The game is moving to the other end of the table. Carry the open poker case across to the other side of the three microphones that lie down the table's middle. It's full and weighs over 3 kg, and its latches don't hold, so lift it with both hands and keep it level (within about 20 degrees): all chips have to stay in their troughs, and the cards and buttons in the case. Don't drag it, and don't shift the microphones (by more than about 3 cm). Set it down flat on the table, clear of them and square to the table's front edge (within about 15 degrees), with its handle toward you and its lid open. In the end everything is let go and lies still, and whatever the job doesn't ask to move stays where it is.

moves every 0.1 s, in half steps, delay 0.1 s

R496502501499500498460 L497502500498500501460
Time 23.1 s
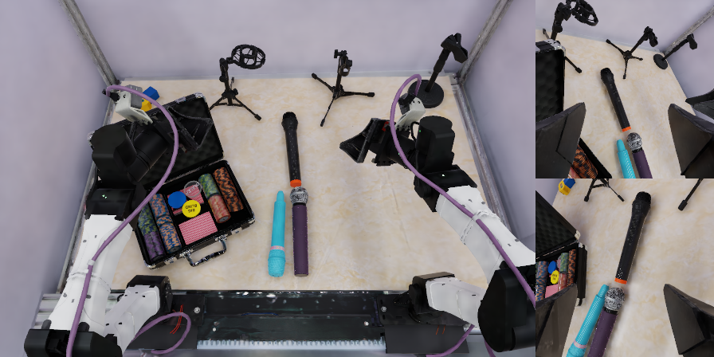C561 R550690377443534575577554534090 L459662374546509588575443467090

R493502500499500498460 L495506496498498501460
R468508501498498491460 L477520489492494506460
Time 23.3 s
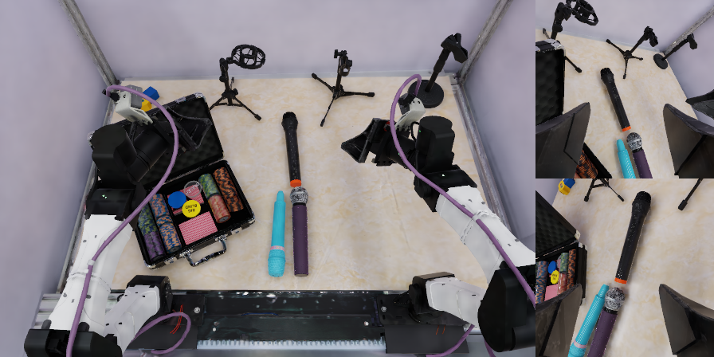C561 R550690377443534575577554534066 L459662374546509588575443467066

R442512503498496487471 L461532481486488511470
R402522505496496478475 L432558465477482519475
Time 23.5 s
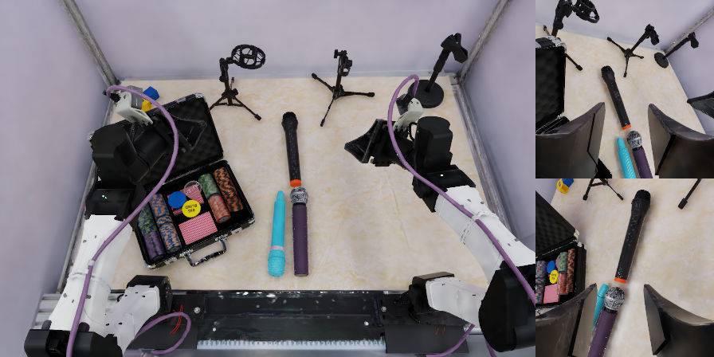C561 R548691376443535574578553534042 L458663374545511589576443469042

R379522512496496471487 L411578454472478526487
R363524519498500467500 L396600443465474530500
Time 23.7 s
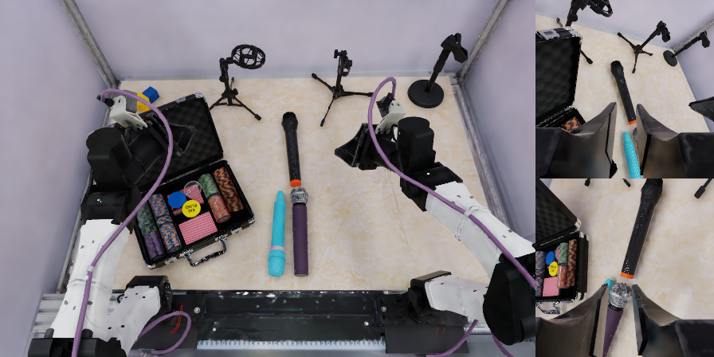C561 R539694375441540570578550537024 L453666372539517590579444476023

R357528525498504464500 L391618436459476532500
R359536527499506461500 L395630431454480532500
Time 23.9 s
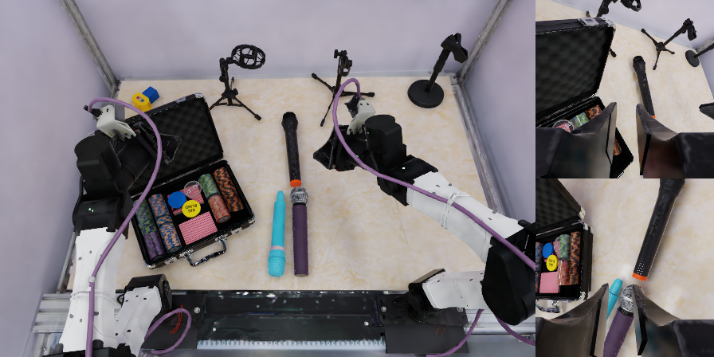C561 R529696375441545567579546540023 L446670369531523592583446485023

R359540527499508461500 L396634430454482532500
R365542525497508462500 L402632428455484530500
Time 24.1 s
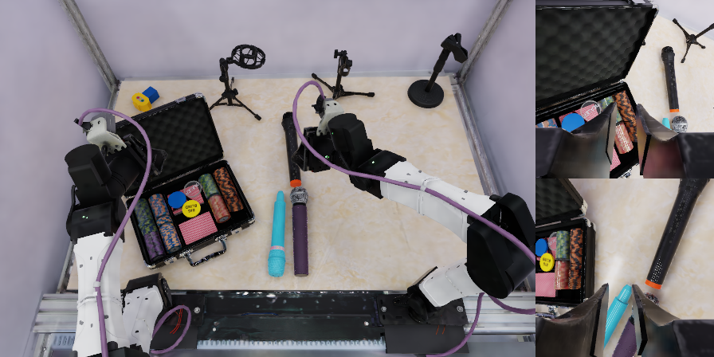C561 R512700375444553564583537542023 L434681364518537591588453502023

R369544524497508462500 L409628428455486530500
R381546521497508462500 L417620434458488531500
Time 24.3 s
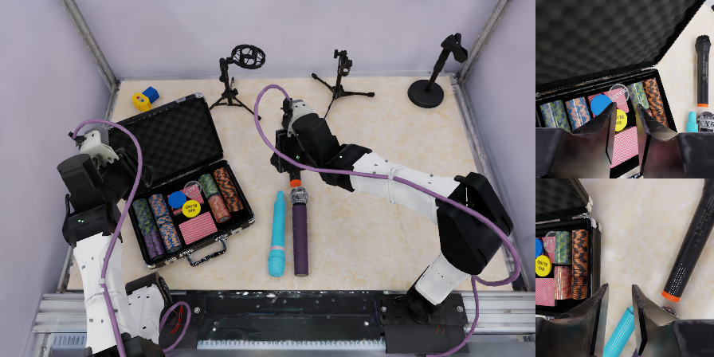C561 R499704377448558563585529543023 L425691359508549587590459514023

R390552516496506461500 L419614440459486532500
R410556509493504460500 L423608450459484532500
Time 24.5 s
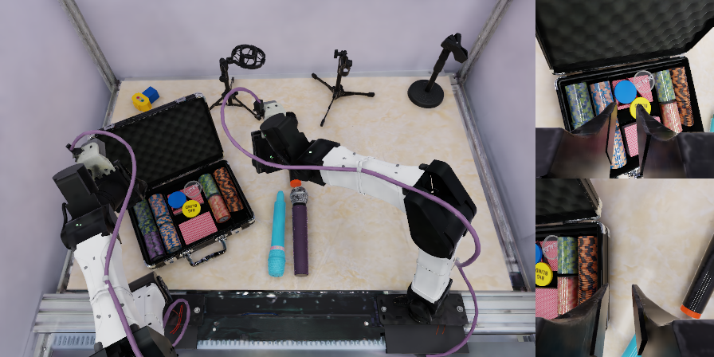C561 R488708378453563562587523543023 L419699354501557582591466523023

R425558506493502460500 L428602456458480534500
R456558500493502463500 L441586467461480531500
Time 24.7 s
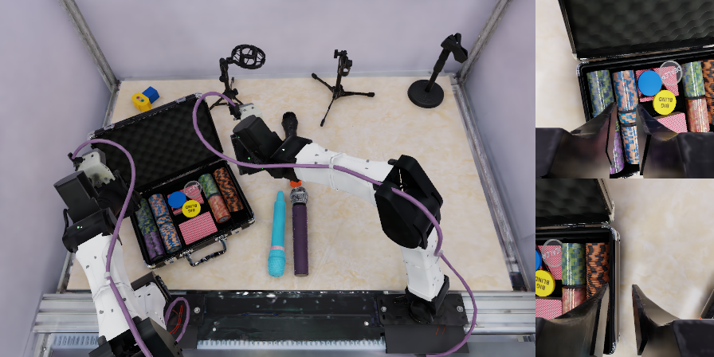C561 R478712379458568560588516544023 L414707350493565576592475530023

R476554498493502463500 L449572475467480532500
R498542497495502469500 L462546488477484529500
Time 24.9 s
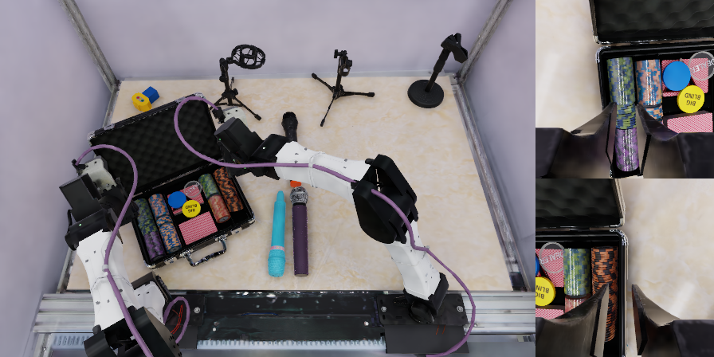C561 R473717379462572559589510545023 L410715347486573566591484538023

R506530498497502472500 L469530495483486525500
R512518496500502480500 L474510502491488519500
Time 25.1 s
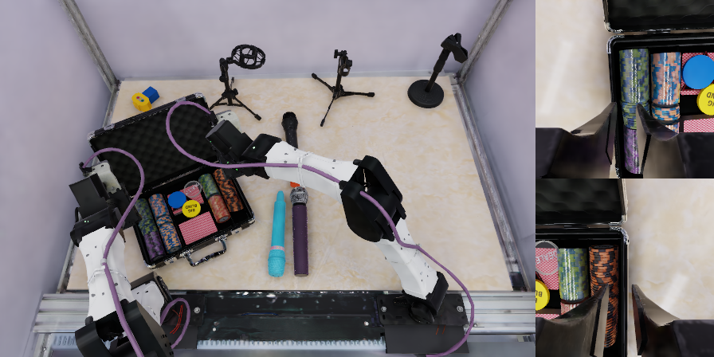C561 R472721379467575557590506544023 L409720345480577560591492541023

R510508497501500484500 L481504504497490512500
R506502498503500490500 L486500505500494507500
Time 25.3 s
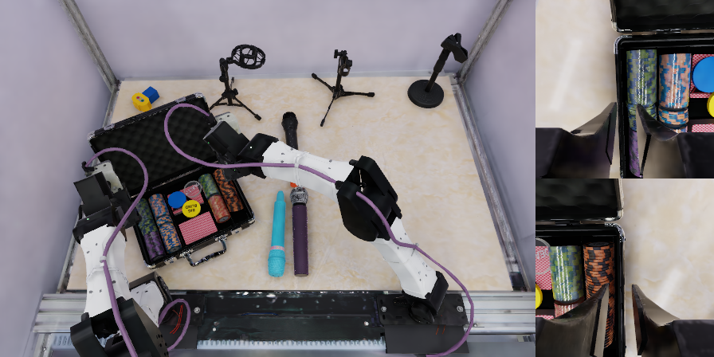C561 R473722379470577556590503544023 L407721345476578557591497542023

R503498500504500492500 L491498504502496506500
R501498502504500495500 L494500505
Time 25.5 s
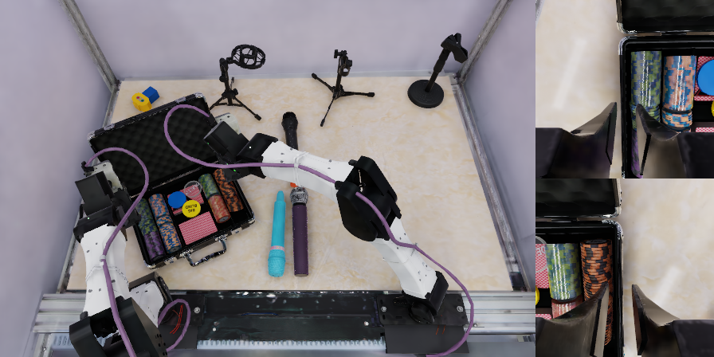C561 R473722379471578556590502544023 L406720345474578557590499544023

R501498502504500495500 L496500505
R498498501504498495500 L499500506
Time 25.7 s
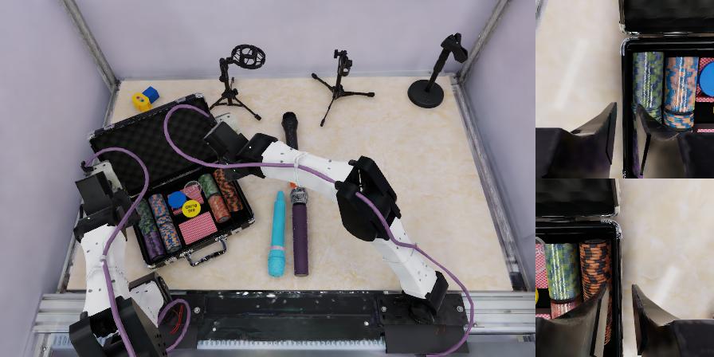C561 R473722379472578556590501543023 L406721345473578556590499544023

L499498506
hold
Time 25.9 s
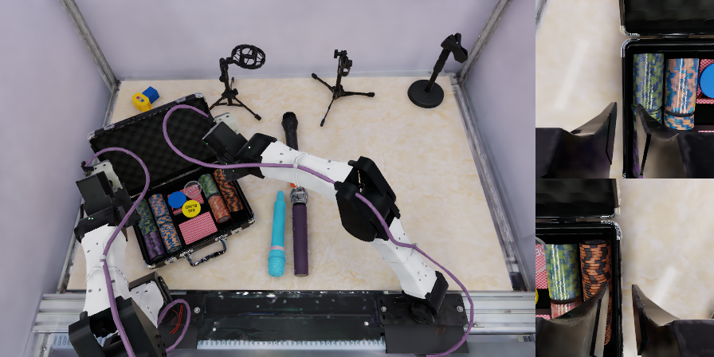C561 R473722379473578557590500544023 L406720345472577557590500544023

hold
hold
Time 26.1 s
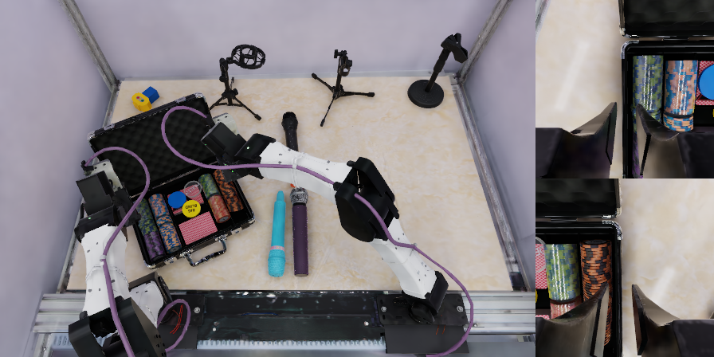C561 R473722379473578557590499544023 L406720346472577557590500544023

hold
hold
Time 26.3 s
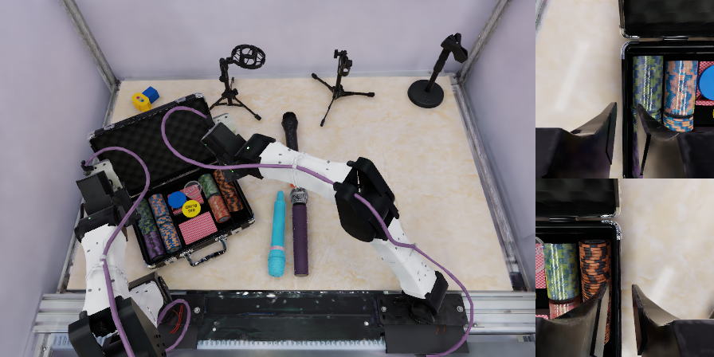C561 R473722379473578557590498544023 L406720346472577557590500544023

R501506494 L501510494
R500510490 L500518490
R499520486 L501530487
R500528483 L499534488
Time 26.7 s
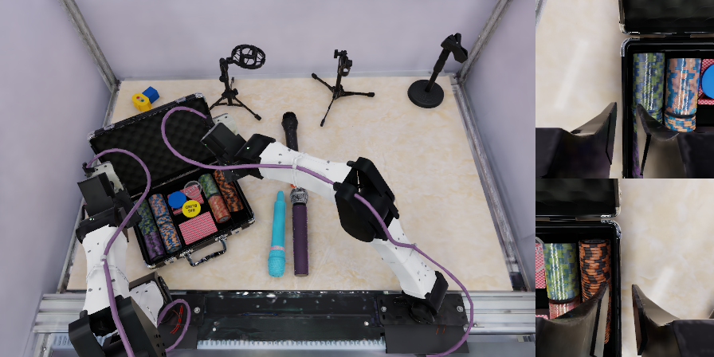C561 R473723379473578557590498544023 L406723345472578556590500544023

R499530486 L496528495
R497528492 L493524500
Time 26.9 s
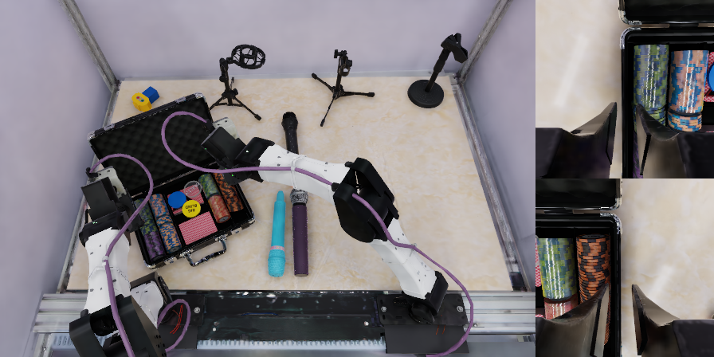C561 R474726377474579556589497545023 L407726343473579555589500545023

R496522498502504506500 L492518506507502502500
R496522501503504508500 L492516509507502502500
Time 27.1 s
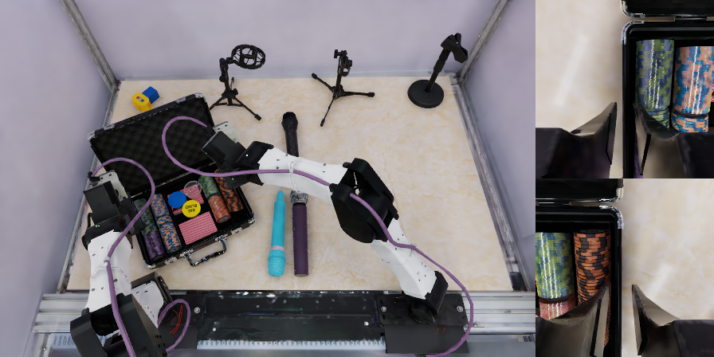C561 R474728376475579556589497545023 L407729343472579555589500545023

R496522501502504506500 L494516509
R497524500502504506500 L498514507
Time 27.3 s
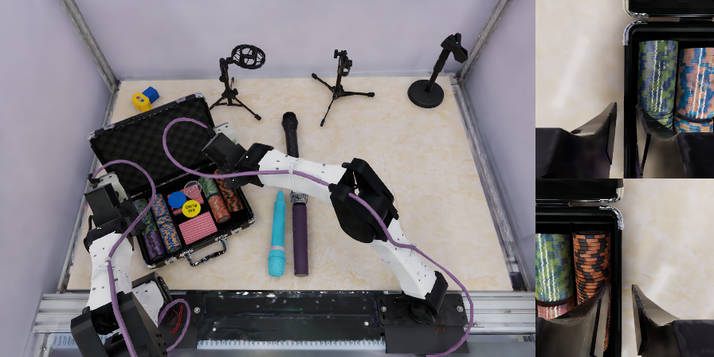C561 R474729376474579556589497545023 L406731343472578555589500546023

R496520501502504506500 L498512507
R497524500 L499512506
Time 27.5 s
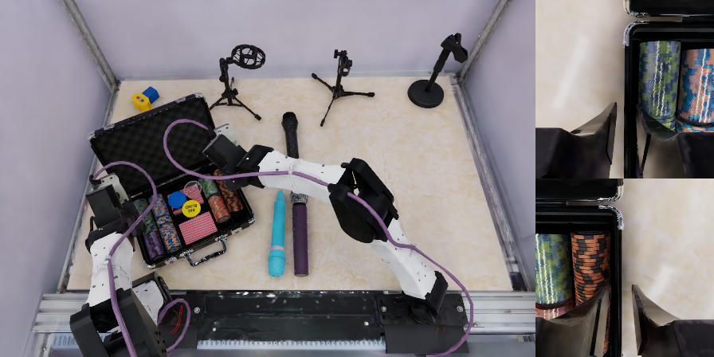C561 R474730377474578557589497545023 L406732343471578556589500546023

R498524497 L500514503
R498524497 L501516502
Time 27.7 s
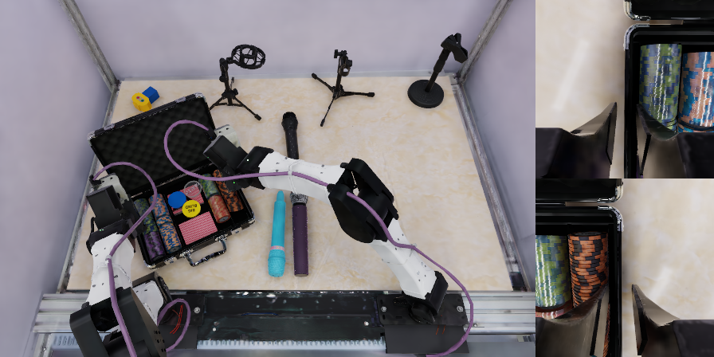C561 R474731377474578557589497545023 L406732344471577557589500546023

R498524497 L503516498
R498524497 L505516496498506497500
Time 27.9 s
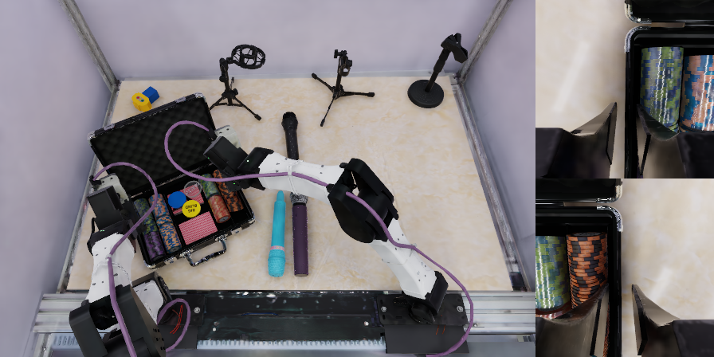C561 R474732377474577558589497545023 L405733344470576558589500546023

R498524494 L506514495498506497500
R498522494 L508512494495506496500
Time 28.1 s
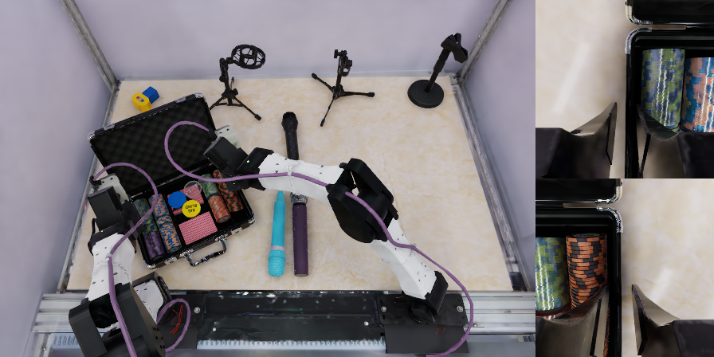C561 R474732377474577558590497544023 L405733345470576558589500546023

R498520494 L510512493495506496500
R498518494 L508512491495506496500
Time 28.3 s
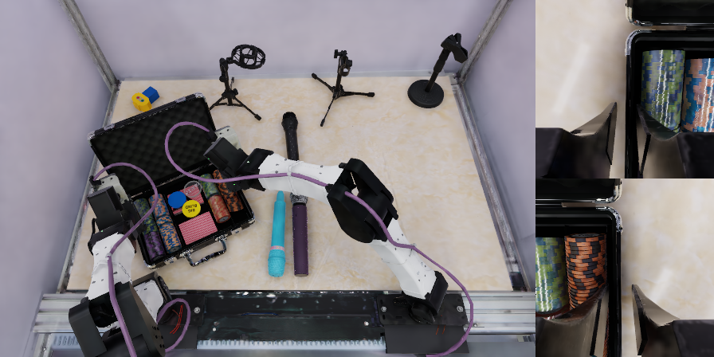C561 R474732377474577558590497544023 L405734345470575558589500546023

R498518494 L508510491495506496500
R498516494 L508510491495506496500
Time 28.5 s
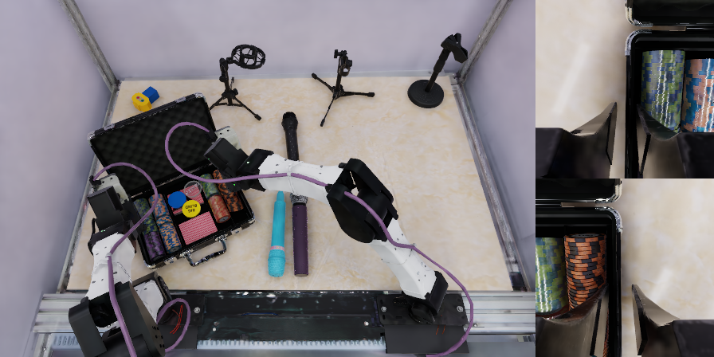C561 R474733377474577558590497544023 L405734345470575558589500546023

R498510494 L508510491495504496500
R496506495 L508510491495504496500
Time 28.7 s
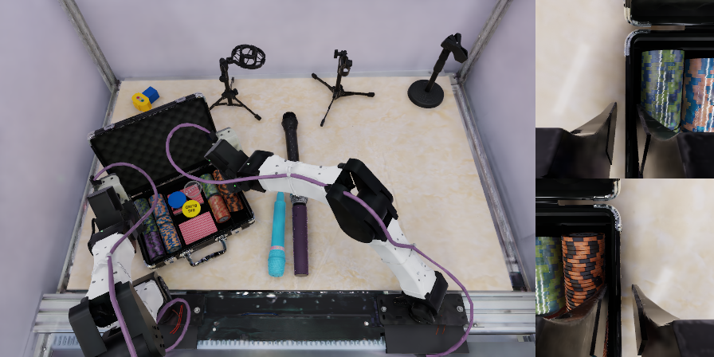C561 R474734377474577559590497544023 L405734345470575559589500545023

R498506494 L508508491
R498506494 L507508492
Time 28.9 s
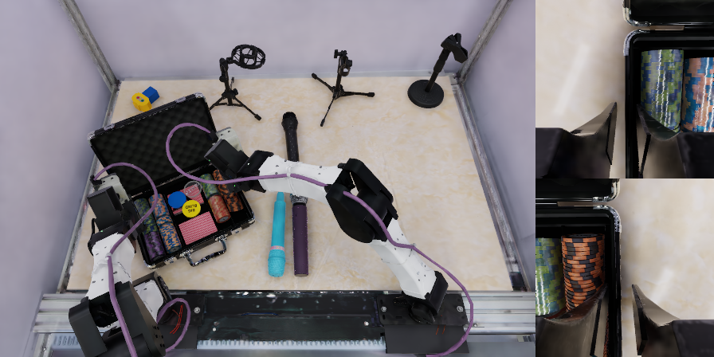C561 R474734377474577559590497543023 L405733345471575559590500545023

R498506494 L507508492
R498506494 L507508492
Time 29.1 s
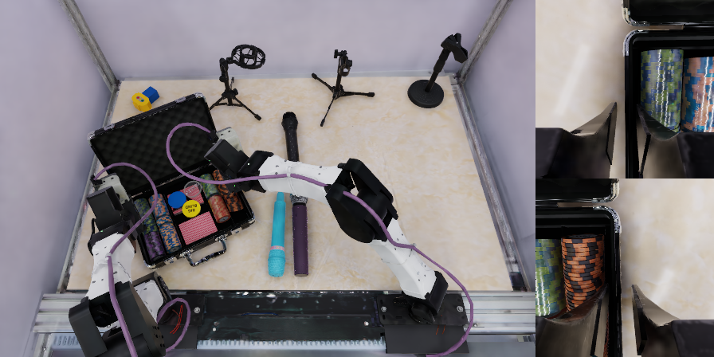C561 R474734377474576559590497543023 L405733345471575559590500544023

R497506492 L507506492
R498506494 L507506492
R497506492 L507506492
R500506493 L507508492
R501506494 L507508492
R501506494 L505506494
R500506493 L505506494
R501506494 L504504495
R501506494 L504504495
R501506494 L504506495
R500506493 L504506495
R501506494 L504506495
R501506494 L504504495
R500506493 L504504495
R500506493 L504504495
R501506494 L504504495
R498504494497498500478 L505504496499500498478
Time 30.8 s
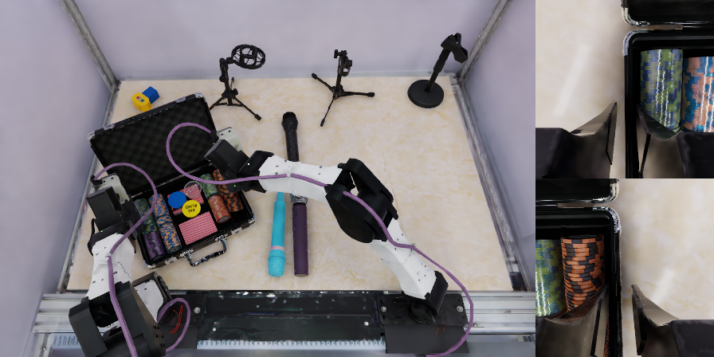C561 R474734378474576559590498543023 L405734345471575559590500544023

R498502494497498500478 L505502496499500498478
R498494497499498498486 L497496500500498503486
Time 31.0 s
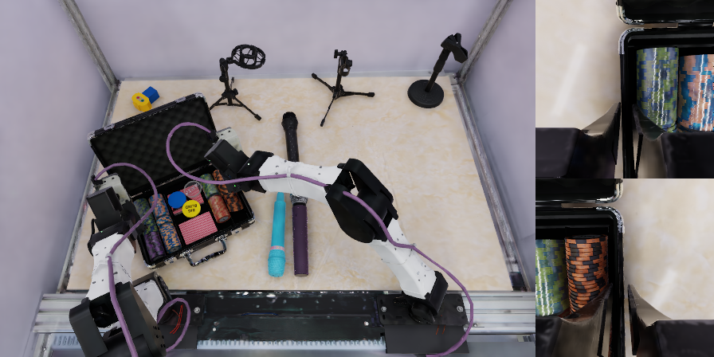C561 R473734377473576559590499543015 L406734345473576559590499543015

R494488499498498501500 L494492505502496503500
R483454510507500510500 L485472521512496509500
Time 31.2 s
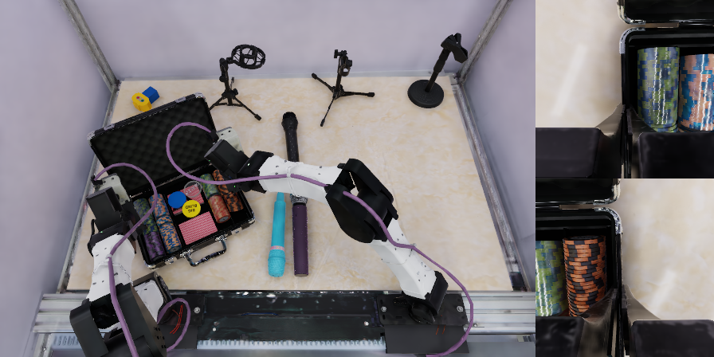C561 R473734378474576559591499542004 L406733345472575560590499543004

R471422521514500519500 L477454537519496513500
R459384532521502529497 L469432553529496516497
R448346541528502539497 L463412567537496520497
R441308548534504547497 L458390578545496524497
R433270557540506555497 L452366590553496528497
R435250557543506558497 L450346591554496530497
R435228557544506560497 L450328591557496530497
R439210555544506560497 L452310590557496530497
R441192555544506560497 L450290591558498532497
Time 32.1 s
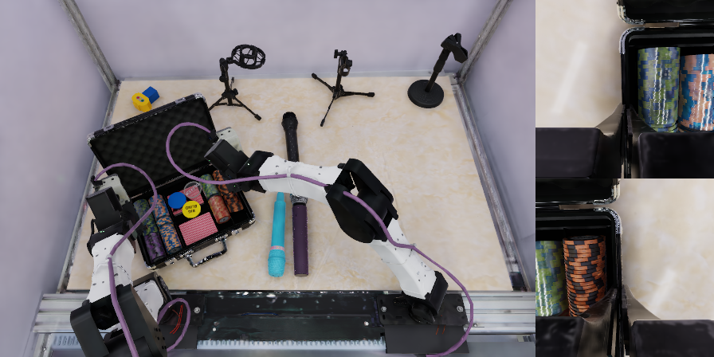C561 R473734377473577558590499543004 L406733344473577558590499544004

R444176559548508562497 L451272598562498534497
R445160563550512565497 L446256609569500536497
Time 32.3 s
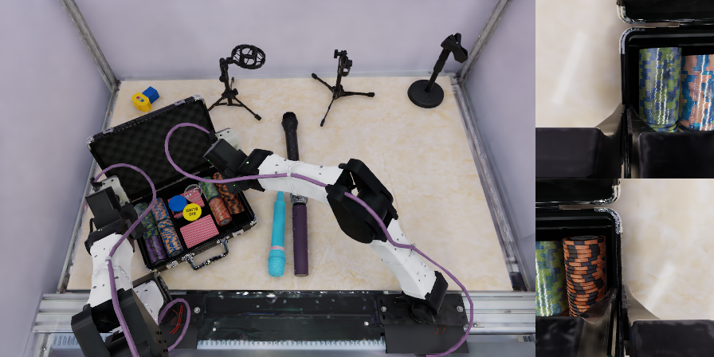C561 R474733375474580555589498545004 L407733341474581553589499545004

R443146571555514569497 L442242617577502540497
R446134575559516571497 L439232627582502544497
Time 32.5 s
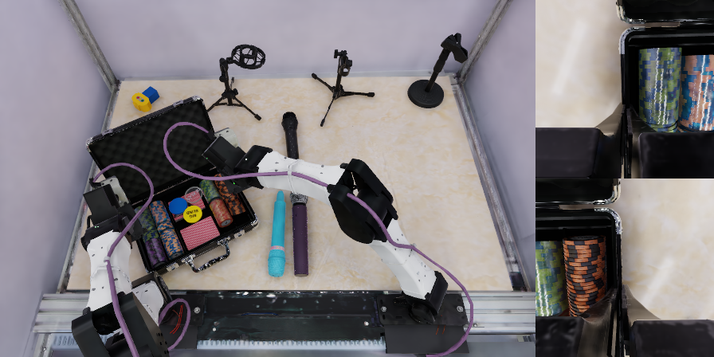C561 R475730373475582552589498546004 L408730338475584549589499546004

R449134575561516572497 L439230627585504544497
R453140572561516572497 L442234624585504544497
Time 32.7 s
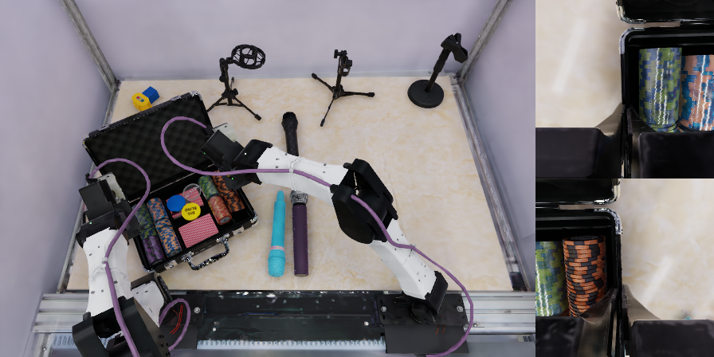C561 R474726374475582552589498546004 L408725338475584549589499546004

R467152569559516571497 L457246624584504543497
R479162565559518571497 L470254621584506540497
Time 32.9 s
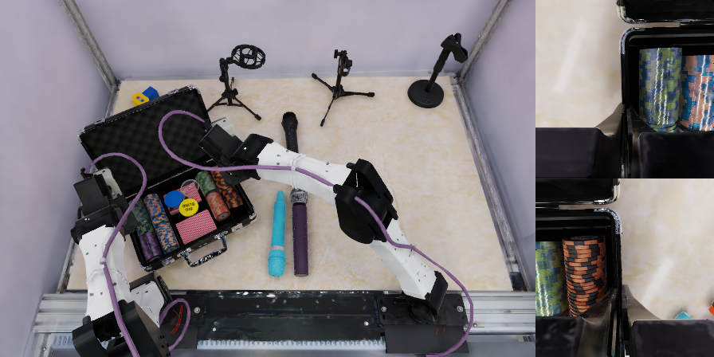C561 R474722374475581552589498546004 L407722339475583549588500547004

R505176564560520568497 L497264624585506534497
R531180562560522568497 L523270629587508530497
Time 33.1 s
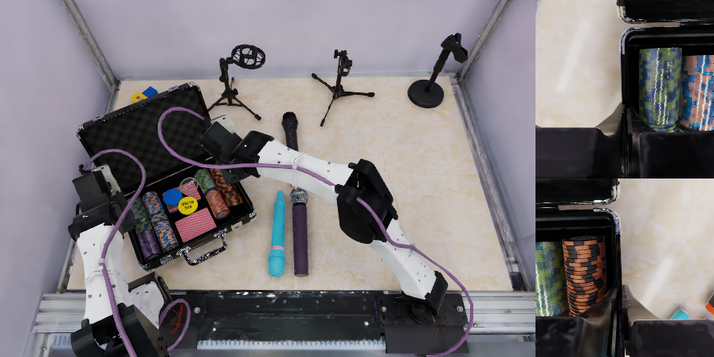C561 R474720374476582552589498545004 L408718339473584548588501547004

R567184560561524567497 L564276637590510521497
R588192562564526567497 L592282641592510514497
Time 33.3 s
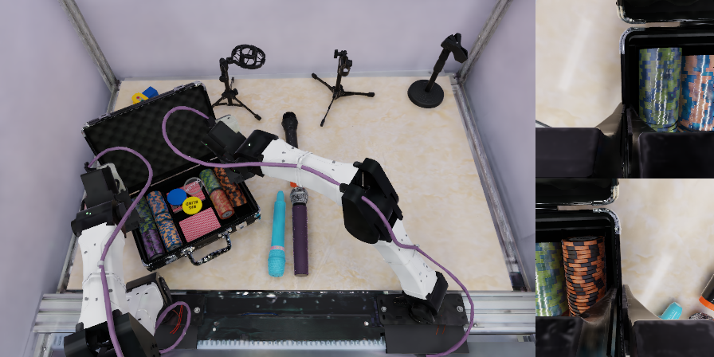C561 R477719374477582552590497544005 L411717339473584547589502546004

R606202566566526566497 L615290643592508507497
R612212571569526566497 L630296643590504501497
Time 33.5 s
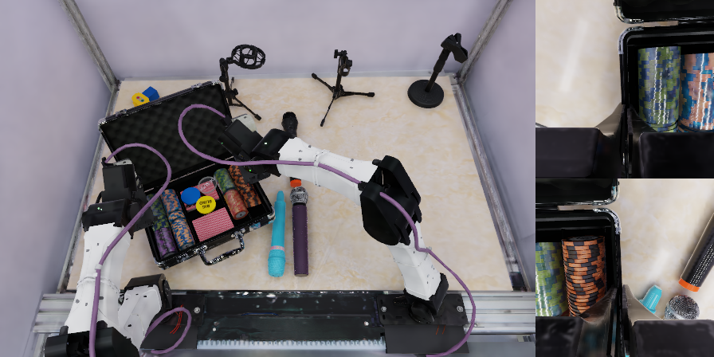C561 R490716372481583552592496540005 L422715340477585548592502539005

R617224575572526564497 L642304642588498495496
R620238576574526560497 L651314642583494488496
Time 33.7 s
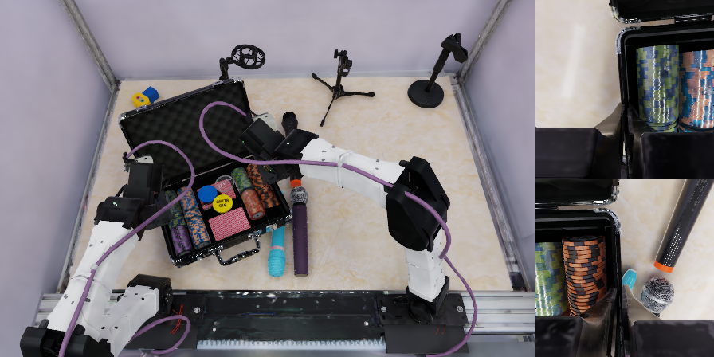C561 R499715370482583552593496537004 L430713341480584550594503534005

R624250580576524556497 L659324639581494482496
R626258584576524553497 L666330634578492478496
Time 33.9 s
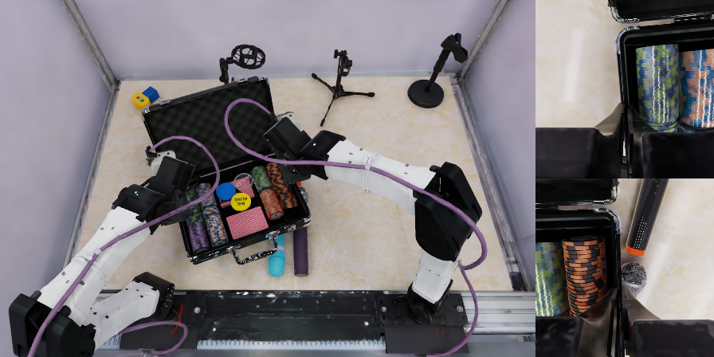C561 R515712369485583554595497531004 L444711344482584552596504527005

R627266585578522549497 L670334630577492476496
R633274586581522542497 L674334628574492473496
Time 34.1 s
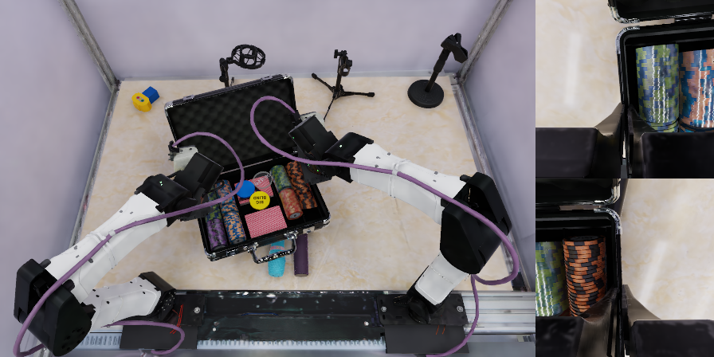C561 R527711368486583554596498527004 L455710346484583553597504523005

R640282588583522538497 L680336626575494470496
R644286588586522533497 L682336622573494468496
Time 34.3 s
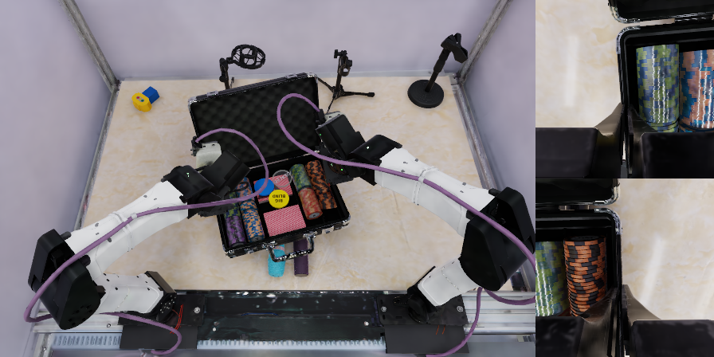C561 R540710367488583555597499523004 L467710349486583554598504519005

R650294589586520526497 L685336620572494467496
R655298589589520519497 L688336617570496466496
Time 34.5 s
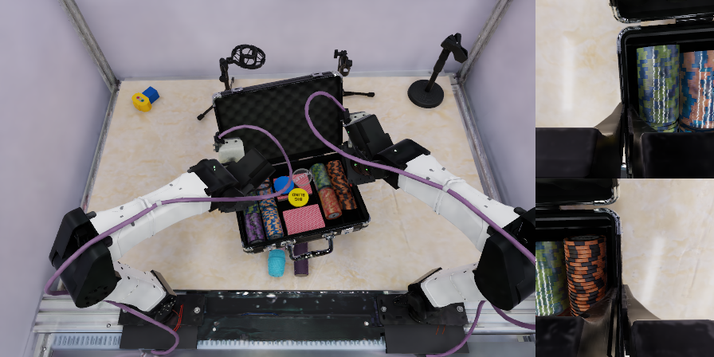C561 R553709366489582555598500519004 L479709351488583555599503516005

R660304589588518512497 L687334613568496465496
R666310587588516505497 L689332609567498463496
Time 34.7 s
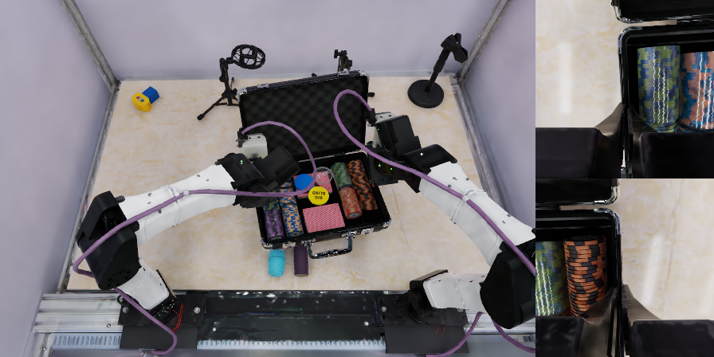C561 R566709365491582557599500515004 L492709354491582556599502513005

R666316584588512498497 L685330603566500461497
R666320581584510490497 L682328595564500463497
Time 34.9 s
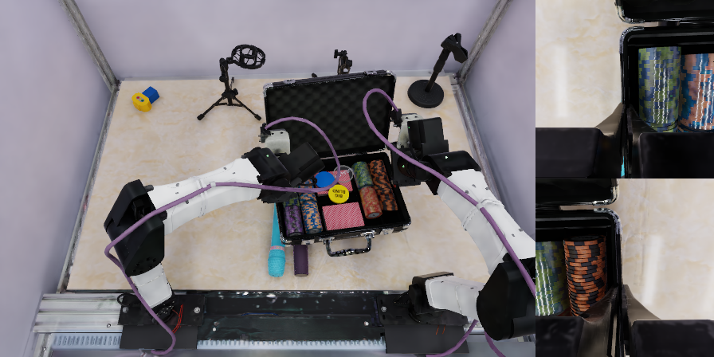C561 R575709365493582557599501511004 L501709356493582557599501511004

R654326581583506484497 L665326590563500461497
R644330581582502480497 L652322585562500462497
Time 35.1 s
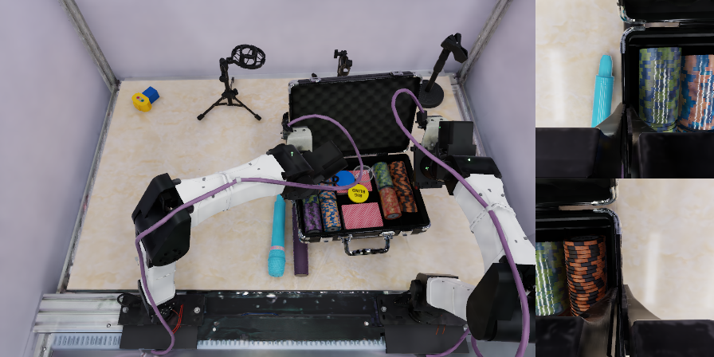C561 R591710364496581558600501504004 L516710359496581558600500507004

R617340585581500478497 L624328580562496462497
R596350590579496476497 L602332579559494462497
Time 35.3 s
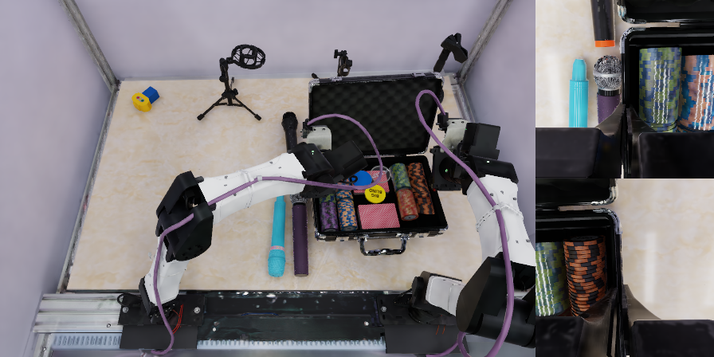C561 R601711362499581559600501500004 L526711360499581558600499503004

R569364601578492475497 L577346578560492461497
R554376607577490476497 L564356580560490461497
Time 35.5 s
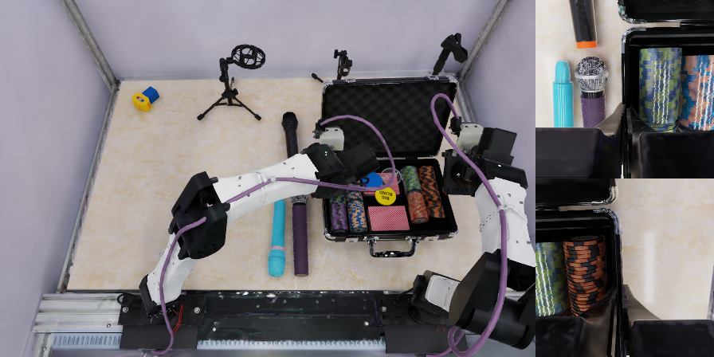C561 R606712360501581559600501498004 L531712360500581558600500501004

R543388612577490476497 L555368581559488459497
R543394615575490474497 L556378583559488459497
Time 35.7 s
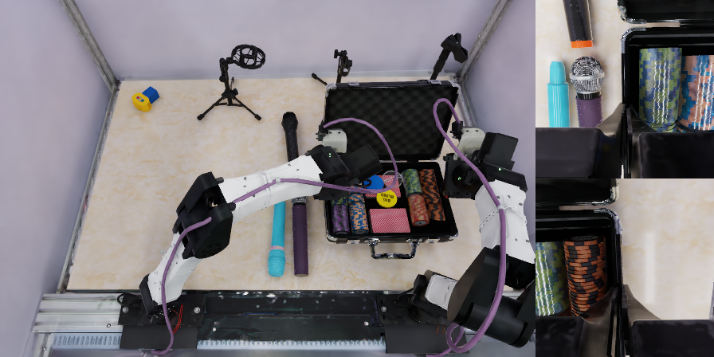C561 R607715360500581559600501498004 L532714360499582558600500501004

R547398617574492473497 L559388583559488459497
R549400618573494474497 L564392584561490458497
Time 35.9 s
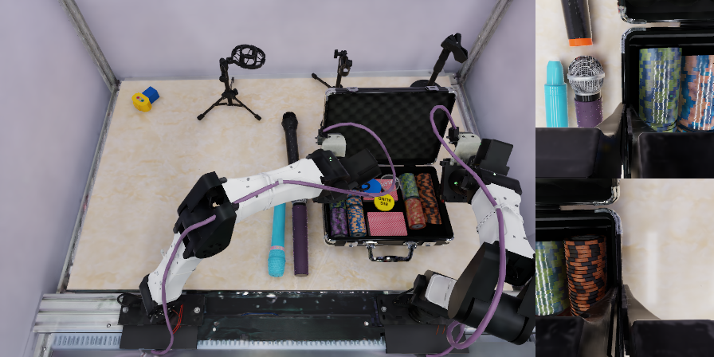C561 R606721360498581559600503499004 L531719360498582557600502501004

R551398619571494472497 L567394585560490456497
R551400619570494473497 L568396586558490457497
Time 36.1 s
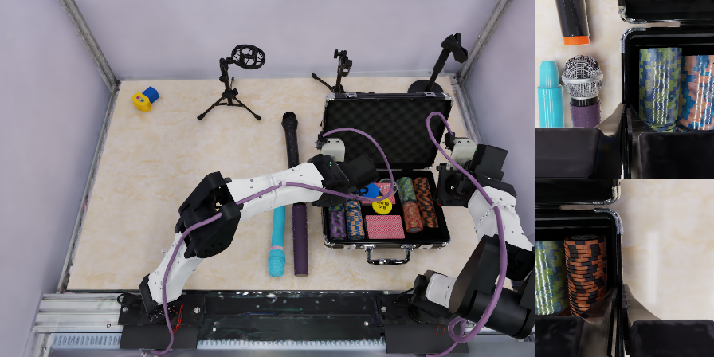C561 R606726360498581558600503500004 L531724360498582557600503501004

R549396618570496473497 L568390586558490460497
R549394618568496475497 L568386586556490461497
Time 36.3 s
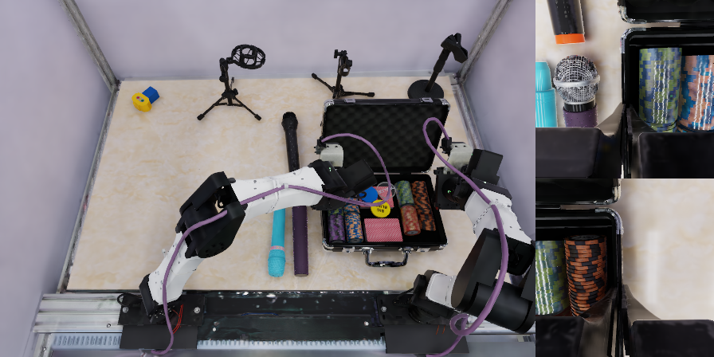C561 R606730359498581558600503500004 L531728360498582557600503501004

R549384618568496475497 L567378585556490461497
R549384613565496477497 L567374585556492461497
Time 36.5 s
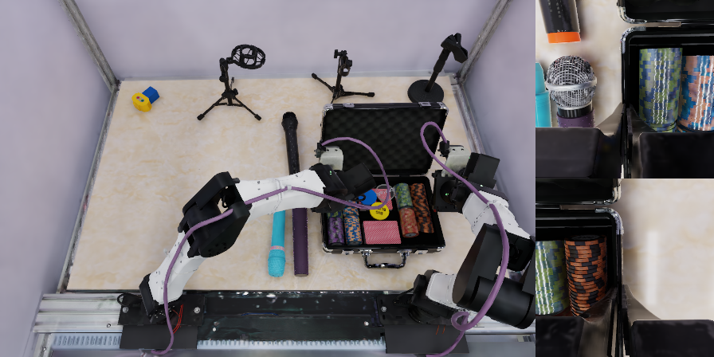C561 R606733359498581558600503500004 L531731360497582557600503500004

R545388606560498481497 L564372580554492462497
R543394600557498480497 L561376577551492465497
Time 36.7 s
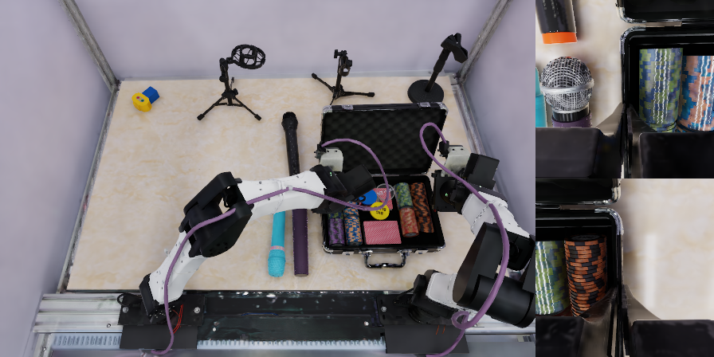C561 R607733360498580560600501501004 L531733360497582557600503501004

R540410588550498483497 L557396570547494470497
R536428576542500486497 L551416562541496475497
R532444561534500490497 L544438552537498480497
R528462544527500490497 L538460544531498485497
R523478531520502493497 L532478536527500490497
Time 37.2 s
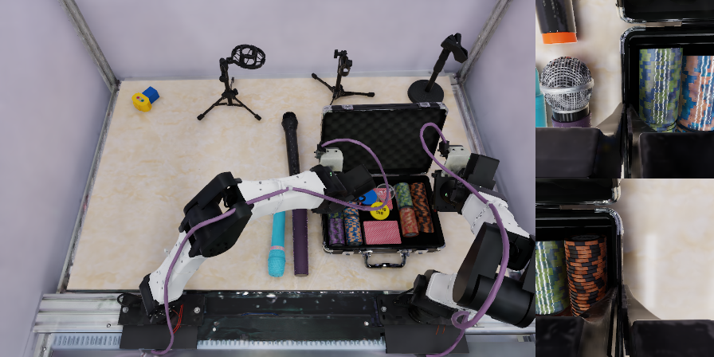C561 R607733360498580560600502501004 L531733360498582557600502501004

R520492517514502495497 L526494528521502495497
R518494514509502496497 L523500525519502496497
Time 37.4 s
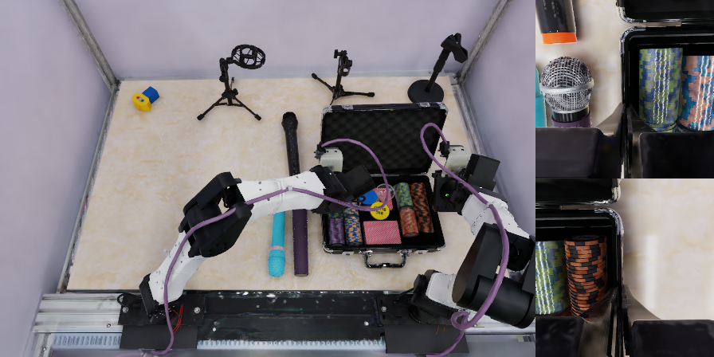C561 R607733360498579561600502501004 L531733360498582557600502501004

R517498510506502495497 L521504525518502497497
R517498510506502495497 L521502525518502497497
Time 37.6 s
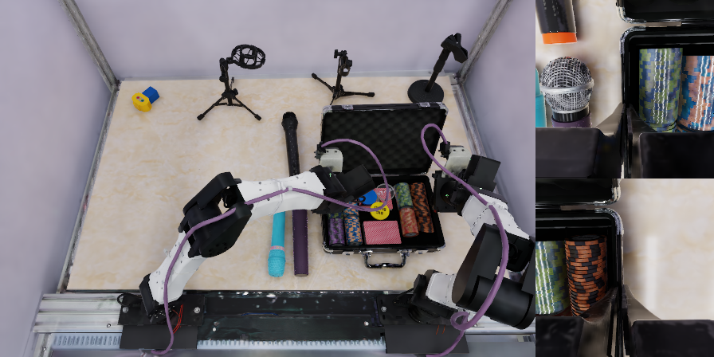C561 R607733360498579561600502501004 L531733360498582558600502501004

R517498510506502495497 L522502523518502497497
R517498510506502495497 L522502523518502497497
R517498510506502495497 L522502523518502497497
R517498510506502495497 L521502525518502497497
R517498510506502495497 L521502525518502497497
R517498510506502495497 L522502523518502497497
R517498510506502495497 L523502525518502497497
R517498510506502495497 L521502525518502497497
R517498510506502495497 L523502525518502497497
R517498510506502495497 L523502525518502497497
R517498510506502495497 L522502523518502497497
R517498510506502495497 L523502525518502497497
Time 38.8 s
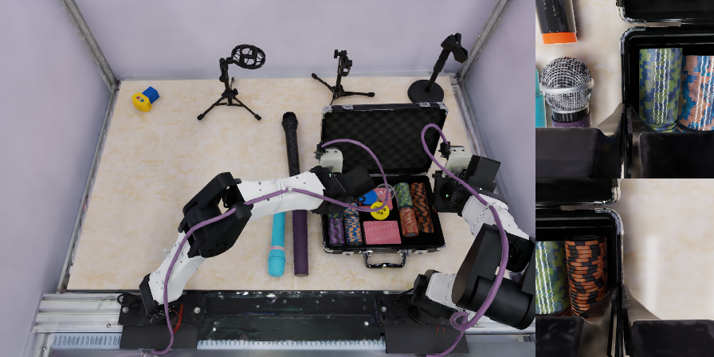C561 R607733360498579561600502501004 L531733360498581558600502501004

R512488506505502494515 L509490513518502497515
R507480500505502494515 L494480499518502497515
R506462498505502494514 L496462501518502497513
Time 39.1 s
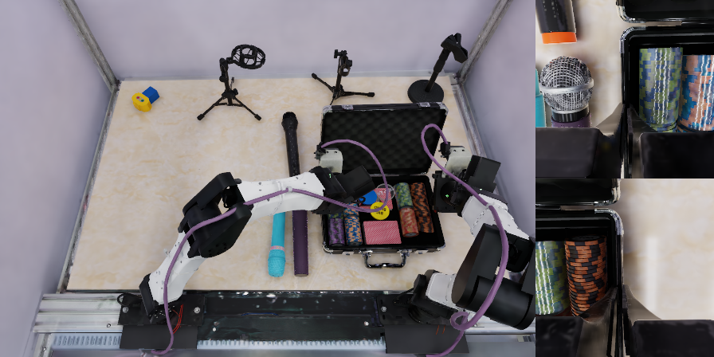C561 R606733360498579562600503500011 L531733359497581559600503501011

R512442499505502494500 L508438507517500493500
R512418496505502494500 L510414507515502497500
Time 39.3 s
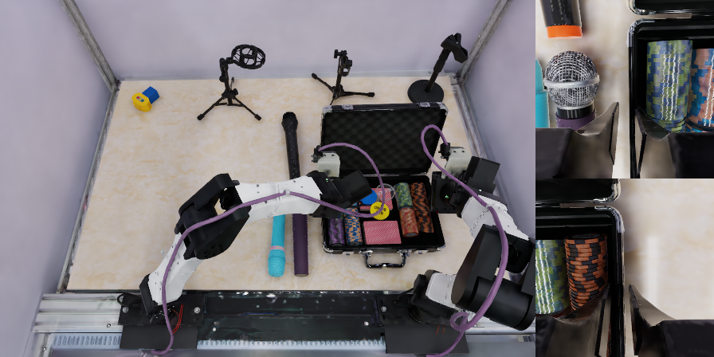C561 R606733360498579562600503500018 L530734358498581559600502501019

R512400496505502494500 L510390507516500495500
R514388492505502494500 L509366506516500495500
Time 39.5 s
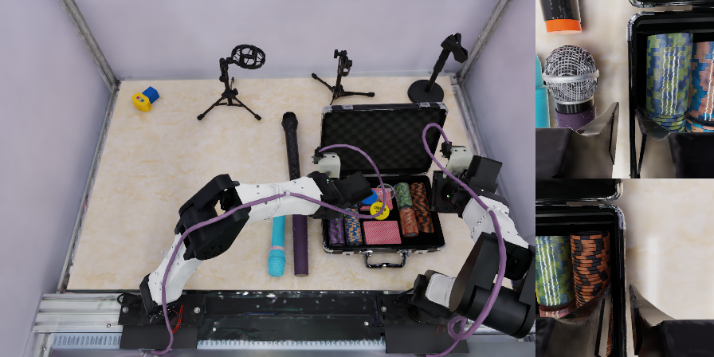C561 R606729359498578562600503500018 L530733357498582558600503500019

R510388483504500495500 L509350508520500493500
R508402474 L510346510523498491500
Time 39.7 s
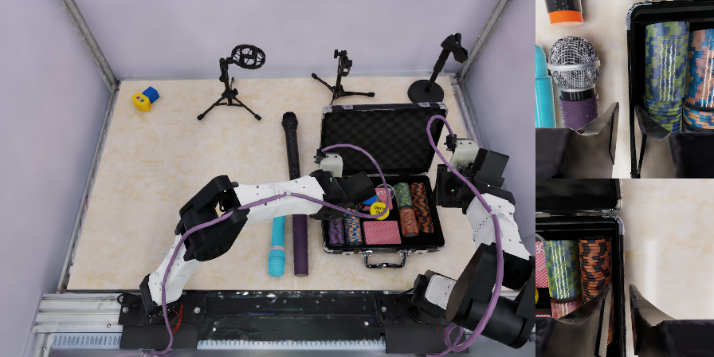C561 R606722360499577564600502500018 L530730354496583556600506499019

R507414470 L513348515525498487500
R503432470 L533366525529496479500
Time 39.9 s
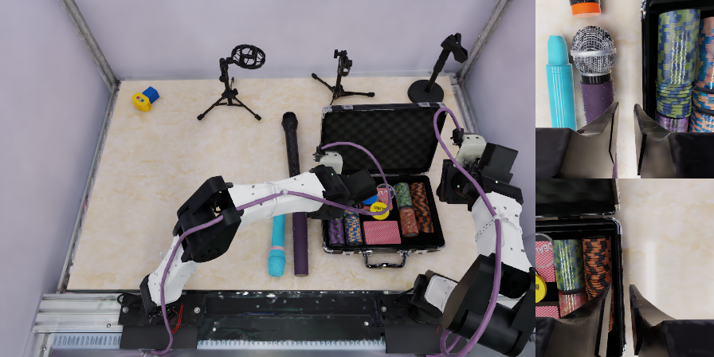C561 R607716359500577564600502498018 L526724352492584553599511498019

R502444476 L540382530531496475500
R503456483501496494500 L542400536531494472500
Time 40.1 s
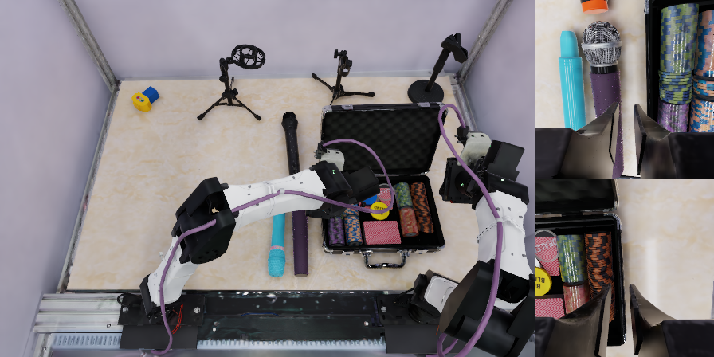C561 R607713357500578563600503497018 L526720350490585552599513497019

R503460490502494493500 L544410542533494471500
R506462495504494492500 L549412546533494468500
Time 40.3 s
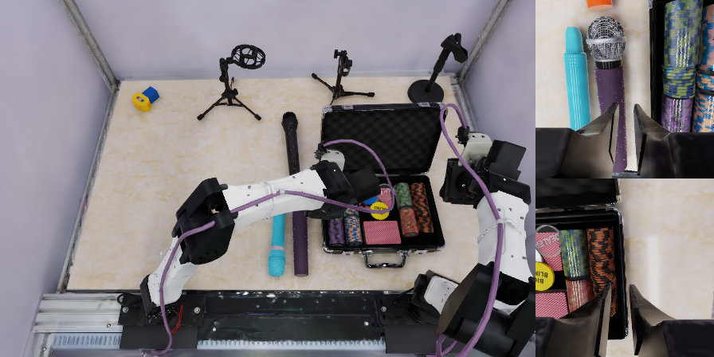C561 R607713356499579562600503497018 L525719349489585552599515496019

R509460498507494492500 L553410548535494467500
R508460501508494491500 L554410550536494464500
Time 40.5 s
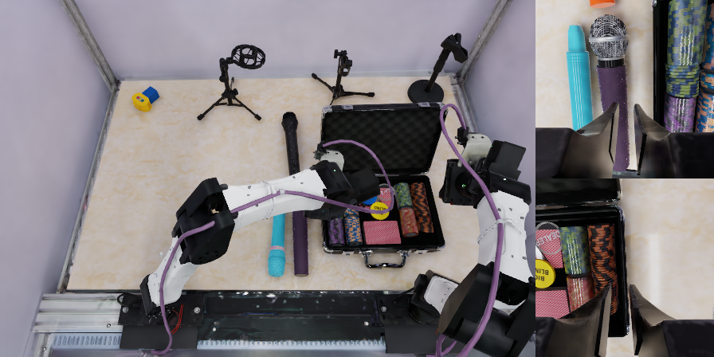C561 R606713355499579561600504497018 L524719349488585551599516496019

R508460501508496491500 L557410550536494464500
R508464504508496491500 L554416550535494467500
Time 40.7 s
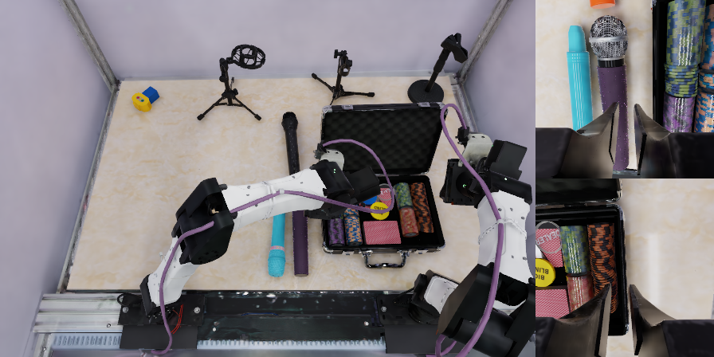C561 R607712355499579561600503497018 L525717349489585552599515497019

R506478501505496494500 L548434544530496473500
R503494498 L533466535521496482500
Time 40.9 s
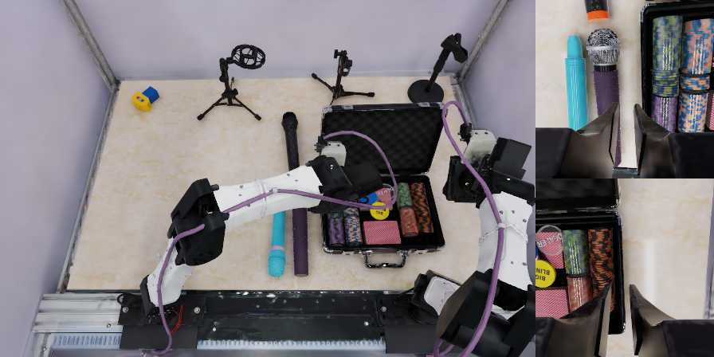C561 R607708356500577564600501499018 L528711351495582557600507498019

R500504497 L518496524514498492500
R499504498 L512508516508498497500
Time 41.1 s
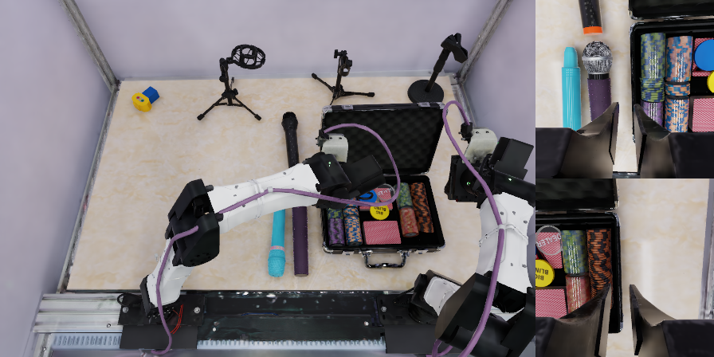C561 R608708356501577564600500499018 L530707353499579562600502499019

L506512508
L500516503
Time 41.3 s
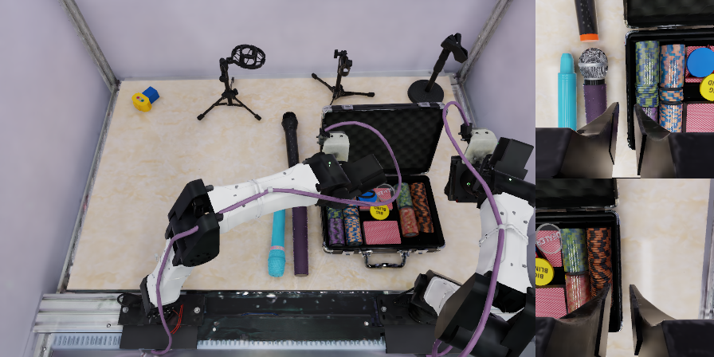C561 R608708355500577564600500500018 L531706355500577564600500500019

L496518498
L495516496
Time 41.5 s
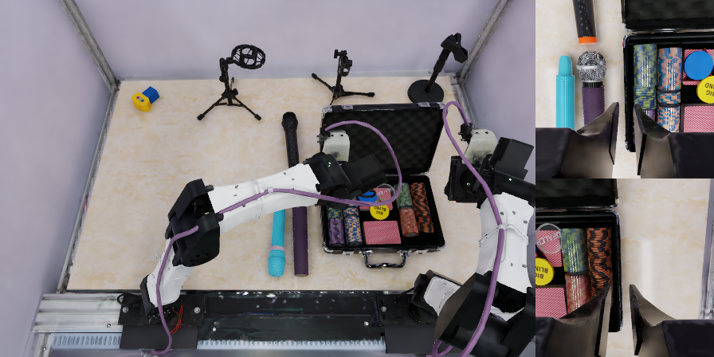C561 R608708355500577564600500500018 L532706355500576565600499500019

L496514498
L498510497
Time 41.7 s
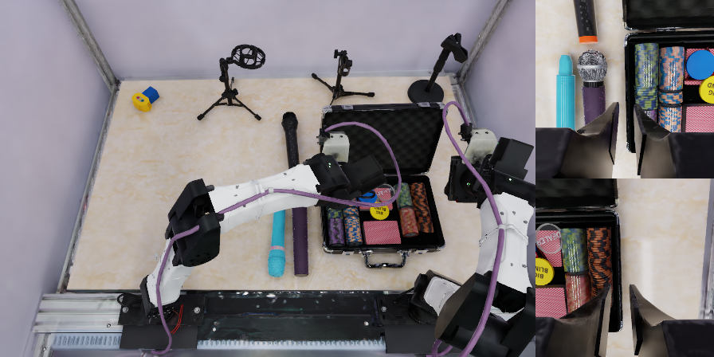C561 R608708355500577564600500500018 L531707355500576565600500500019

L498510497
L498510497
L498508497
L498508497
L498508497
L498508497
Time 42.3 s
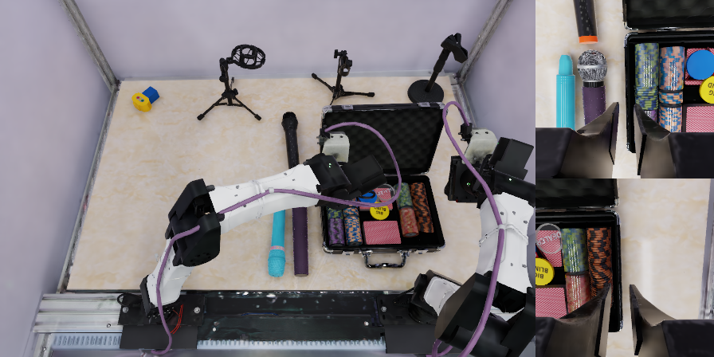C561 R608708355500577564600500500018 L531707355500576565600500500019

L499504498
hold
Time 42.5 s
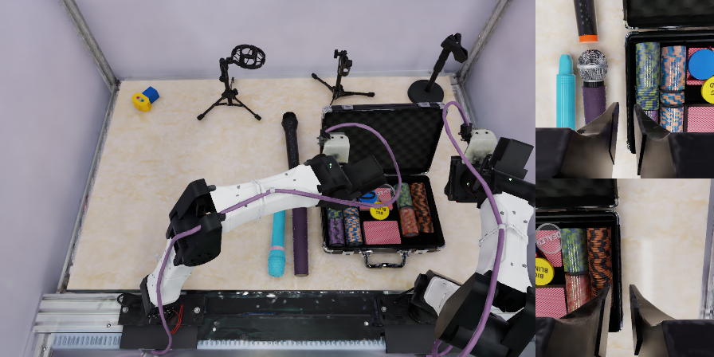C561 R608708355500577564600500500018 L531708355499576564600501500019

hold
hold
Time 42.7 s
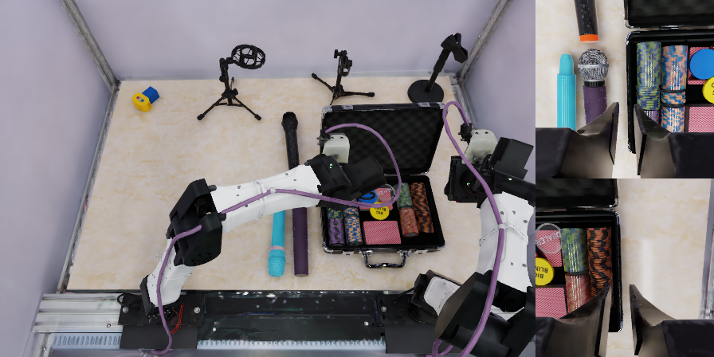C561 R608708355500577564600500500018 L531708355499577564600501500019

hold
hold
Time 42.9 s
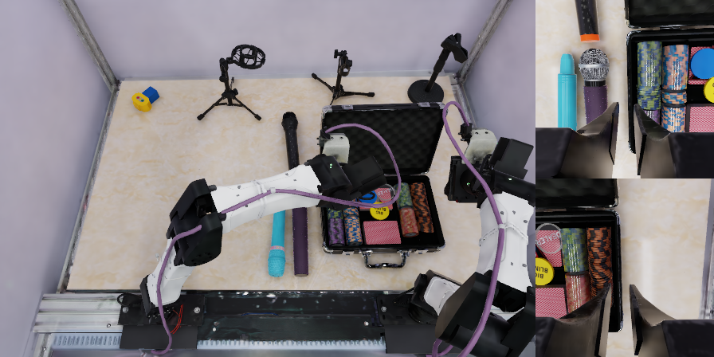C561 R608708355500577564600500500018 L531708355499577564600502500019

hold
hold
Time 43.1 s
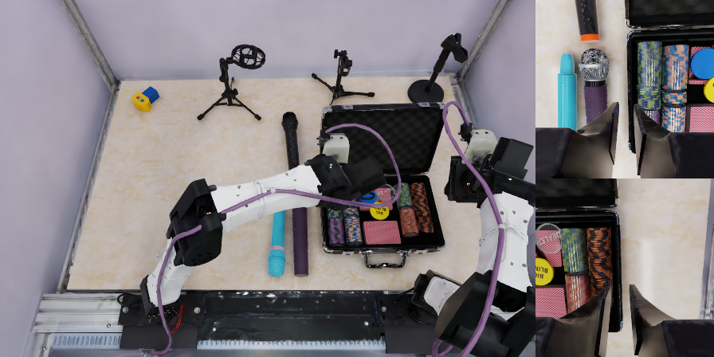C561 R608708356500577564600500500018 L531708355499577564600502500019

hold
hold
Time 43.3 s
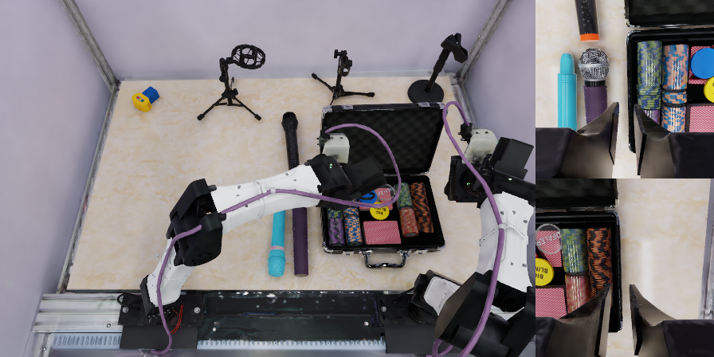C561 R608708356500577564600500500018 L531708355499577564600502500019

hold
hold
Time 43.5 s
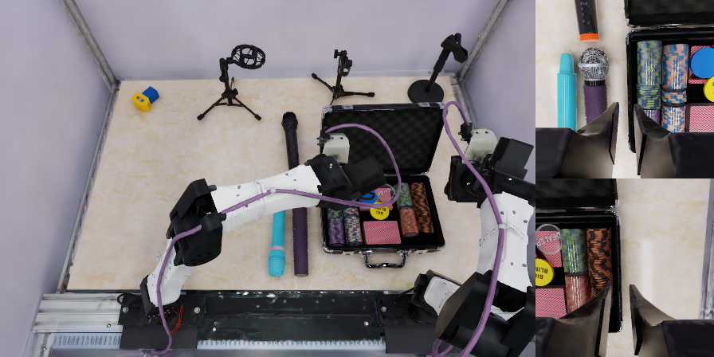C561 R608708356500577564600500500018 L531708355499577564600502500019

hold
hold
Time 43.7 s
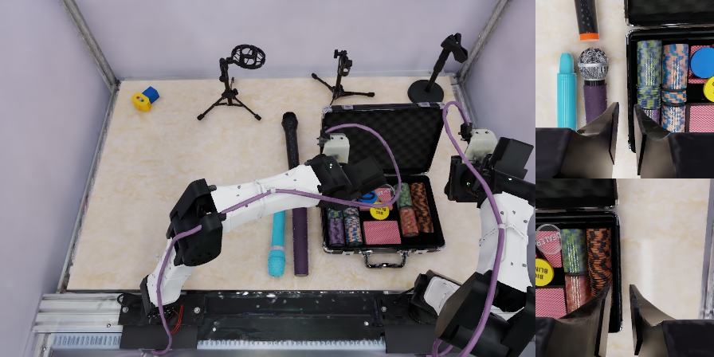C561 R608708356500577564600500500018 L531708355499577564600502500019

hold
hold
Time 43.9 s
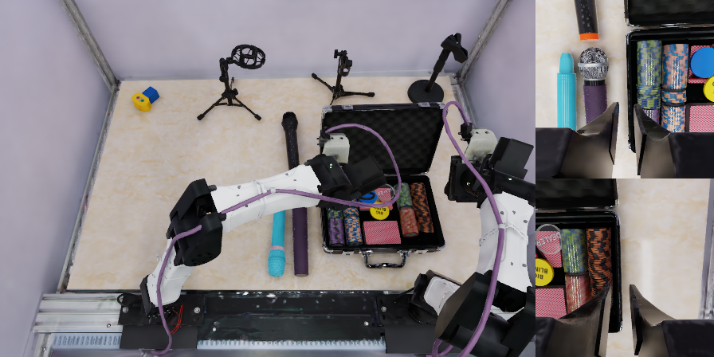C561 R608708356500577564600500500018 L531708355499577564600502500019

done
